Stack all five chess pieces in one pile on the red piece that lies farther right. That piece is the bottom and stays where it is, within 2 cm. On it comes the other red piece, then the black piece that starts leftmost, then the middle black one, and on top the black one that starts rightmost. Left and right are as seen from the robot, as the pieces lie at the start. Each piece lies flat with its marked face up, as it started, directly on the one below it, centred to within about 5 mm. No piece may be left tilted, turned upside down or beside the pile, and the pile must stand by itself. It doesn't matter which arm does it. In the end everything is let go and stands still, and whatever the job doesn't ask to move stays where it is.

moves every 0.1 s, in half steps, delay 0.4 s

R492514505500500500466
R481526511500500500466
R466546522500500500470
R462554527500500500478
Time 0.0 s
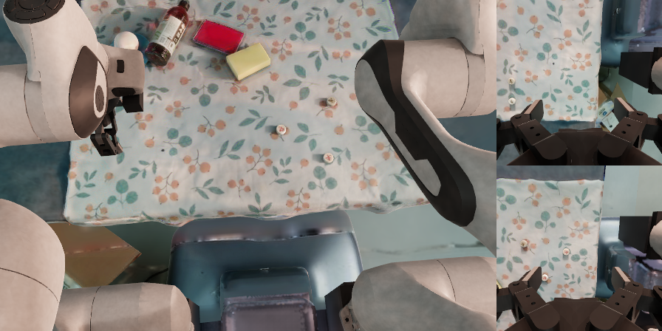C569 R561692344499600499507499400085e570606227 L438690338501600501508501400085e446606219

R460556529500500500488
R460554527
R458552527
R460552527
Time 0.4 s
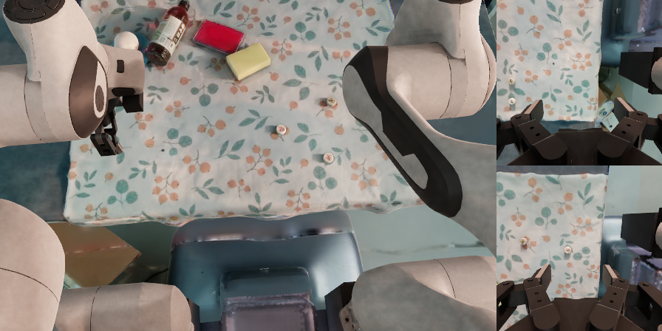C569 R557698347499600499508499400059e570604232 L438690338501600501508501400085e446606219

R460552527
R460552529502498500500
R458552529
R458554527
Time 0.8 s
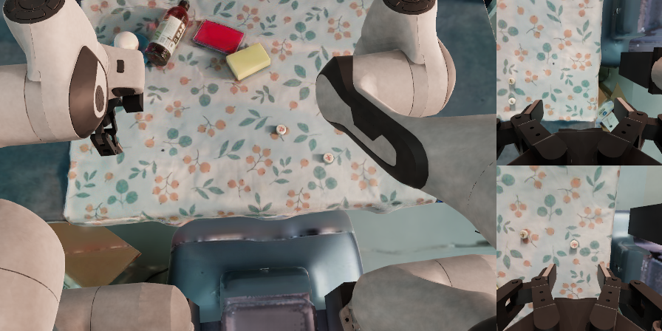C569 R549709352499600499508499400051e568600244 L438690338501600501508501400085e446606219

R460552527
R460552529
R460554529
R460554529
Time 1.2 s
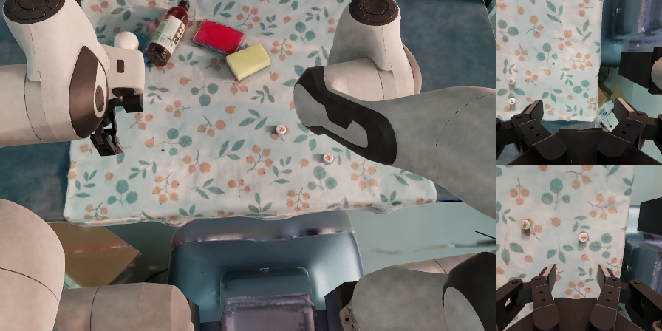C569 R541720357499600500509500400051e566598258 L438690338501600501508501400085e446606219

R462554527
R464554528
R464556526
R464556526500498498500
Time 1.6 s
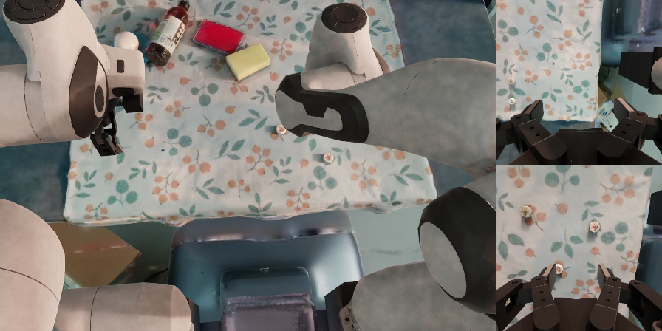C569 R532732362499600499509500400051e562599273 L438690338501600501508501400085e446606219

R479532517
R483528515
R483526515
R481534513
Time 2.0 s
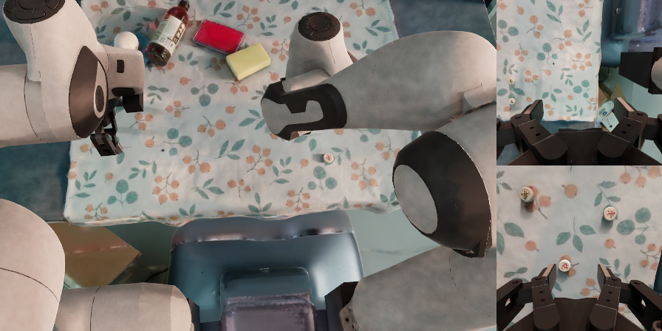C569 R525743367499600499509499400051e559602287 L438690338501600501508501400085e446606219

R485530511
R493518510
R491518509
R491516507
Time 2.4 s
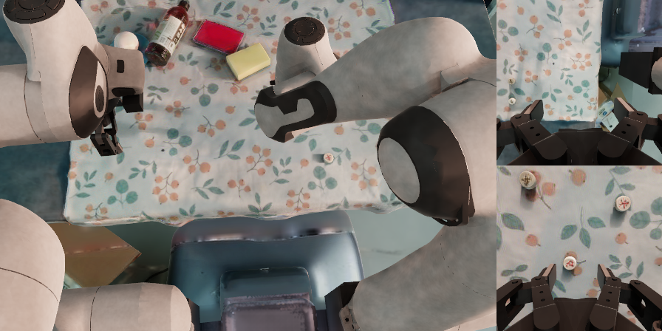C569 R520750370499600499509499400051e557606295 L438690338501600501508501400085e446606219

R495514508
R496512506
R494514506
R494514504
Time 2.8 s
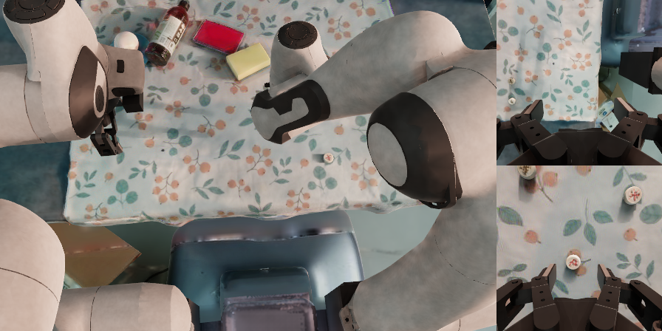C569 R518754371499600499509499400051e555608300 L438690338501600501508501400085e446606219

R498510506
R500508506
R498506504
R498504502
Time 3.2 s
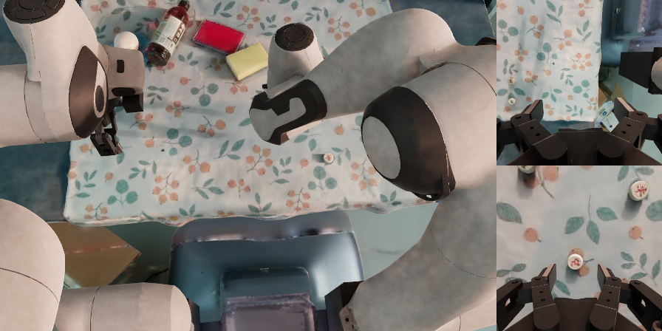C569 R517756372499600499509499400051e555610303 L438690338501600501508501400085e446606219

hold
hold
hold
hold
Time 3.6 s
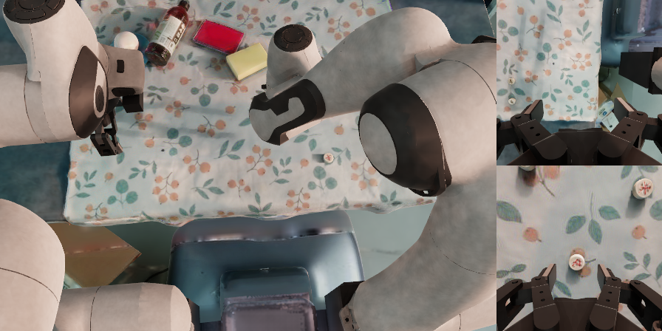C569 R517757373499600499509499400051e554611304 L438690338501600501508501400085e446606219

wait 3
R500514500
R500524500
R500526502
R500518502
R500512502
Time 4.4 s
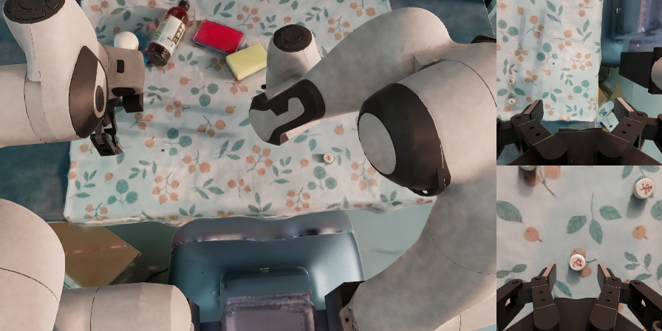C569 R517758373500600499509500400051e554611305 L438690338501600501508501400085e446606219

R500514500
R500512502
R500510502
R500510500
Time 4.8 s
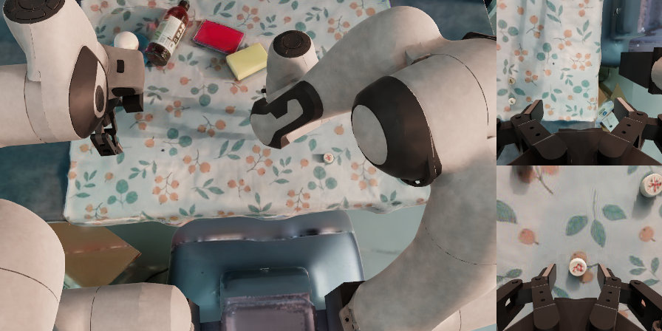C569 R517762373500600499509499400051e553613308 L438690338501600501508501400085e446606219

R500510500500500500460
R500506500500500500460
R500500502500500500460
R500498500500500500461
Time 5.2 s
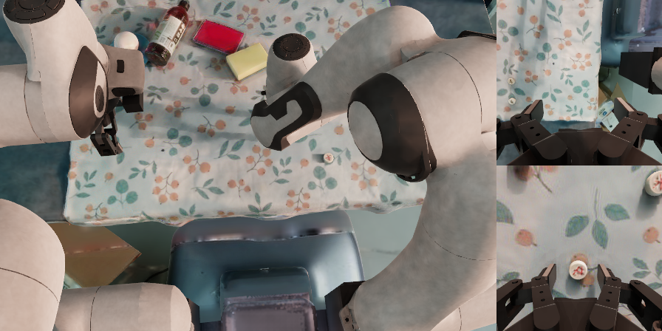C569 R517765373500600499509499400051e552615309 L438690338501600501508501400085e446606219

R500500498500500500470
R500500498500500500478
R500500498500500500478
R500490498500500500478 L493512512500500500466
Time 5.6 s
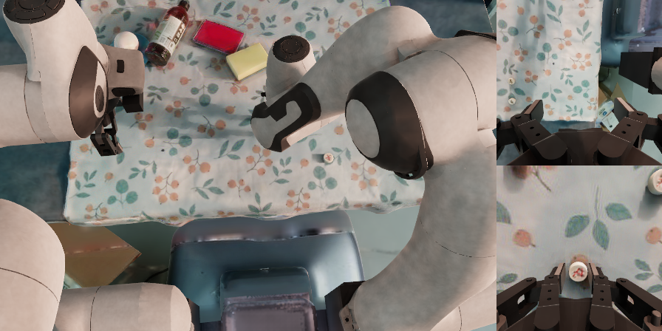C569 R517766373499600500509500400026e552615310 L438690338501600501508501400085e446606219

R502478498 L489524521500500500466
R509462493 L479542537500500500469
R513454487 L475548544500500500478
R526458474 L473548548500500500487
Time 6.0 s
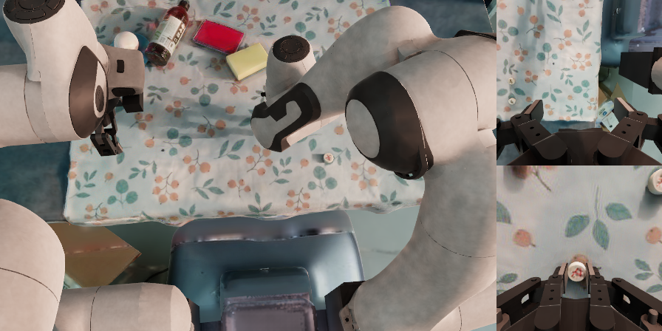C569 R517766373499600500509500400022e552615310 L438690338501600501508501400083e446605220

R536464468 L473546548
R545476461 L473544548
R545482461 L473546548
R545490459 L473546548
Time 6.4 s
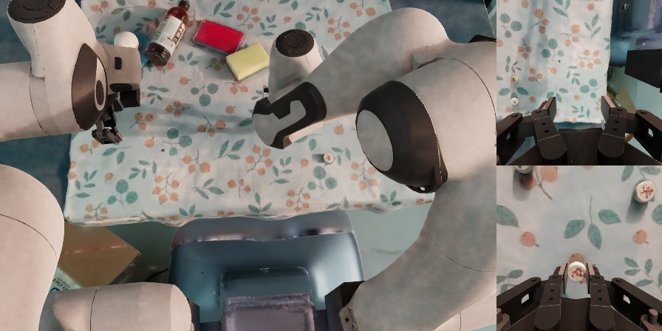C569 R519759372500600500509500400022e554611304 L434698345501600501508501400053e445602230

R545496461 L473546548
R543502465 L473544548
R538504469 L473544548
R532506474 L473546548498500502500
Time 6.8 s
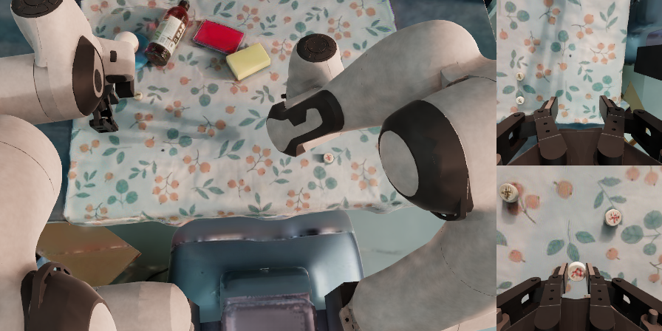C569 R528754364500600499509499400022e558605295 L429708355501600501508501400051e443599245

R530504478 L473548548
R521506483 L473546548
R517506487 L473546548
R511504491 L475546546
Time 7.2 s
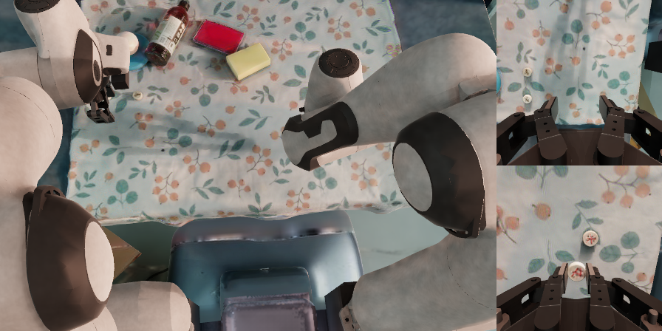C569 R537755357500600499509499400022e561603290 L423718364501600500508500400051e441599261

R508502495 L477548549
R504500498 L475548548
L475548548
L475550546
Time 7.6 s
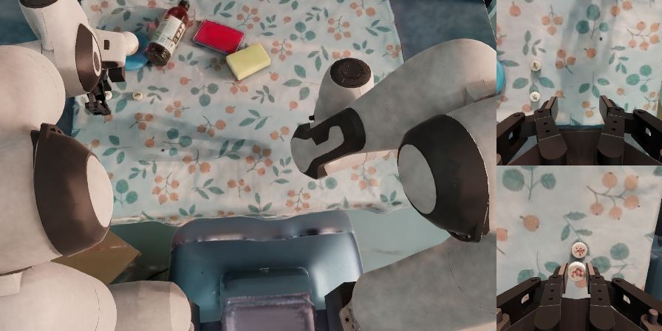C569 R541756353500600499509499400022e561603289 L418728374500600500508500400051e439601276

L477550547
L477550545
L477548545
L486530527
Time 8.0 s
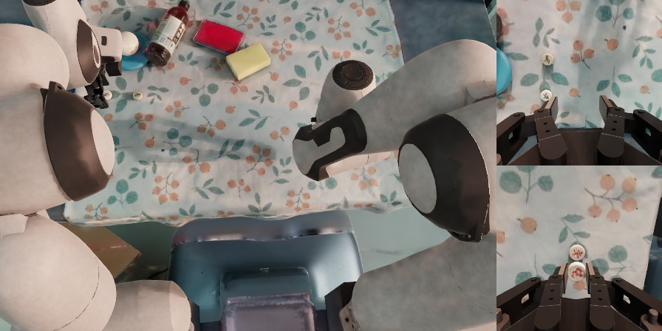C569 R542756353500600499509500400022e562603289 L413738383500600500508500400051e436607290

L490526523
L491526521
L489528521
L491528517
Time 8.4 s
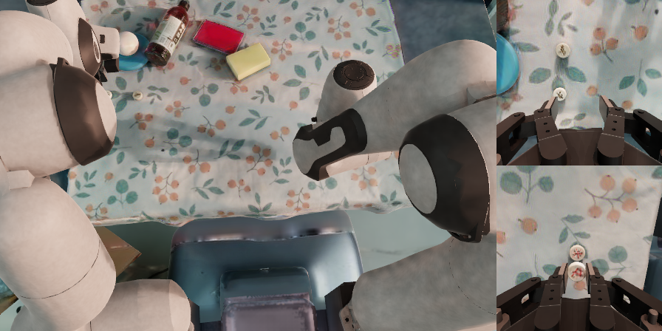C569 R542756353499600500509500400022e562603289 L408748392500600500508500400051e433614302

L495518514
L495516514
L495516512
L497512510
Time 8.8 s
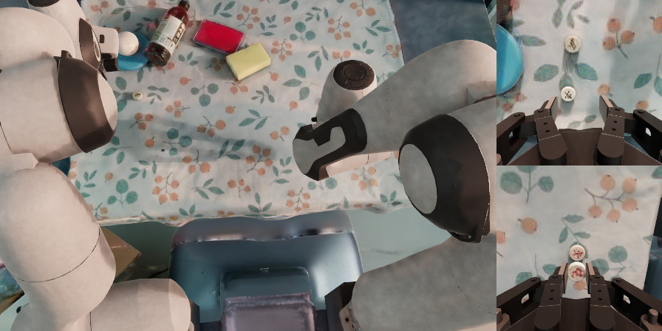C569 R542756353499600500509500400022e562603289 L406753396500600500508500400051e432619307

L497512508
L497514508
L497512508
L498508506
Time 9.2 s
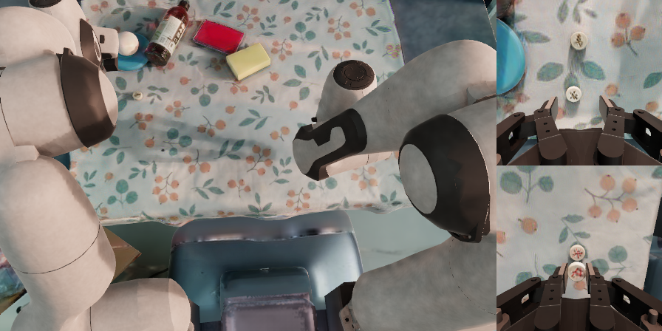C569 R542756353499600500509500400022e562603289 L405756398500600500508500400051e431621310

L498508506
L500508504
L502506504
hold
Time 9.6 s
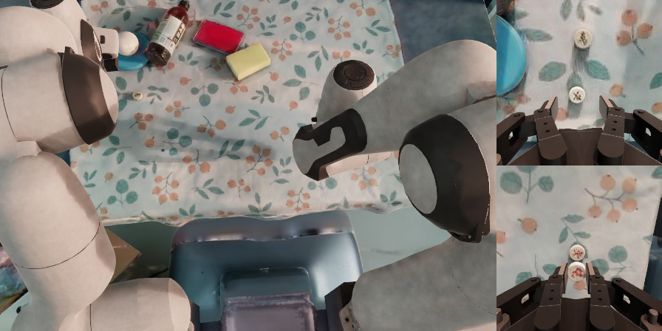C569 R542756353499600500509500400022e562603289 L404758399500600500508500400051e431623311

hold
hold
R508506501 L500512500
R514514501 L500524500
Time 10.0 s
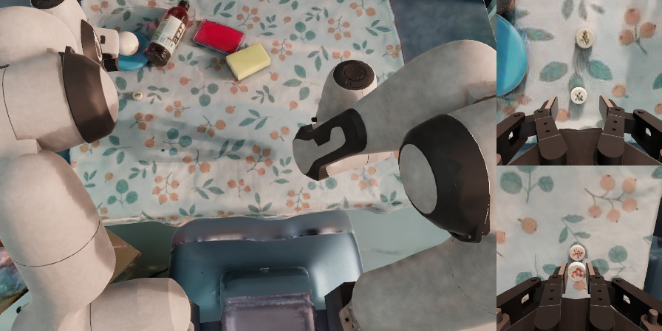C569 R542756353499600500509500400022e562603289 L404759400500600500508500400051e431624312

R512514501 L500522500
R510516503 L500518502
R508514505 L500510502
R510514505 L500512500
R506514504 L500514500
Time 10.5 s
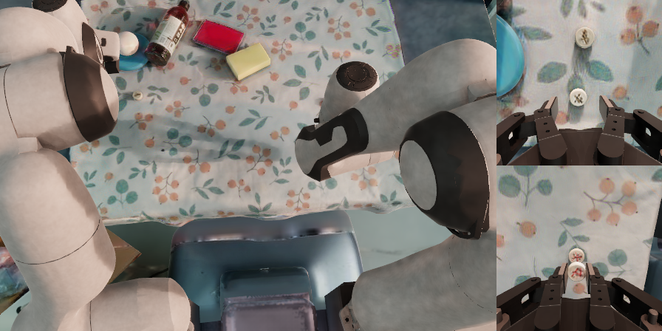C569 R544757353499600500509500400022e562603290 L404762399500600500508500400051e430625313

R502514502 L500510502
R502514502 L500508502
R502514502 L500506502500498500460
R500510504 L500504502500498500460
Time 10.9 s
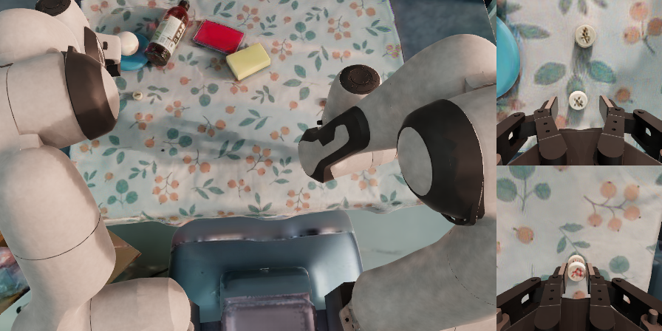C569 R545760353499600500509500400022e562604293 L404765399500600500508500400051e430626314

R498508502 L500502502500500500460
R500506502 L500502500500500500461
R500504502 L500502500500500500470
R500504502 L500502500500500500478
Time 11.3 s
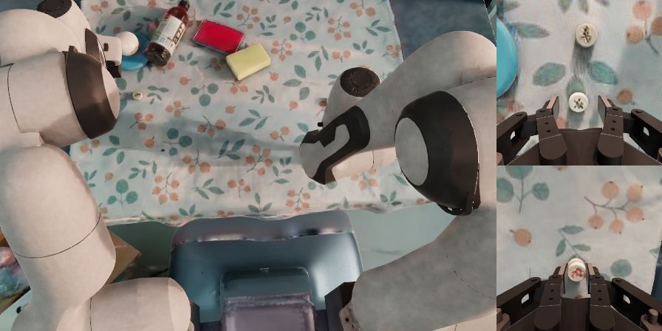C569 R546762353499600500509500400022e562605295 L404766399500600500509500400043e430627315

R500504502 L500502500500500500478
R500504502 L500502500500500500478
hold
hold
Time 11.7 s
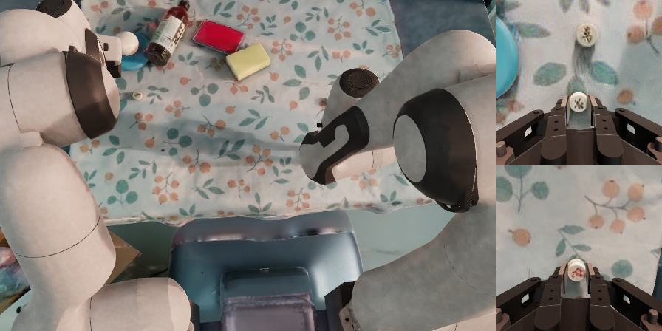C569 R545763353499600500509500400022e562606296 L404766400500600500509500400022e430627315

hold
hold
hold
hold
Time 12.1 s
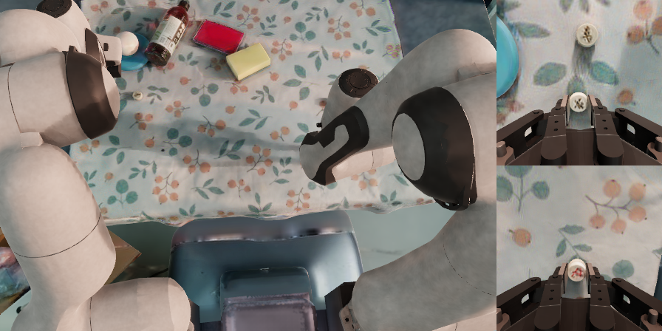C569 R545763353499600500509500400022e562606297 L404766400500600500509500400022e430627315

hold
R500500500500500498514 L506492498
R500498500500500498506 L510480497
R500496500500500500520 L527468490
R502496500500500500514 L539462485
R502482500500500500519 L554466478
R500468498500500500511 L560472476
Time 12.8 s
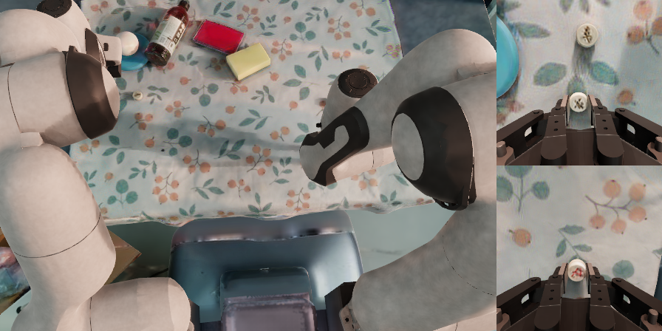C569 R545763353500600500509500400025e562606297 L404766400500600500509500400022e430627314

R516460503500500500508 L564476474
R534462508 L564478476
R549470517 L562482474
R553470520 L562484476
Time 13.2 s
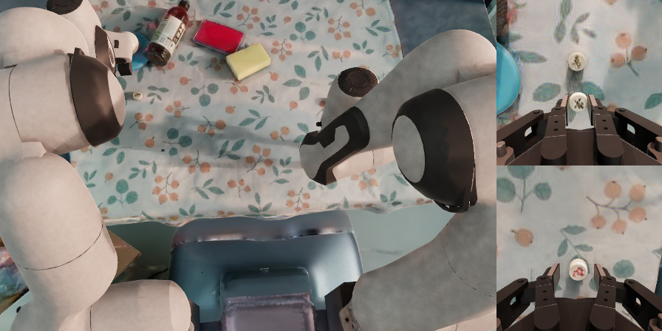C569 R545762354500600500509500400045e562605295 L413760397501600500509500400022e434622310

R555470522 L564484474
R557470522 L564484476
R557472522 L564486474
R555474522 L562488476
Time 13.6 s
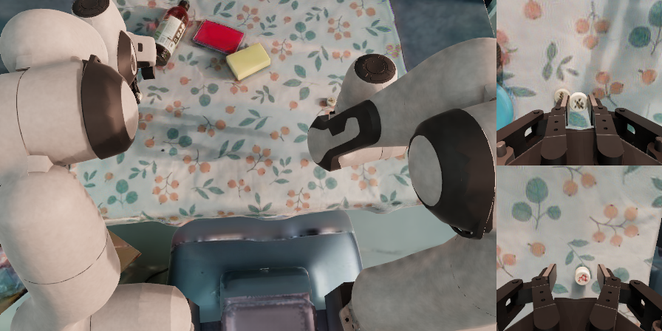C569 R553754356500600500509500400050e564602288 L427757392501600500509499400022e439617306

R555476522 L564488474
R557476522 L564488476
R557476522 L564488474
R557476522 L562490476
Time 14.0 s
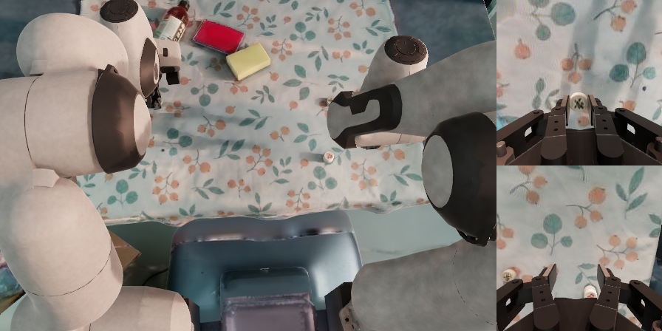C569 R565749362500600500509500400050e567601285 L441755387501600500509499400022e444614302

R555476522 L562492474
R557478522 L562492476
R557480522 L564492476
R556480524 L564490476
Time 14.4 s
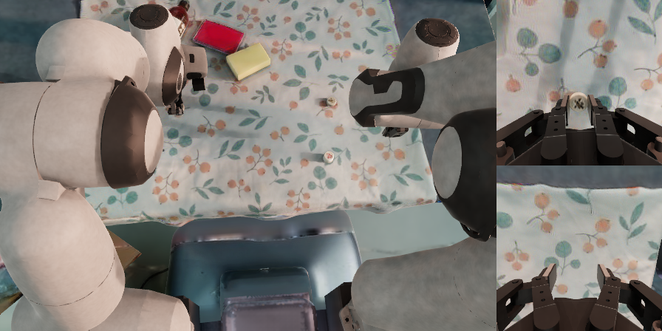C569 R577744367500600500509500400050e570601284 L456754382501600499509499400022e448611298

R551482522 L564492476
R547484521 L562492476
R539490517 L562494476
R535492514 L562494476
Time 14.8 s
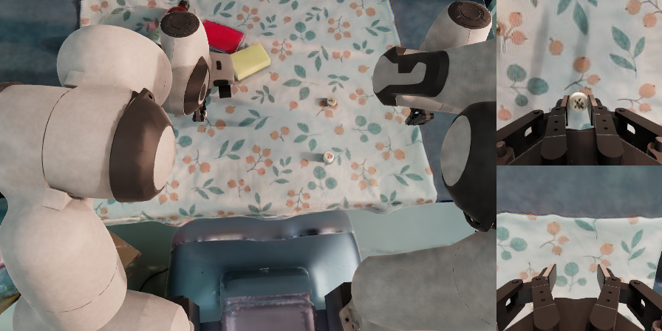C569 R589739372500600500509500400050e572601284 L470753378501600499509499400022e452610296

R525494510 L564494476
R520494507 L564494476
R512496505 L564494478
R510498505 L562494478
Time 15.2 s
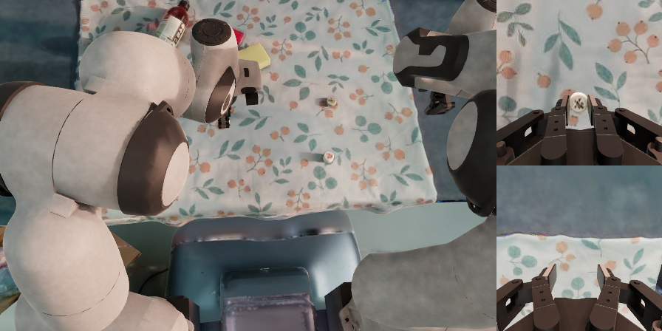C569 R599737376500600500509500400050e574602286 L484753373501600499509499400022e456610294

R504498502 L562496478
L564498478
L564498480
L562498480
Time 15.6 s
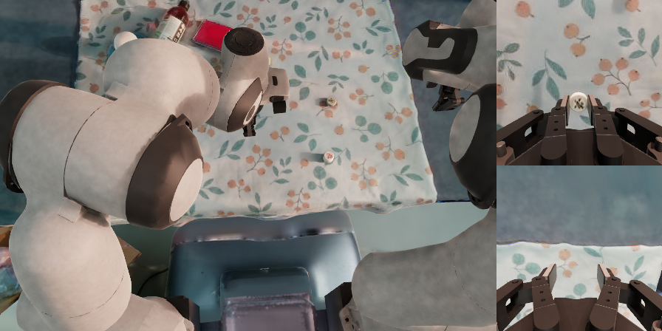C569 R603736377500600500509500400050e575602288 L498752368501600500509500400022e460610293

L562496478
L564496478
L564498478
L561500482
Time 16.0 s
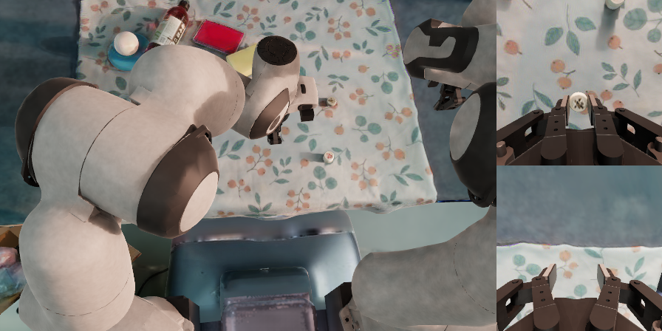C569 R603736378500600500509500400050e575602288 L512753363501600500509500400022e465611292

L535498490
L529498492
L527496492
L533498488
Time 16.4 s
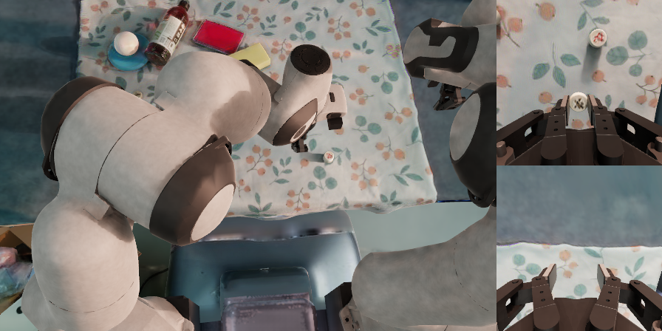C569 R603736378500600500509500400050e575602288 L526753358501600500509500400022e469612292

L529498490
L518498495
L516496495
L514496495
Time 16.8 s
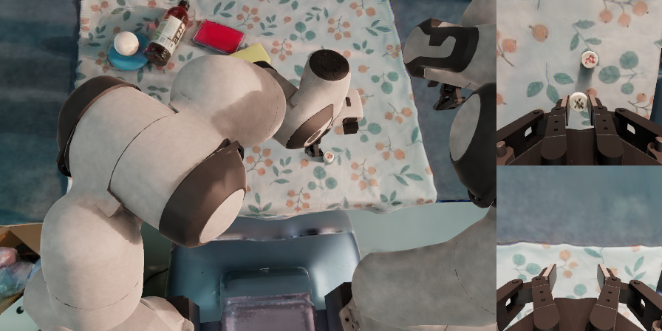C569 R603735378500600500509500400050e575602288 L533753356501600500509500400022e472614293

L510496497
L510498499
L512498497
L510496497
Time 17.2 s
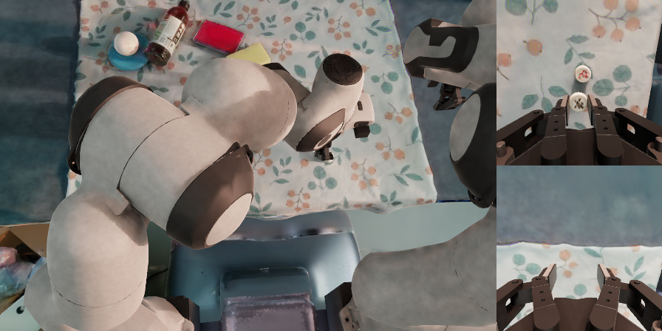C569 R603735378500600500509500400050e575602288 L538754354501600500509499400022e474615293

L506494498
L504496498
L502496498
hold
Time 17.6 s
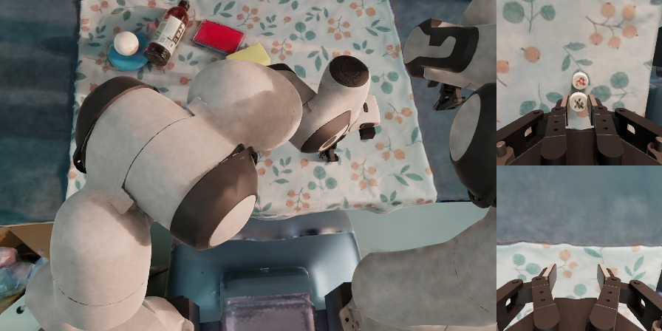C569 R603735378500600500509500400050e575602288 L541754353501600500509499400022e475616293

L498496502
L498496502
L498496502
L500496500
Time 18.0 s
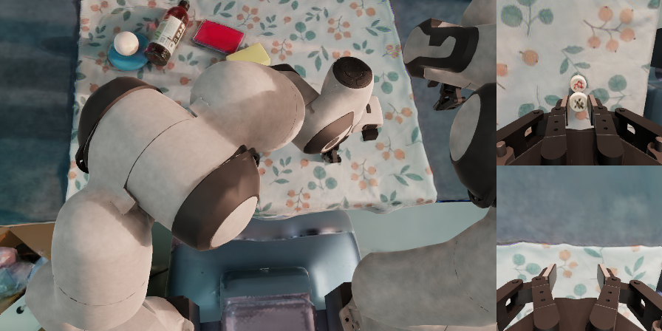C569 R603735378500600500509500400050e575602288 L542754353501600499509499400022e476616293

L500496500
hold
hold
hold
hold
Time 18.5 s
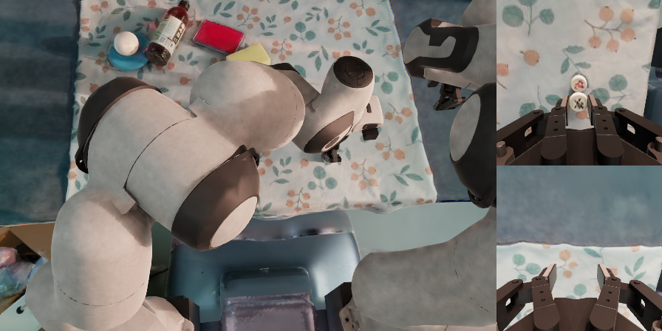C569 R603735378500600500509500400050e575602288 L542754353500600500509500400022e476616293

L506506500
L514512501
L518520501
L516520503
L508512503
L506510502
L504512500
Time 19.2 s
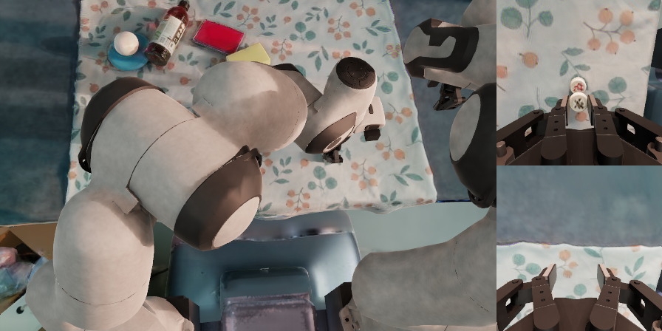C569 R603735378500600500509500400050e575602288 L543755353500600500509500400022e477617293

L504514502
L502512502
L502508502
L502506500
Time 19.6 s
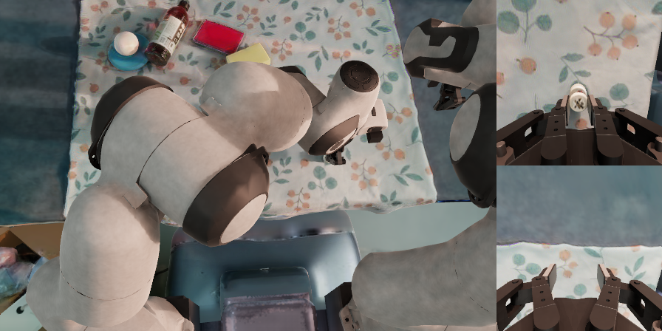C569 R603735378500600500509500400050e575602288 L545757353500600500509500400022e479618295

L502506502
L502504502
hold
hold
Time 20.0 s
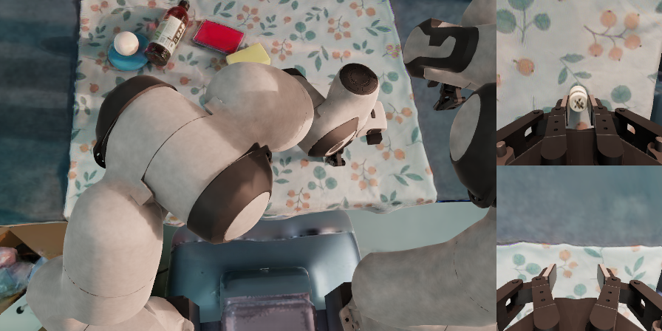C569 R603735378500600500509500400050e575602288 L545759353500600500509500400022e479620295

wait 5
L500500500500500500514
L500498500500500500506
L500498500500500500520
L500496500500500500514
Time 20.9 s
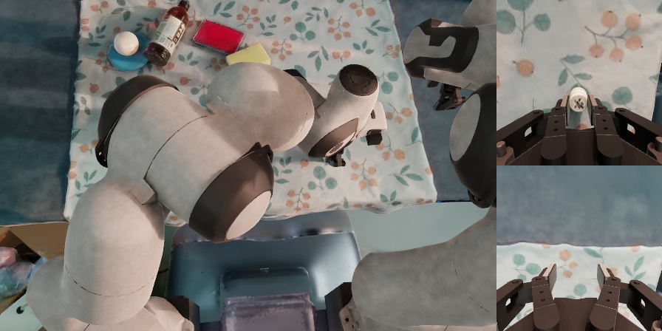C569 R603735378500600500509500400050e575602288 L545760353500600500509500400022e480620296

L500482500498500500520
L500468500498500500512
L480462505498500500509
L459470511
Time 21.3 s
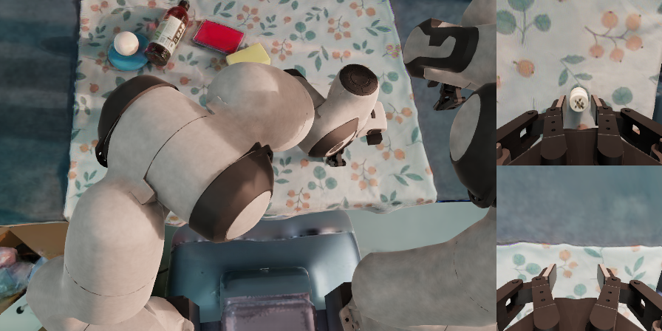C569 R603735378500600500509500400050e575602288 L545760353500600500509500400035e480620295

L439482518
L436486522
L436488520
L436492520
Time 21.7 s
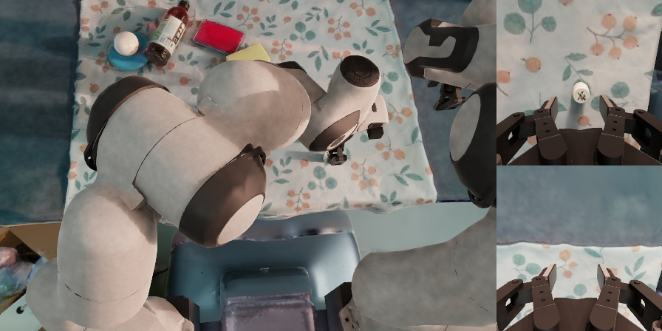C569 R603735378500600500509500400050e575602288 L543754354500600500509500400051e477617294

L436494520
L436494522
L436494520
L436496522
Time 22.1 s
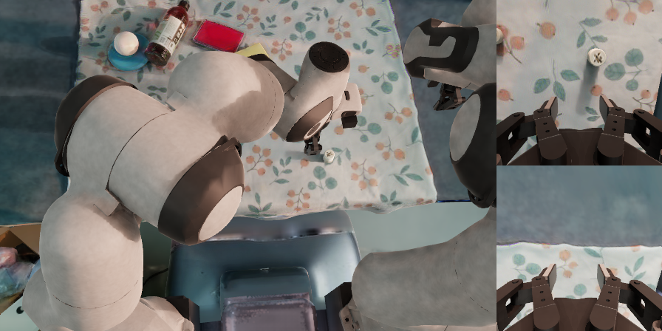C569 R603735378500600500509500400050e575602288 L529752359500600499509499400051e471614293

L436498522
L436498522
L436498522
L436498522
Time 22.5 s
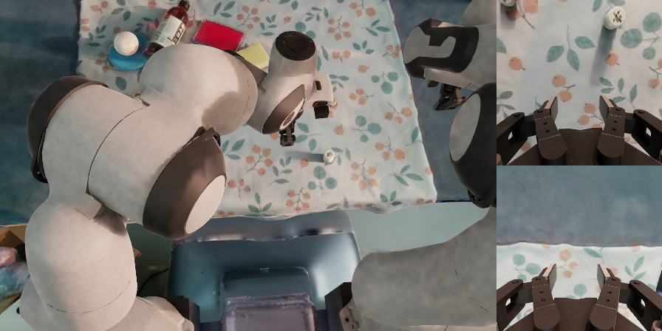C569 R603735378500600500509500400050e575602288 L515751364500600499509499400051e465612293

L436500522
L438500522
L438500520
L438500522
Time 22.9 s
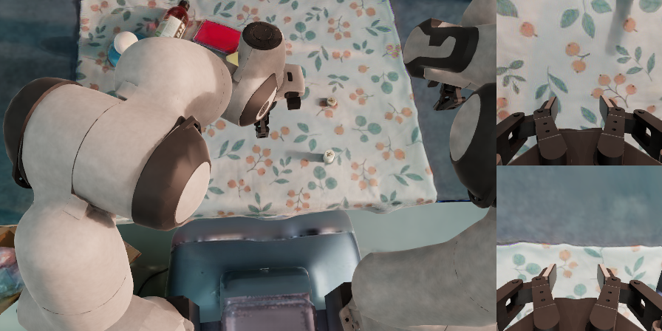C569 R603735378500600500509500400050e575602288 L501751370500600499509499400051e461611293

L436502522
L436502522
L438504522
L438504524
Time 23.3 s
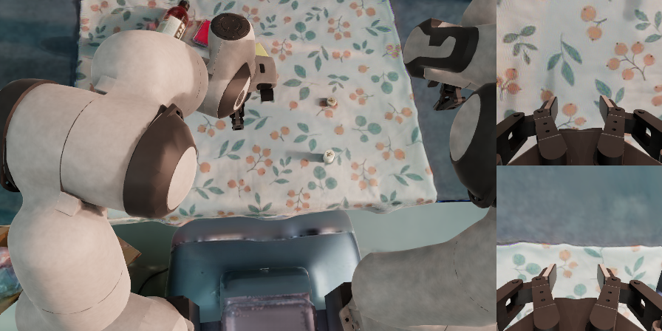C569 R603735378500600500509500400050e575602288 L488751375500600499509499400051e457610295

L438506526
L438506526
L438506524
L440506524
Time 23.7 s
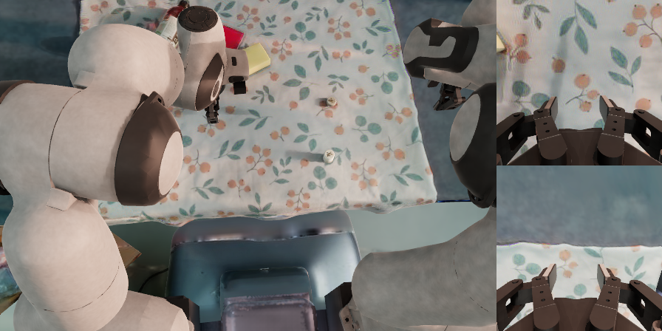C569 R603735378500600500509500400050e575602288 L474751380500600499509499400051e453611296

L438506524
L438506524
L438508524
L440508524
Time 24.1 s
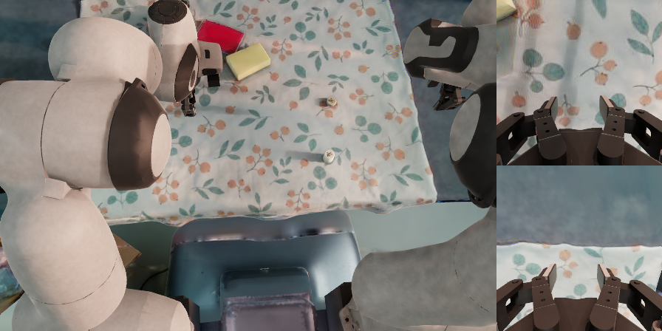C569 R603735378500600500509500400050e575602288 L460753385500600499509499400051e449612300

L440510526
L440510524
L467506514
L473506512
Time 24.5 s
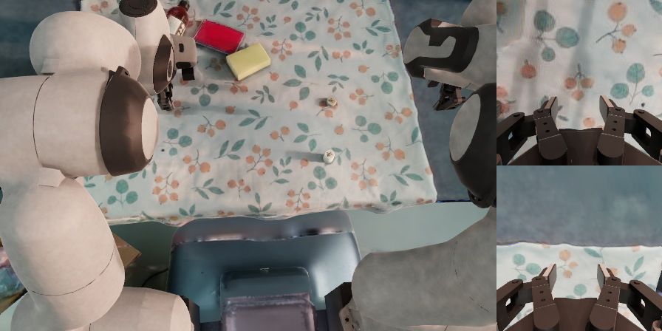C569 R603735378500600500509500400050e575602288 L446754390500600499509499400051e445615303

L475506512
L469506514
L471506510
L483504507
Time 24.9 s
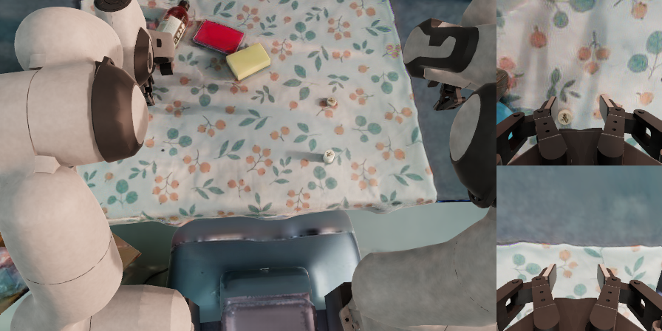C569 R603735378500600500509500400050e575602288 L435756394500600499509499400051e441617307

L483504507
L486504505
L490504505
L494504504
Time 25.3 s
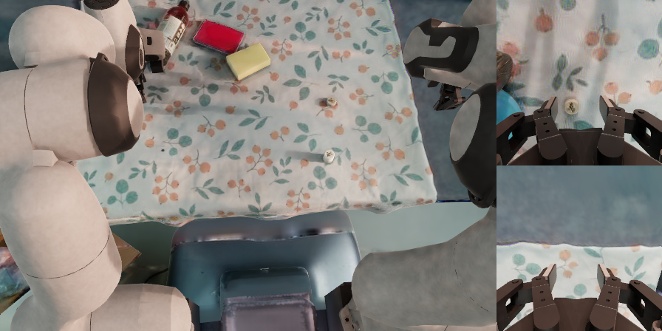C569 R603735378500600500509500400050e575602288 L429757397500600499509499400051e439619308

L490504505
L490502503
L494502504
L496502502
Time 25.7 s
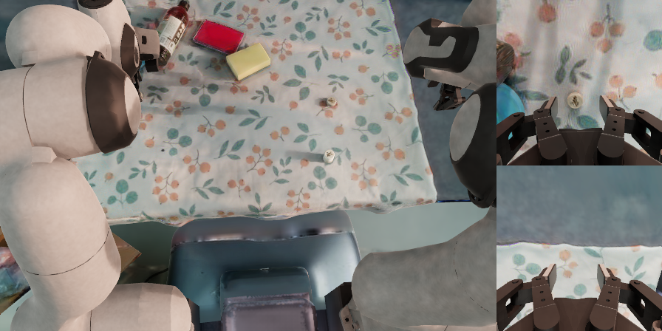C569 R603735378500600500509500400050e575602288 L427758398500600499509499400051e438620310

hold
hold
hold
hold
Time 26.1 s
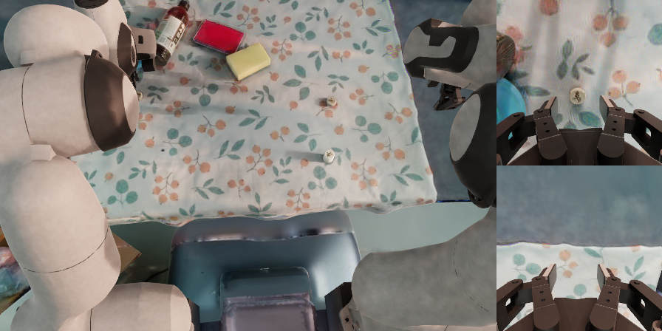C569 R603735378500600500509500400050e575602288 L425759399500600499509499400051e438621310

hold
L500512500
L500522500
L500524500
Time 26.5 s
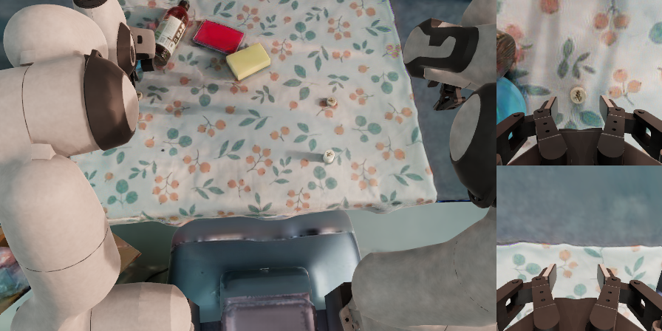C569 R603735378500600500509500400050e575602288 L424759399500600499509499400051e437621311

L500518502
L500510502
L500512502
L500512502
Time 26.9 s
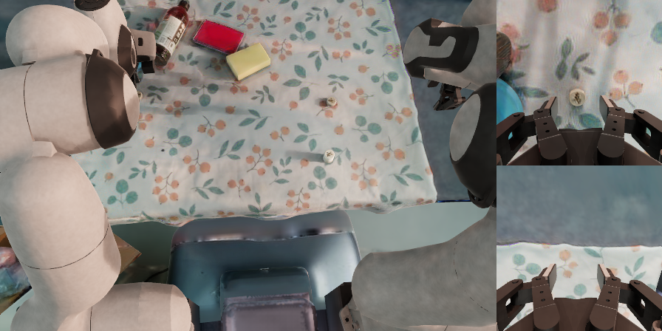C569 R603735378500600500509500400050e575602288 L424762398500600499509499400051e437622312

L502510502
L502510502
L500508500502500500460
L500508500502500500460
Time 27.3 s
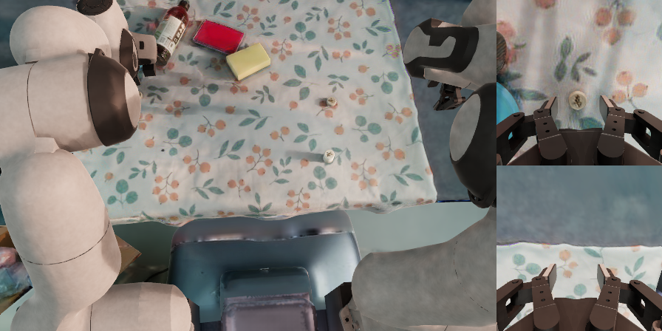C569 R603735378500600500509500400050e575602288 L424764398500600499509499400051e437624313

L500502500500500500460
L500500500500500500461
L500500502500500500470
L500502500500500500478
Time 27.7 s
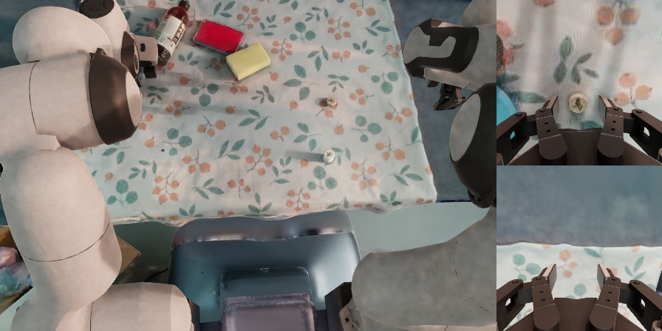C569 R603735378500600500509500400050e575602288 L424766398500600499509499400044e437625314

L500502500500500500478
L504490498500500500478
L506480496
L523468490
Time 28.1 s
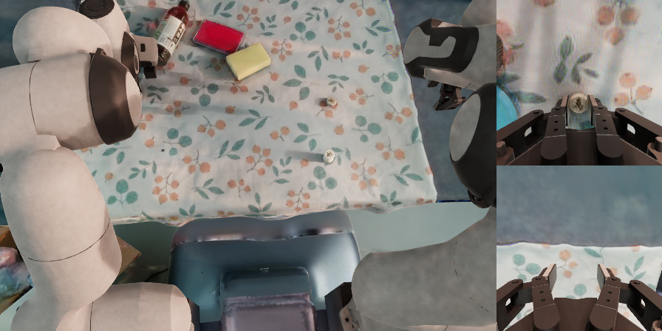C569 R603735378500600500509500400050e575602288 L424766399500600499509499400022e437624314

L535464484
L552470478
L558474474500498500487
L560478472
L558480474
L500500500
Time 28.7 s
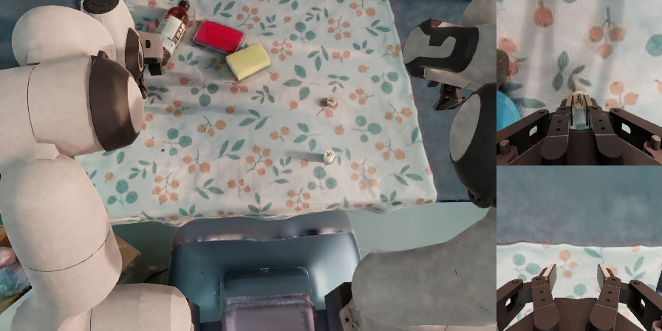C569 R603735378500600500509500400050e575602288 L430760397501600499509499400009e439621310

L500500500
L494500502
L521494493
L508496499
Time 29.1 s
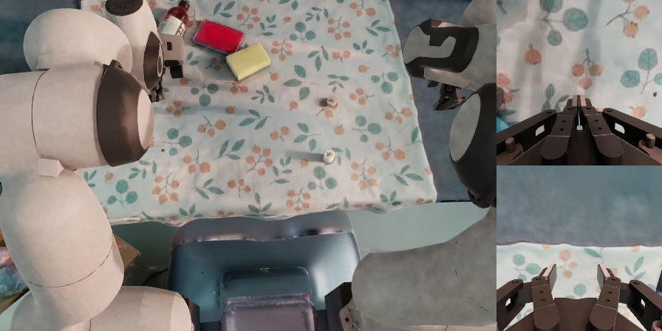C569 R603735378500600500509500400050e575602288 L442756392501600499509499400001e443616305

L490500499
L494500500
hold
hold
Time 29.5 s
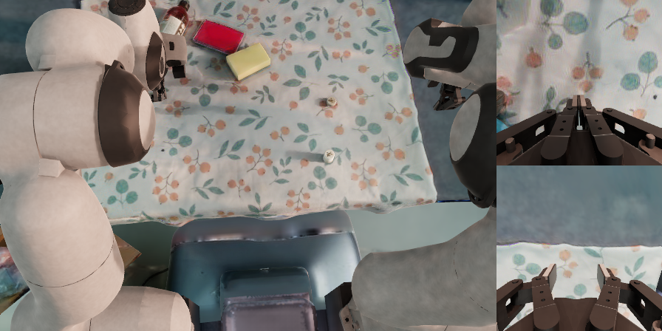C569 R603735378500600500509500400050e575602288 L442756392501600499509499400001e444616305

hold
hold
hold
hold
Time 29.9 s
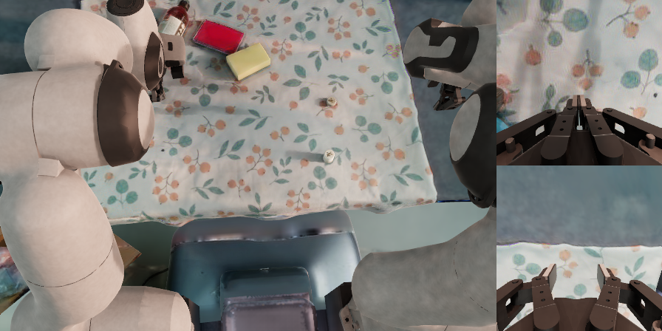C569 R603735378500600500509500400050e575602288 L442756392501600499509499400001e444616305

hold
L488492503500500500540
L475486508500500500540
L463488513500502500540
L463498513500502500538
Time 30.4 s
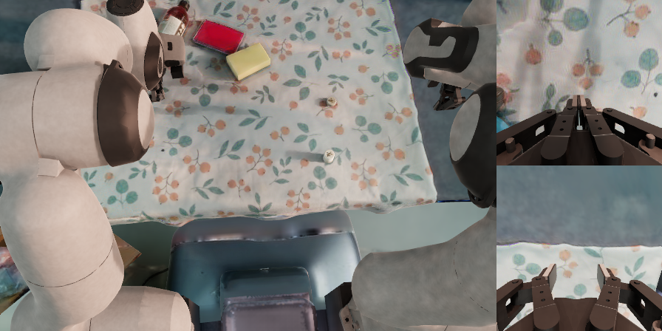C569 R603735378500600500509500400050e575602288 L441756392500600499509499400001e443616305

L475504510500500500530
L483510509500500500521
L485508509500502500513
L483510507
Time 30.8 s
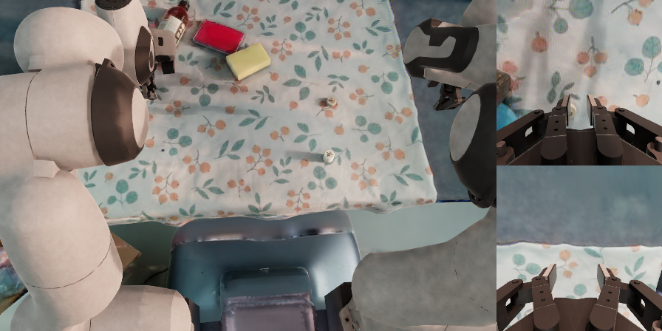C569 R603735378500600500509500400050e575602288 L436754394500600500509500400025e442616305

L488508505
L494508504
L494510506
L492512505
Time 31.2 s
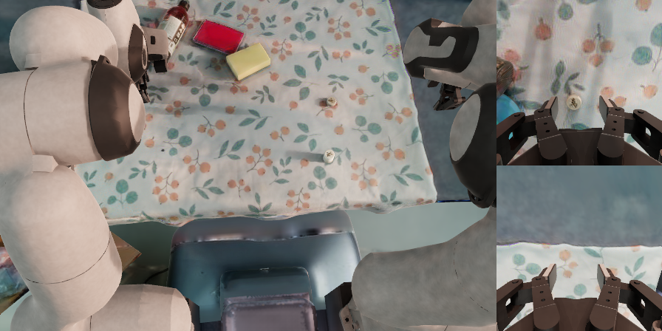C569 R603735378500600500509500400050e575602288 L432755396500600500509500400051e440617307

L494512506
L498510504
L500506502
L500504502
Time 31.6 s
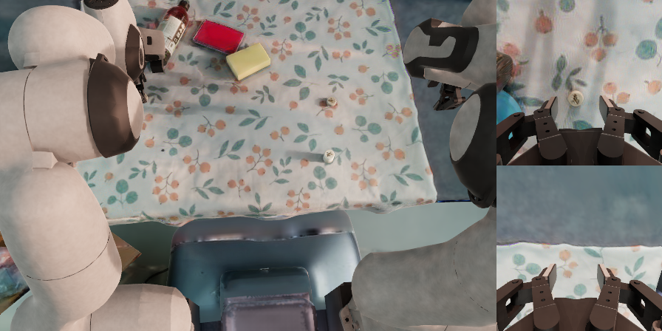C569 R603735378500600500509500400050e575602288 L430757396500600499509499400051e440619308

hold
hold
L498514502
L496524504
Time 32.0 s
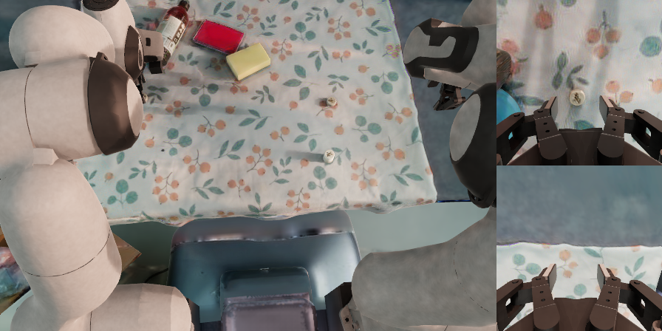C569 R603735378500600500509500400050e575602288 L429758397500600499509499400051e439620309

L496526504
L498520504
L500512502
L500514502
L500514502
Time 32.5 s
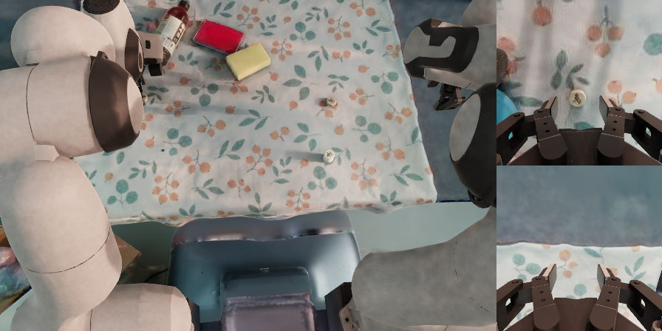C569 R603735378500600500509500400050e575602288 L428761397500600499509499400051e439621310

L500512502
L502512502
L502510502500500498460
L502508502500500498460
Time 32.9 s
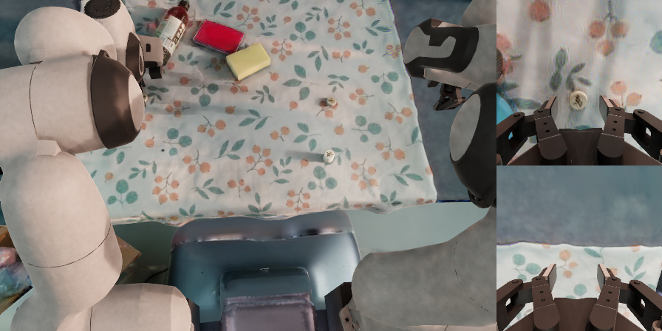C569 R603735378500600500509500400050e575602288 L428764397500600499509499400051e439623312

L502502502500500498460
L502500500500500500461
L502502500500500500470
L502502500500500500478
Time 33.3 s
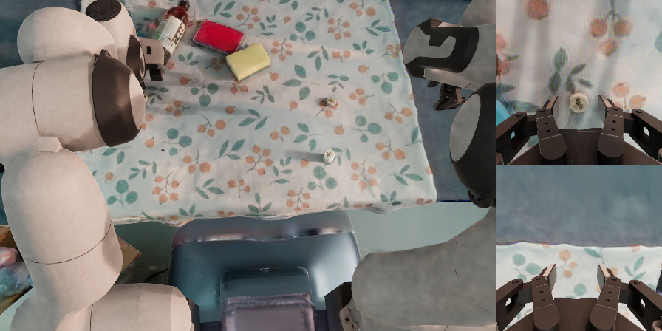C569 R603735378500600500509500400050e575602288 L428766397500600499509499400043e438624313

L500502500500500500478
L500502500500500500478
L504490498
L508480497
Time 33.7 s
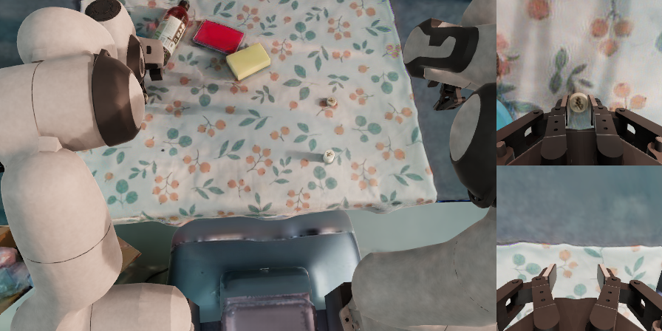C569 R603735378500600500509500400050e575602288 L428766397500600499509499400022e439624313

L525468490
L537462485
L552468478
L558472474
L560478472
L560478474
L560482474
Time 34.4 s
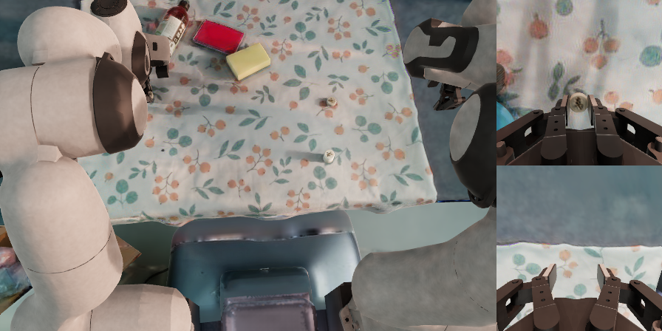C569 R603735378500600500509500400050e575602288 L434760395500600499509499400022e441620309

L560484474
L560486474
L562488474
L562488474
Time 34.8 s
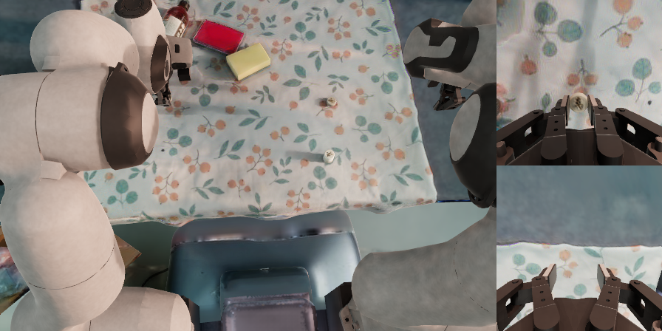C569 R603735378500600500509500400050e575602288 L447756390501600499509499400022e445615304

L562490474
L560490474
L560490474
L562490474
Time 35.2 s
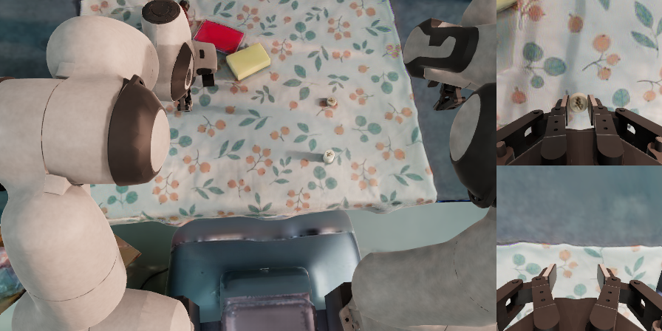C569 R603735378500600500509500400050e575602288 L461754385501600499509499400022e449613300

L562492474
L562494474
L562494474
L562492476
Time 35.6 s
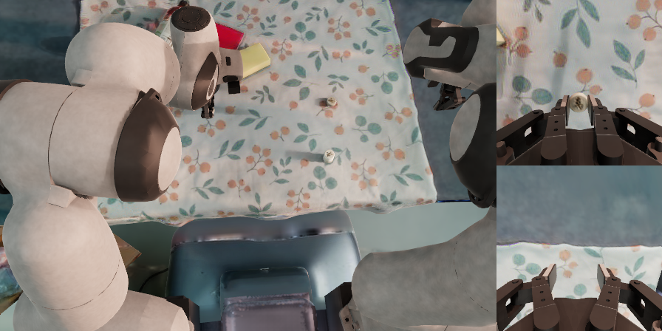C569 R603735378500600500509500400050e575602288 L474752379500600499509499400022e453611297

L560492474
L560494474
L562494474
L564496476
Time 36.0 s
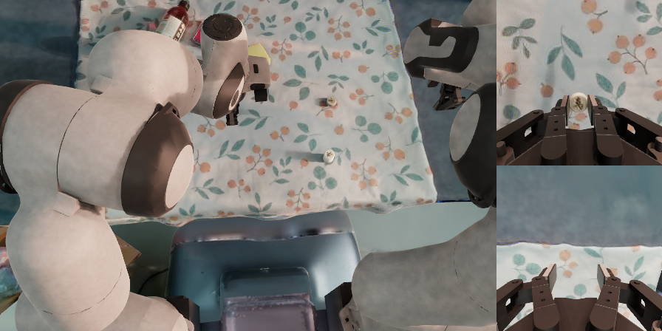C569 R603735378500600500509500400050e575602288 L488751374500600499509499400022e457610294

L562496476
L562498478
L562498478
L564498478
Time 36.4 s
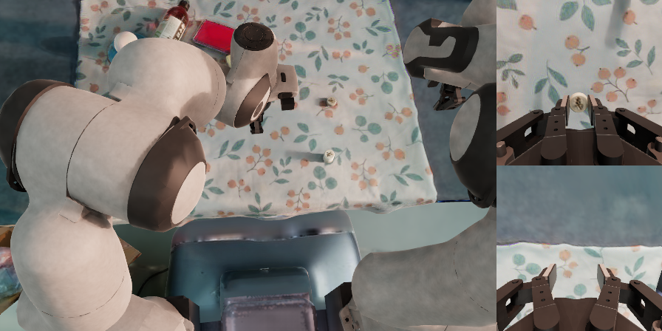C569 R603735378500600500509500400050e575602288 L502750368501600499509499400022e461610292

L564498476
L562500476
L560500478
L535500488
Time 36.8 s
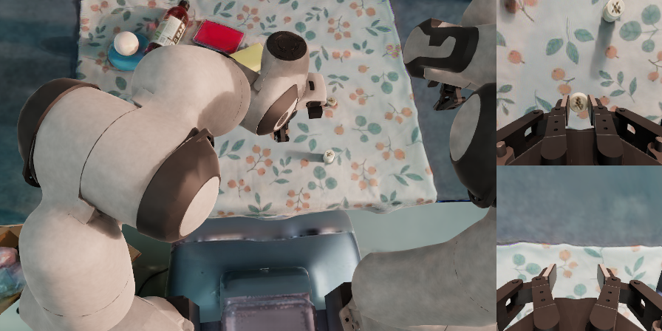C569 R603735378500600500509500400050e575602288 L516750363501600499509499400022e465611292

L531500492
L529500492
L533500488
L527500490
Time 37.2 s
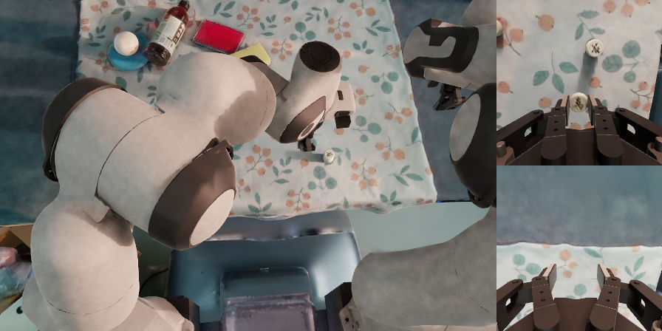C569 R603735378500600500509500400050e575602288 L529750357500600499509499400022e469612291

L518498495
L518498495
L516500495
L510500497
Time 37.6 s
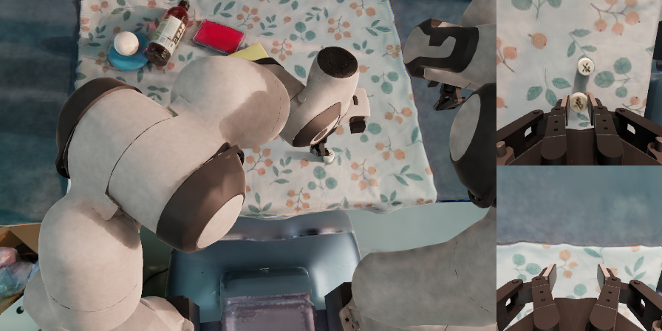C569 R603735378500600500509500400050e575602288 L535750355500600499509499400022e472613291

L510500499
L512498497
L510498497
L506500498
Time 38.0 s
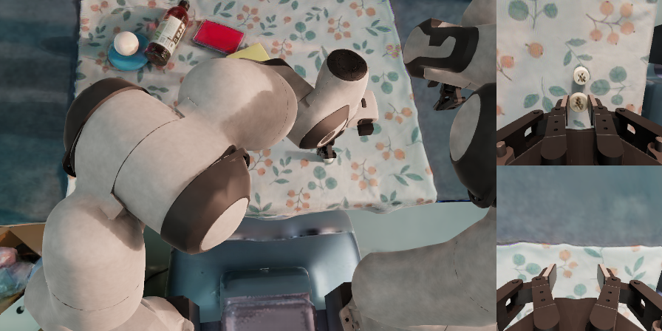C569 R603735378500600500509500400050e575602288 L539751354500600499509499400022e473614291

L506500500
L506500500
hold
hold
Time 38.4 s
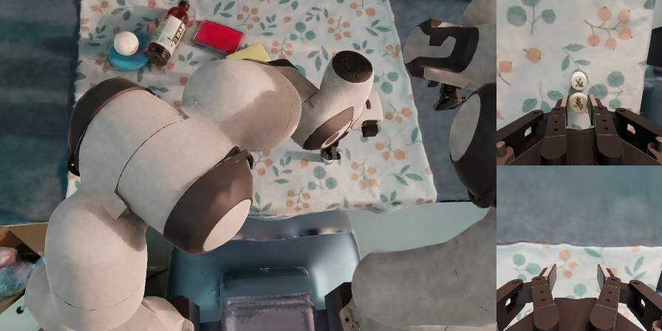C569 R603735378500600500509500400050e575602288 L541751353500600499509499400022e474614291

hold
L508504501
L516512501
L518518501
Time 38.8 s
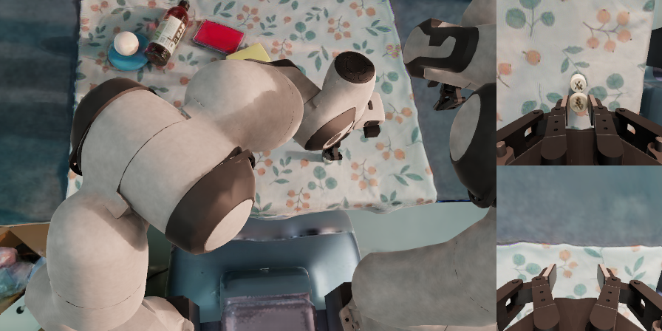C569 R603735378500600500509500400050e575602288 L542751353500600499509499400022e475615292

L514518503
L506512502
L504510502
L504512500
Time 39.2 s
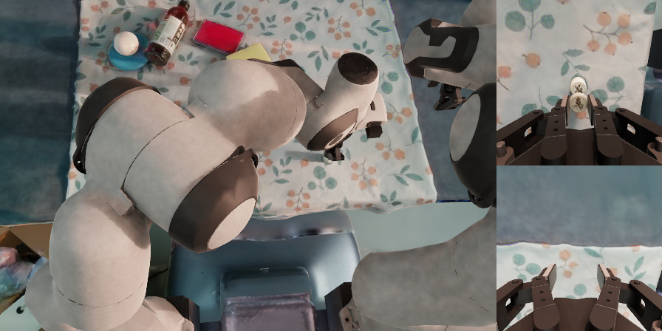C569 R603735378500600500509500400050e575602288 L543752353500600499509499400022e476616292

L504512502
L502510502
L500508502
L500506502
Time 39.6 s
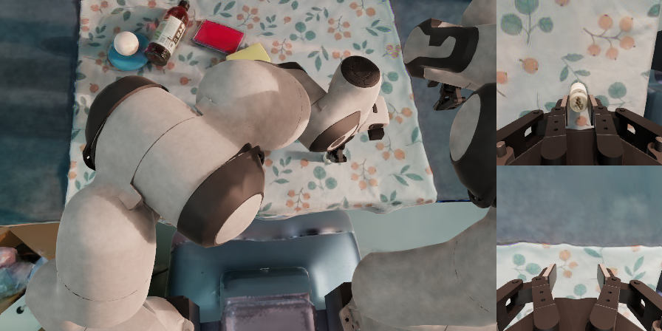C569 R603735378500600500509500400050e575602288 L545755353500600499509499400022e477618294

L500506500
hold
hold
hold
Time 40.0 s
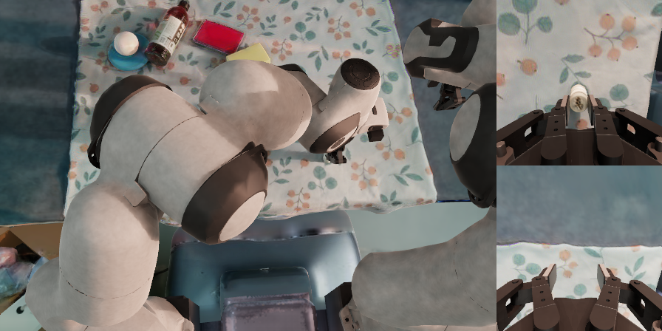C569 R603735378500600500509500400050e575602288 L545757353500600499509499400022e478619295

hold
hold
hold
hold
hold
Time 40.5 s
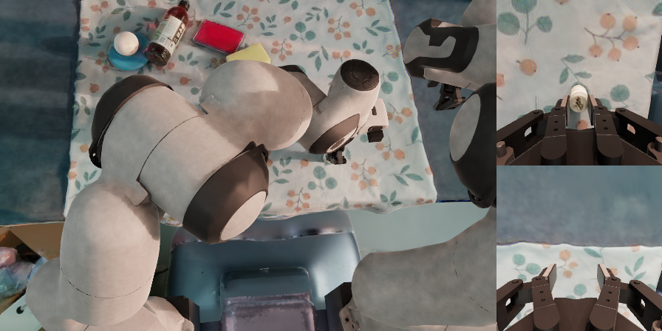C569 R603735378500600500509500400050e575602288 L545757353500600499509499400022e478619295

L500500500500498498514
L500498500500498498506
L500496500500500500520
L500494500500500500514
R486506503 L500482500500500500520
R471512508 L500472500500500500511
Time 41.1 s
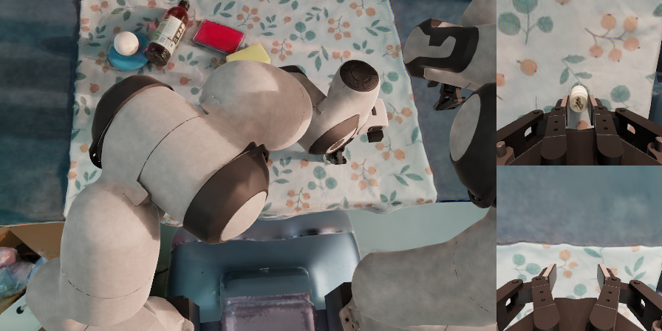C569 R603735378500600500509500400050e575602288 L545758353500600500509500400025e478619295

R449522515 L480464497498500500508
R439524518 L462464493
R437524518 L440472492
R439520518 L436474492
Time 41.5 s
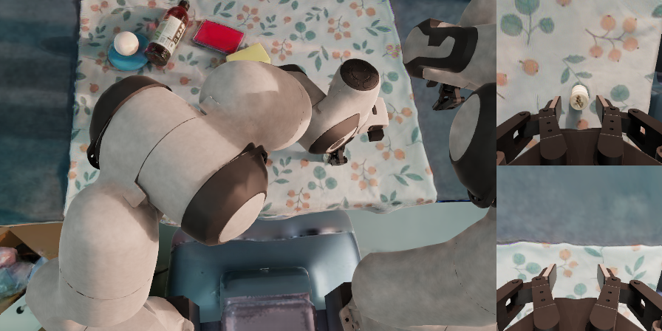C569 R602736378500600500510500400050e575603288 L545755353500600500509500400045e477618294

R441520518 L439476490
R438522520 L439478490
R437522518 L436480492
R439522518 L434482491
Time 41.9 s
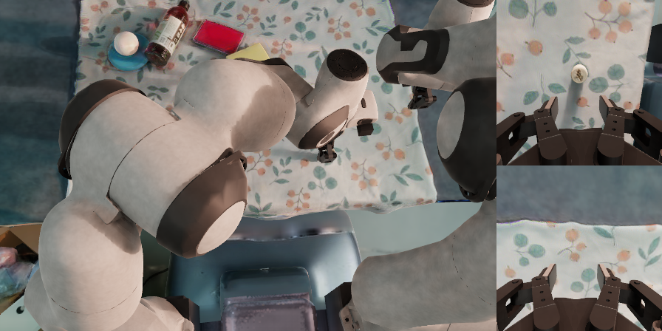C569 R589741381500600500510500400050e572604292 L536749353500600499509499400051e472612290

R441522518 L434480493
R440524520 L434480491
R438526520 L434482491
R441528518 L434484491
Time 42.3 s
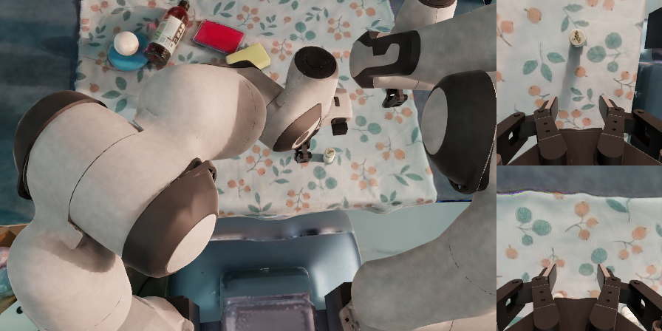C569 R576745385500600500510500400050e570606297 L522744351500600499509499400051e464607283

R447528516 L434486493
R455526515 L436486494
R475516510 L462492493
R483514507 L470492496
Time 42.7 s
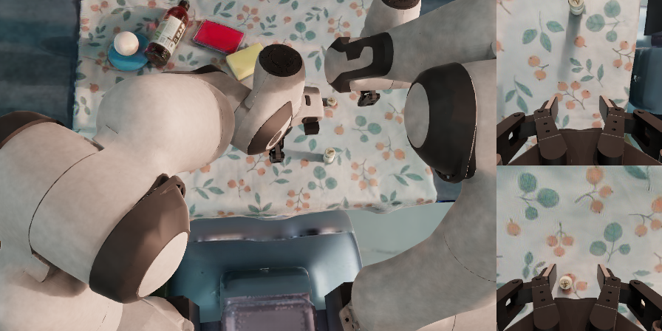C569 R562750388500600500510500400050e567609303 L508740350500600499509499400051e458603277

R484514505 L470492496
R479516507 L464492496
R484514505 L470494496
R492510503 L480496495
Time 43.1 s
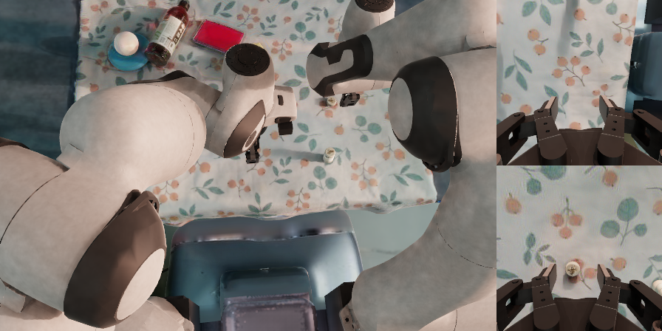C569 R554754391500600500510500400050e564612308 L497738349500600499509499400051e453600271

R494510504 L480498499
R494508504 L482496499
R494506504 L488498497
R496504502 L488498497
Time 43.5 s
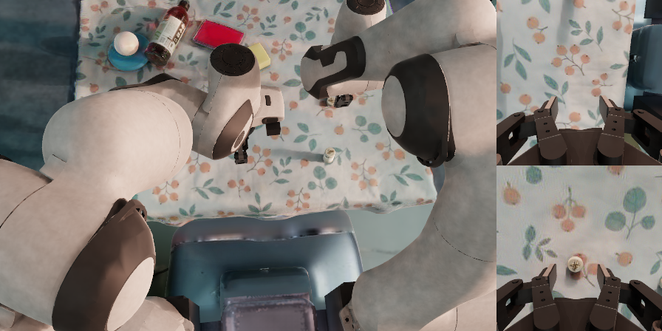C569 R551757392500600500510500400050e563613310 L491737348500600499509499400051e451600268

R496504502 L484496497
R496504502 L488496499
L492498497
L494500500
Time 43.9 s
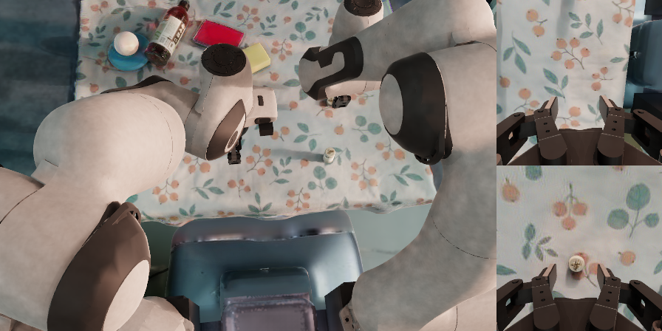C569 R550758392500600500509500400050e562614311 L488736348500600499509499400051e450599267

L494500500
hold
hold
hold
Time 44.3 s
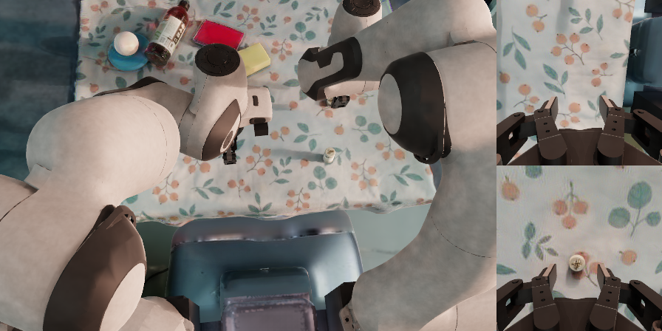C569 R550759392500600500509500400050e562615312 L486736348500600499509499400051e449599266

hold
R500512500
R500520500
R500522500
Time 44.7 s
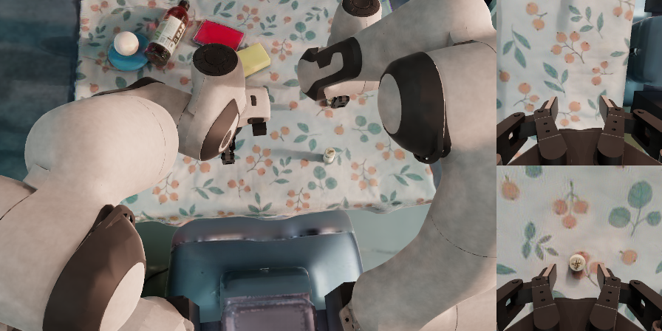C569 R550759392500600500509500400050e562615312 L485736348500600499509499400051e449599265

R500516500
R502510500
R502514500
R502510502
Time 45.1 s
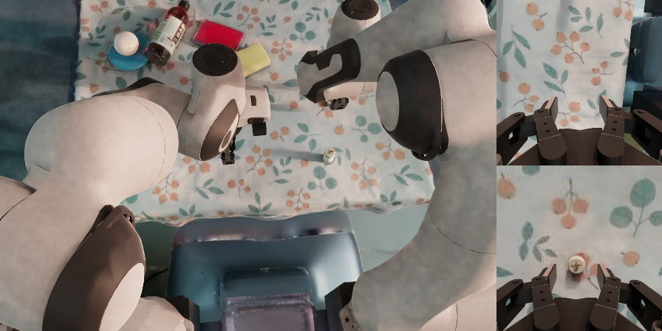C569 R550762392500600500509500400050e562616313 L485736348501600499509499400051e449599265

R502508502
R502506502
R502508500500500500460
R502506500500500500460
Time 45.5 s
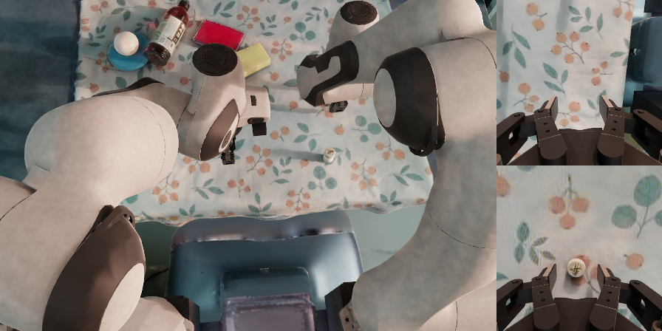C569 R550765392500600500509500400050e562617315 L485736348501600499509499400051e449599265

R502502500500500500460
R502500500500500500462
R502500500500500500471
R502500500500500500478
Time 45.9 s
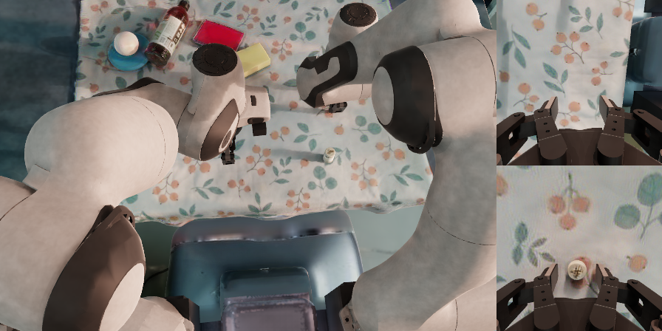C569 R550766392500600500509500400042e562618316 L485736348501600499509499400051e449599265

R502500500500500500478
R502488498500500500478
R500478496
R497460486
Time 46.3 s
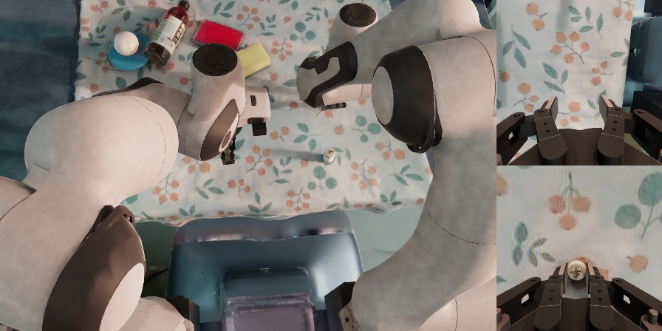C569 R550766392500600500509500400022e562618316 L485736348501600499509499400051e449599265

R496454476
R491454461
R487456451
R486464441
R486468437
R486476435
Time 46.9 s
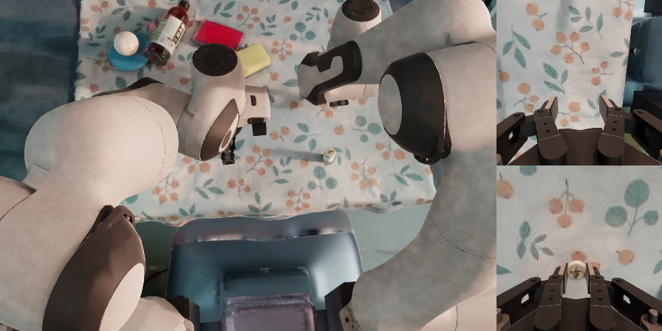C569 R549759390500600500510500400022e562614310 L485736348501600499509499400051e449599265

R484480437
R484484437
R486488437
R491492461
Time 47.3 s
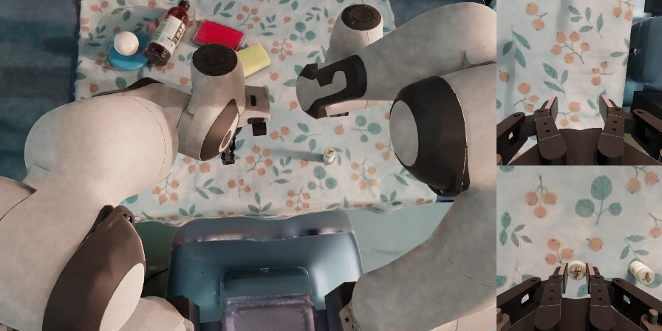C569 R547752378500600500510500400022e562607299 L485736348501600499509499400051e449599265

R492494467
R492496467
R493496463
R490496469
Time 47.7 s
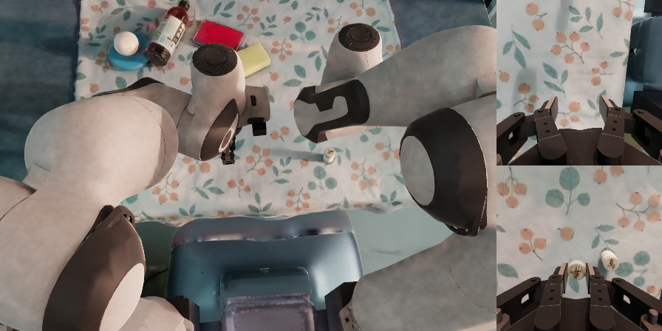C569 R544749366500600500510500400022e562603289 L485736348501600499509499400051e449599265

R494498478
R493500479
R495498484
R495498486
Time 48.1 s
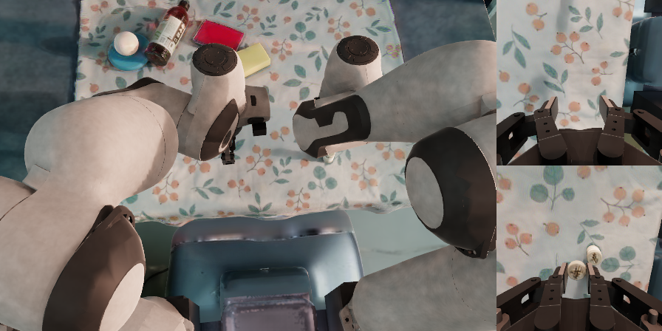C569 R543748360500600500510500400022e562601284 L485736348501600499509499400051e449599265

R497500486
R495500484
R497500488
R497498490
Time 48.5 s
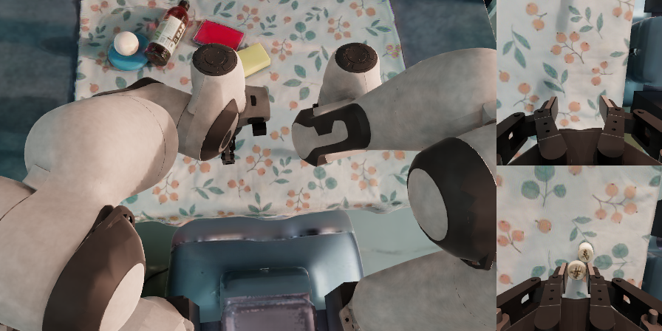C569 R542748356500600500510500400022e562601282 L485736348501600499509499400051e449599265

R497500492
R496498494
R496498496
hold
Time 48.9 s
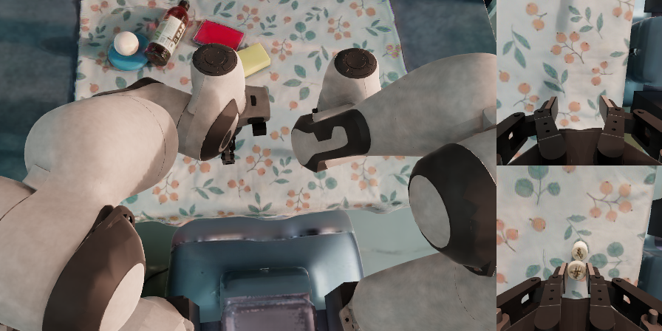C569 R542749354500600500510500400022e562600281 L485736348501600499509499400051e449599265

hold
hold
hold
hold
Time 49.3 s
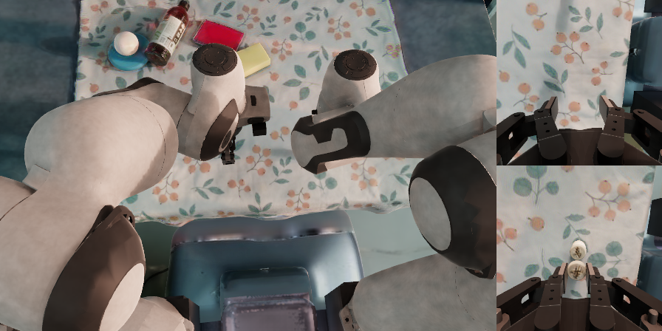C569 R541749353500600500510500400022e562600280 L485736348501600499509499400051e449599265

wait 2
R508508499
R516514499
R520520501
R516520505
R508516505
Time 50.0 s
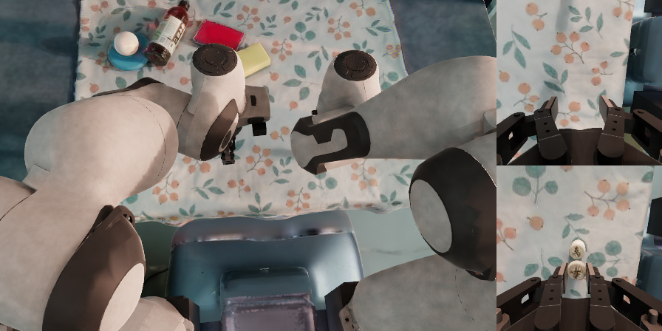C569 R541749353500600500509500400022e562600280 L485736348501600499509499400051e449599265

R506514504
R506514504
R504512504
R502512504
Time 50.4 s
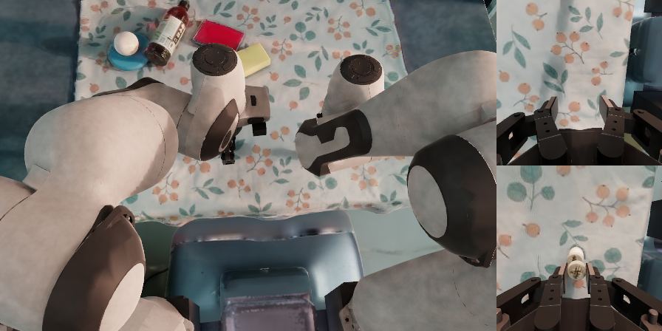C569 R544752352499600500509500400022e562601283 L485736348501600499509499400051e449599265

R502510504
R502510502
R504508502
R504504504
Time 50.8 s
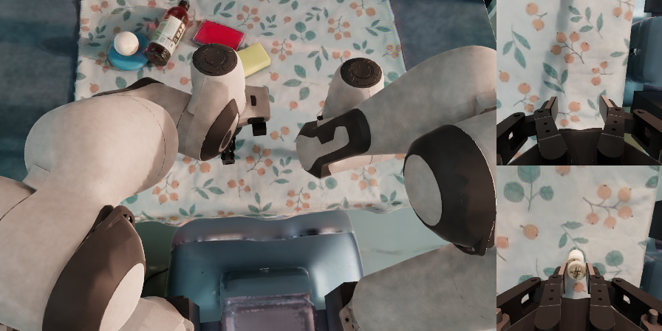C569 R545754353499600500509500400022e562602286 L485736348501600499509499400051e449599265

R502502504
R502502504
hold
hold
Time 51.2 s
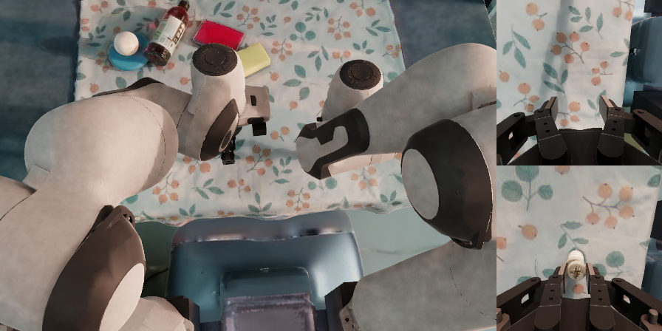C569 R545755352499600500509500400022e562602287 L485736348501600499509499400051e449599265

hold
hold
hold
hold
R500500500500500500514
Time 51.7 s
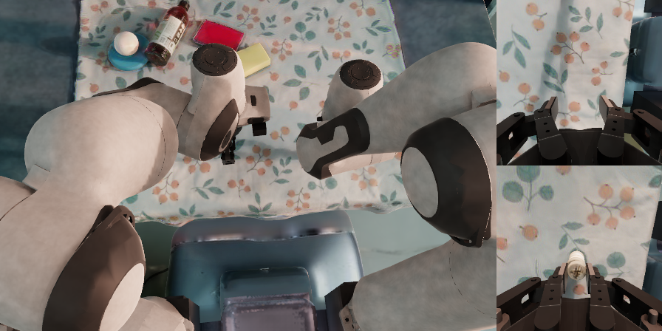C569 R545755353500600500509500400022e562602287 L485736348501600499509499400051e449599265

R500500500500500500506
R500498500500500500520
R500496500500500500513
R500482500500500500519
R500468498500500500511
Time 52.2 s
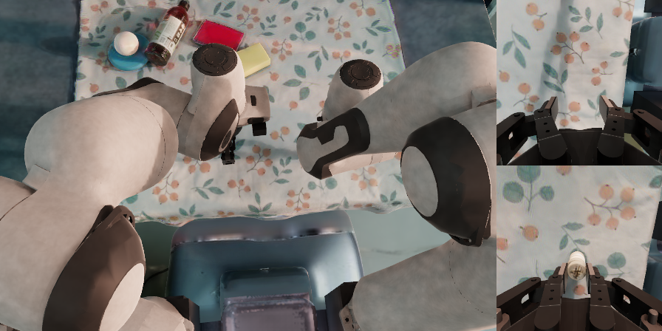C569 R545755353500600500509500400025e562602287 L485736348501600499509499400051e449599265

R500446496498500500540
R498436494498500500536
R496428496500500500534
R496428496500500500527
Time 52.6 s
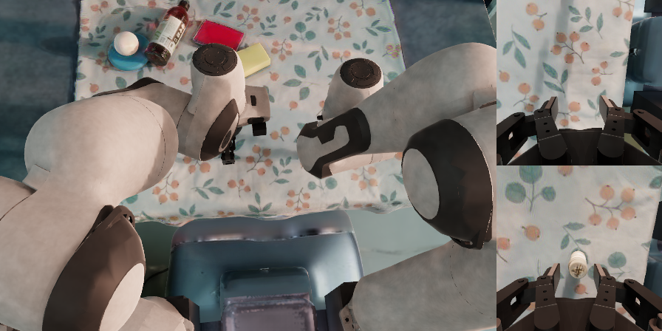C569 R545754353500600500509500400045e562602285 L485736348501600499509499400051e449599265

R496440494498500502518
R496450494498500502510
R498468496
R498480496
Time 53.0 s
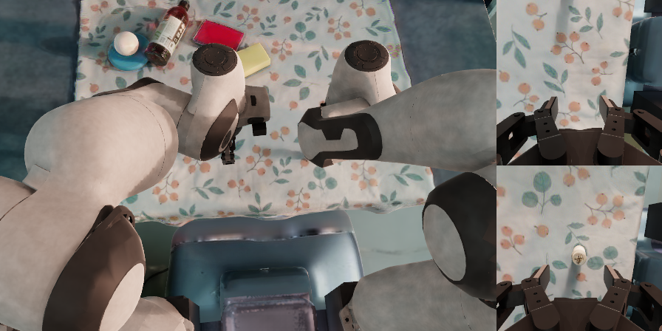C569 R545740354500600501509501400070e564599272 L485736348501600499509499400051e449599265

R498492496
R496496498
R496498496
R496498496
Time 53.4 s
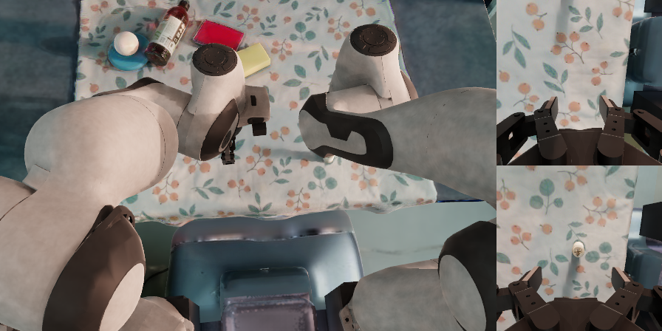C569 R545731353500600500509500400084e566598262 L485736348501600499509499400051e449599265

R496498496
R496498498
hold
hold
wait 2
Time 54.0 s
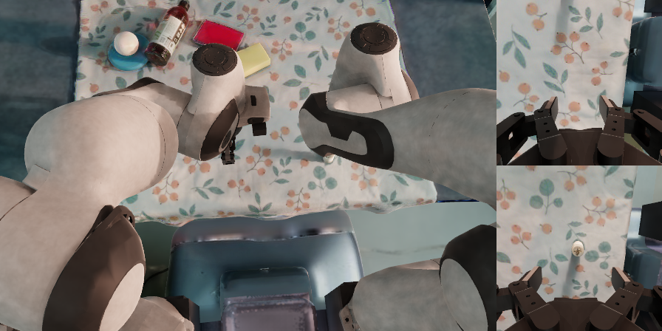C569 R545731353500600500509500400084e566598261 L485736348501600499509499400051e449599265

hold
hold
hold
hold
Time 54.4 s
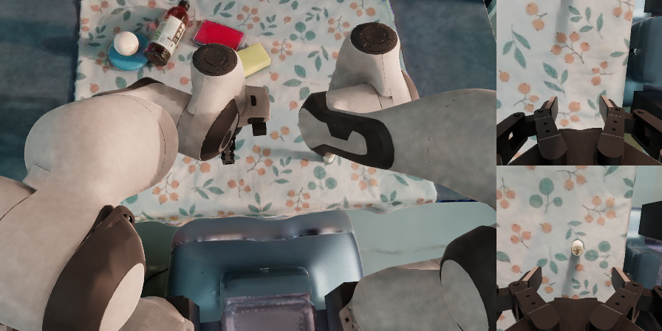C569 R545731353500600500509500400084e566598261 L485736348501600499509499400051e449599265

hold
hold
hold
hold
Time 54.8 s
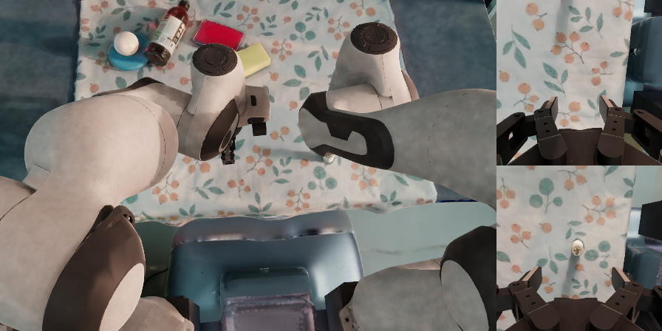C569 R545730353500600500509500400084e566598261 L485736348501600499509499400051e449599265

hold
hold
hold
hold
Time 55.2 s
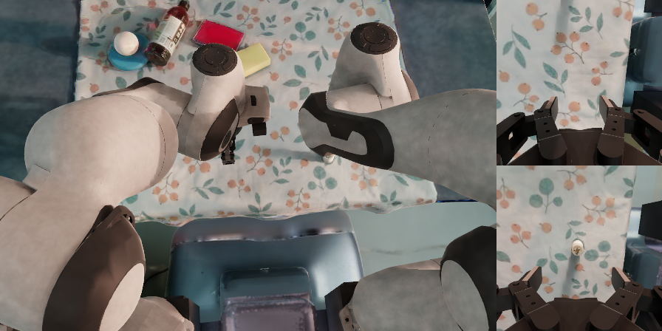C569 R545730353500600500509500400084e566598261 L485736348501600499509499400051e449599265

done
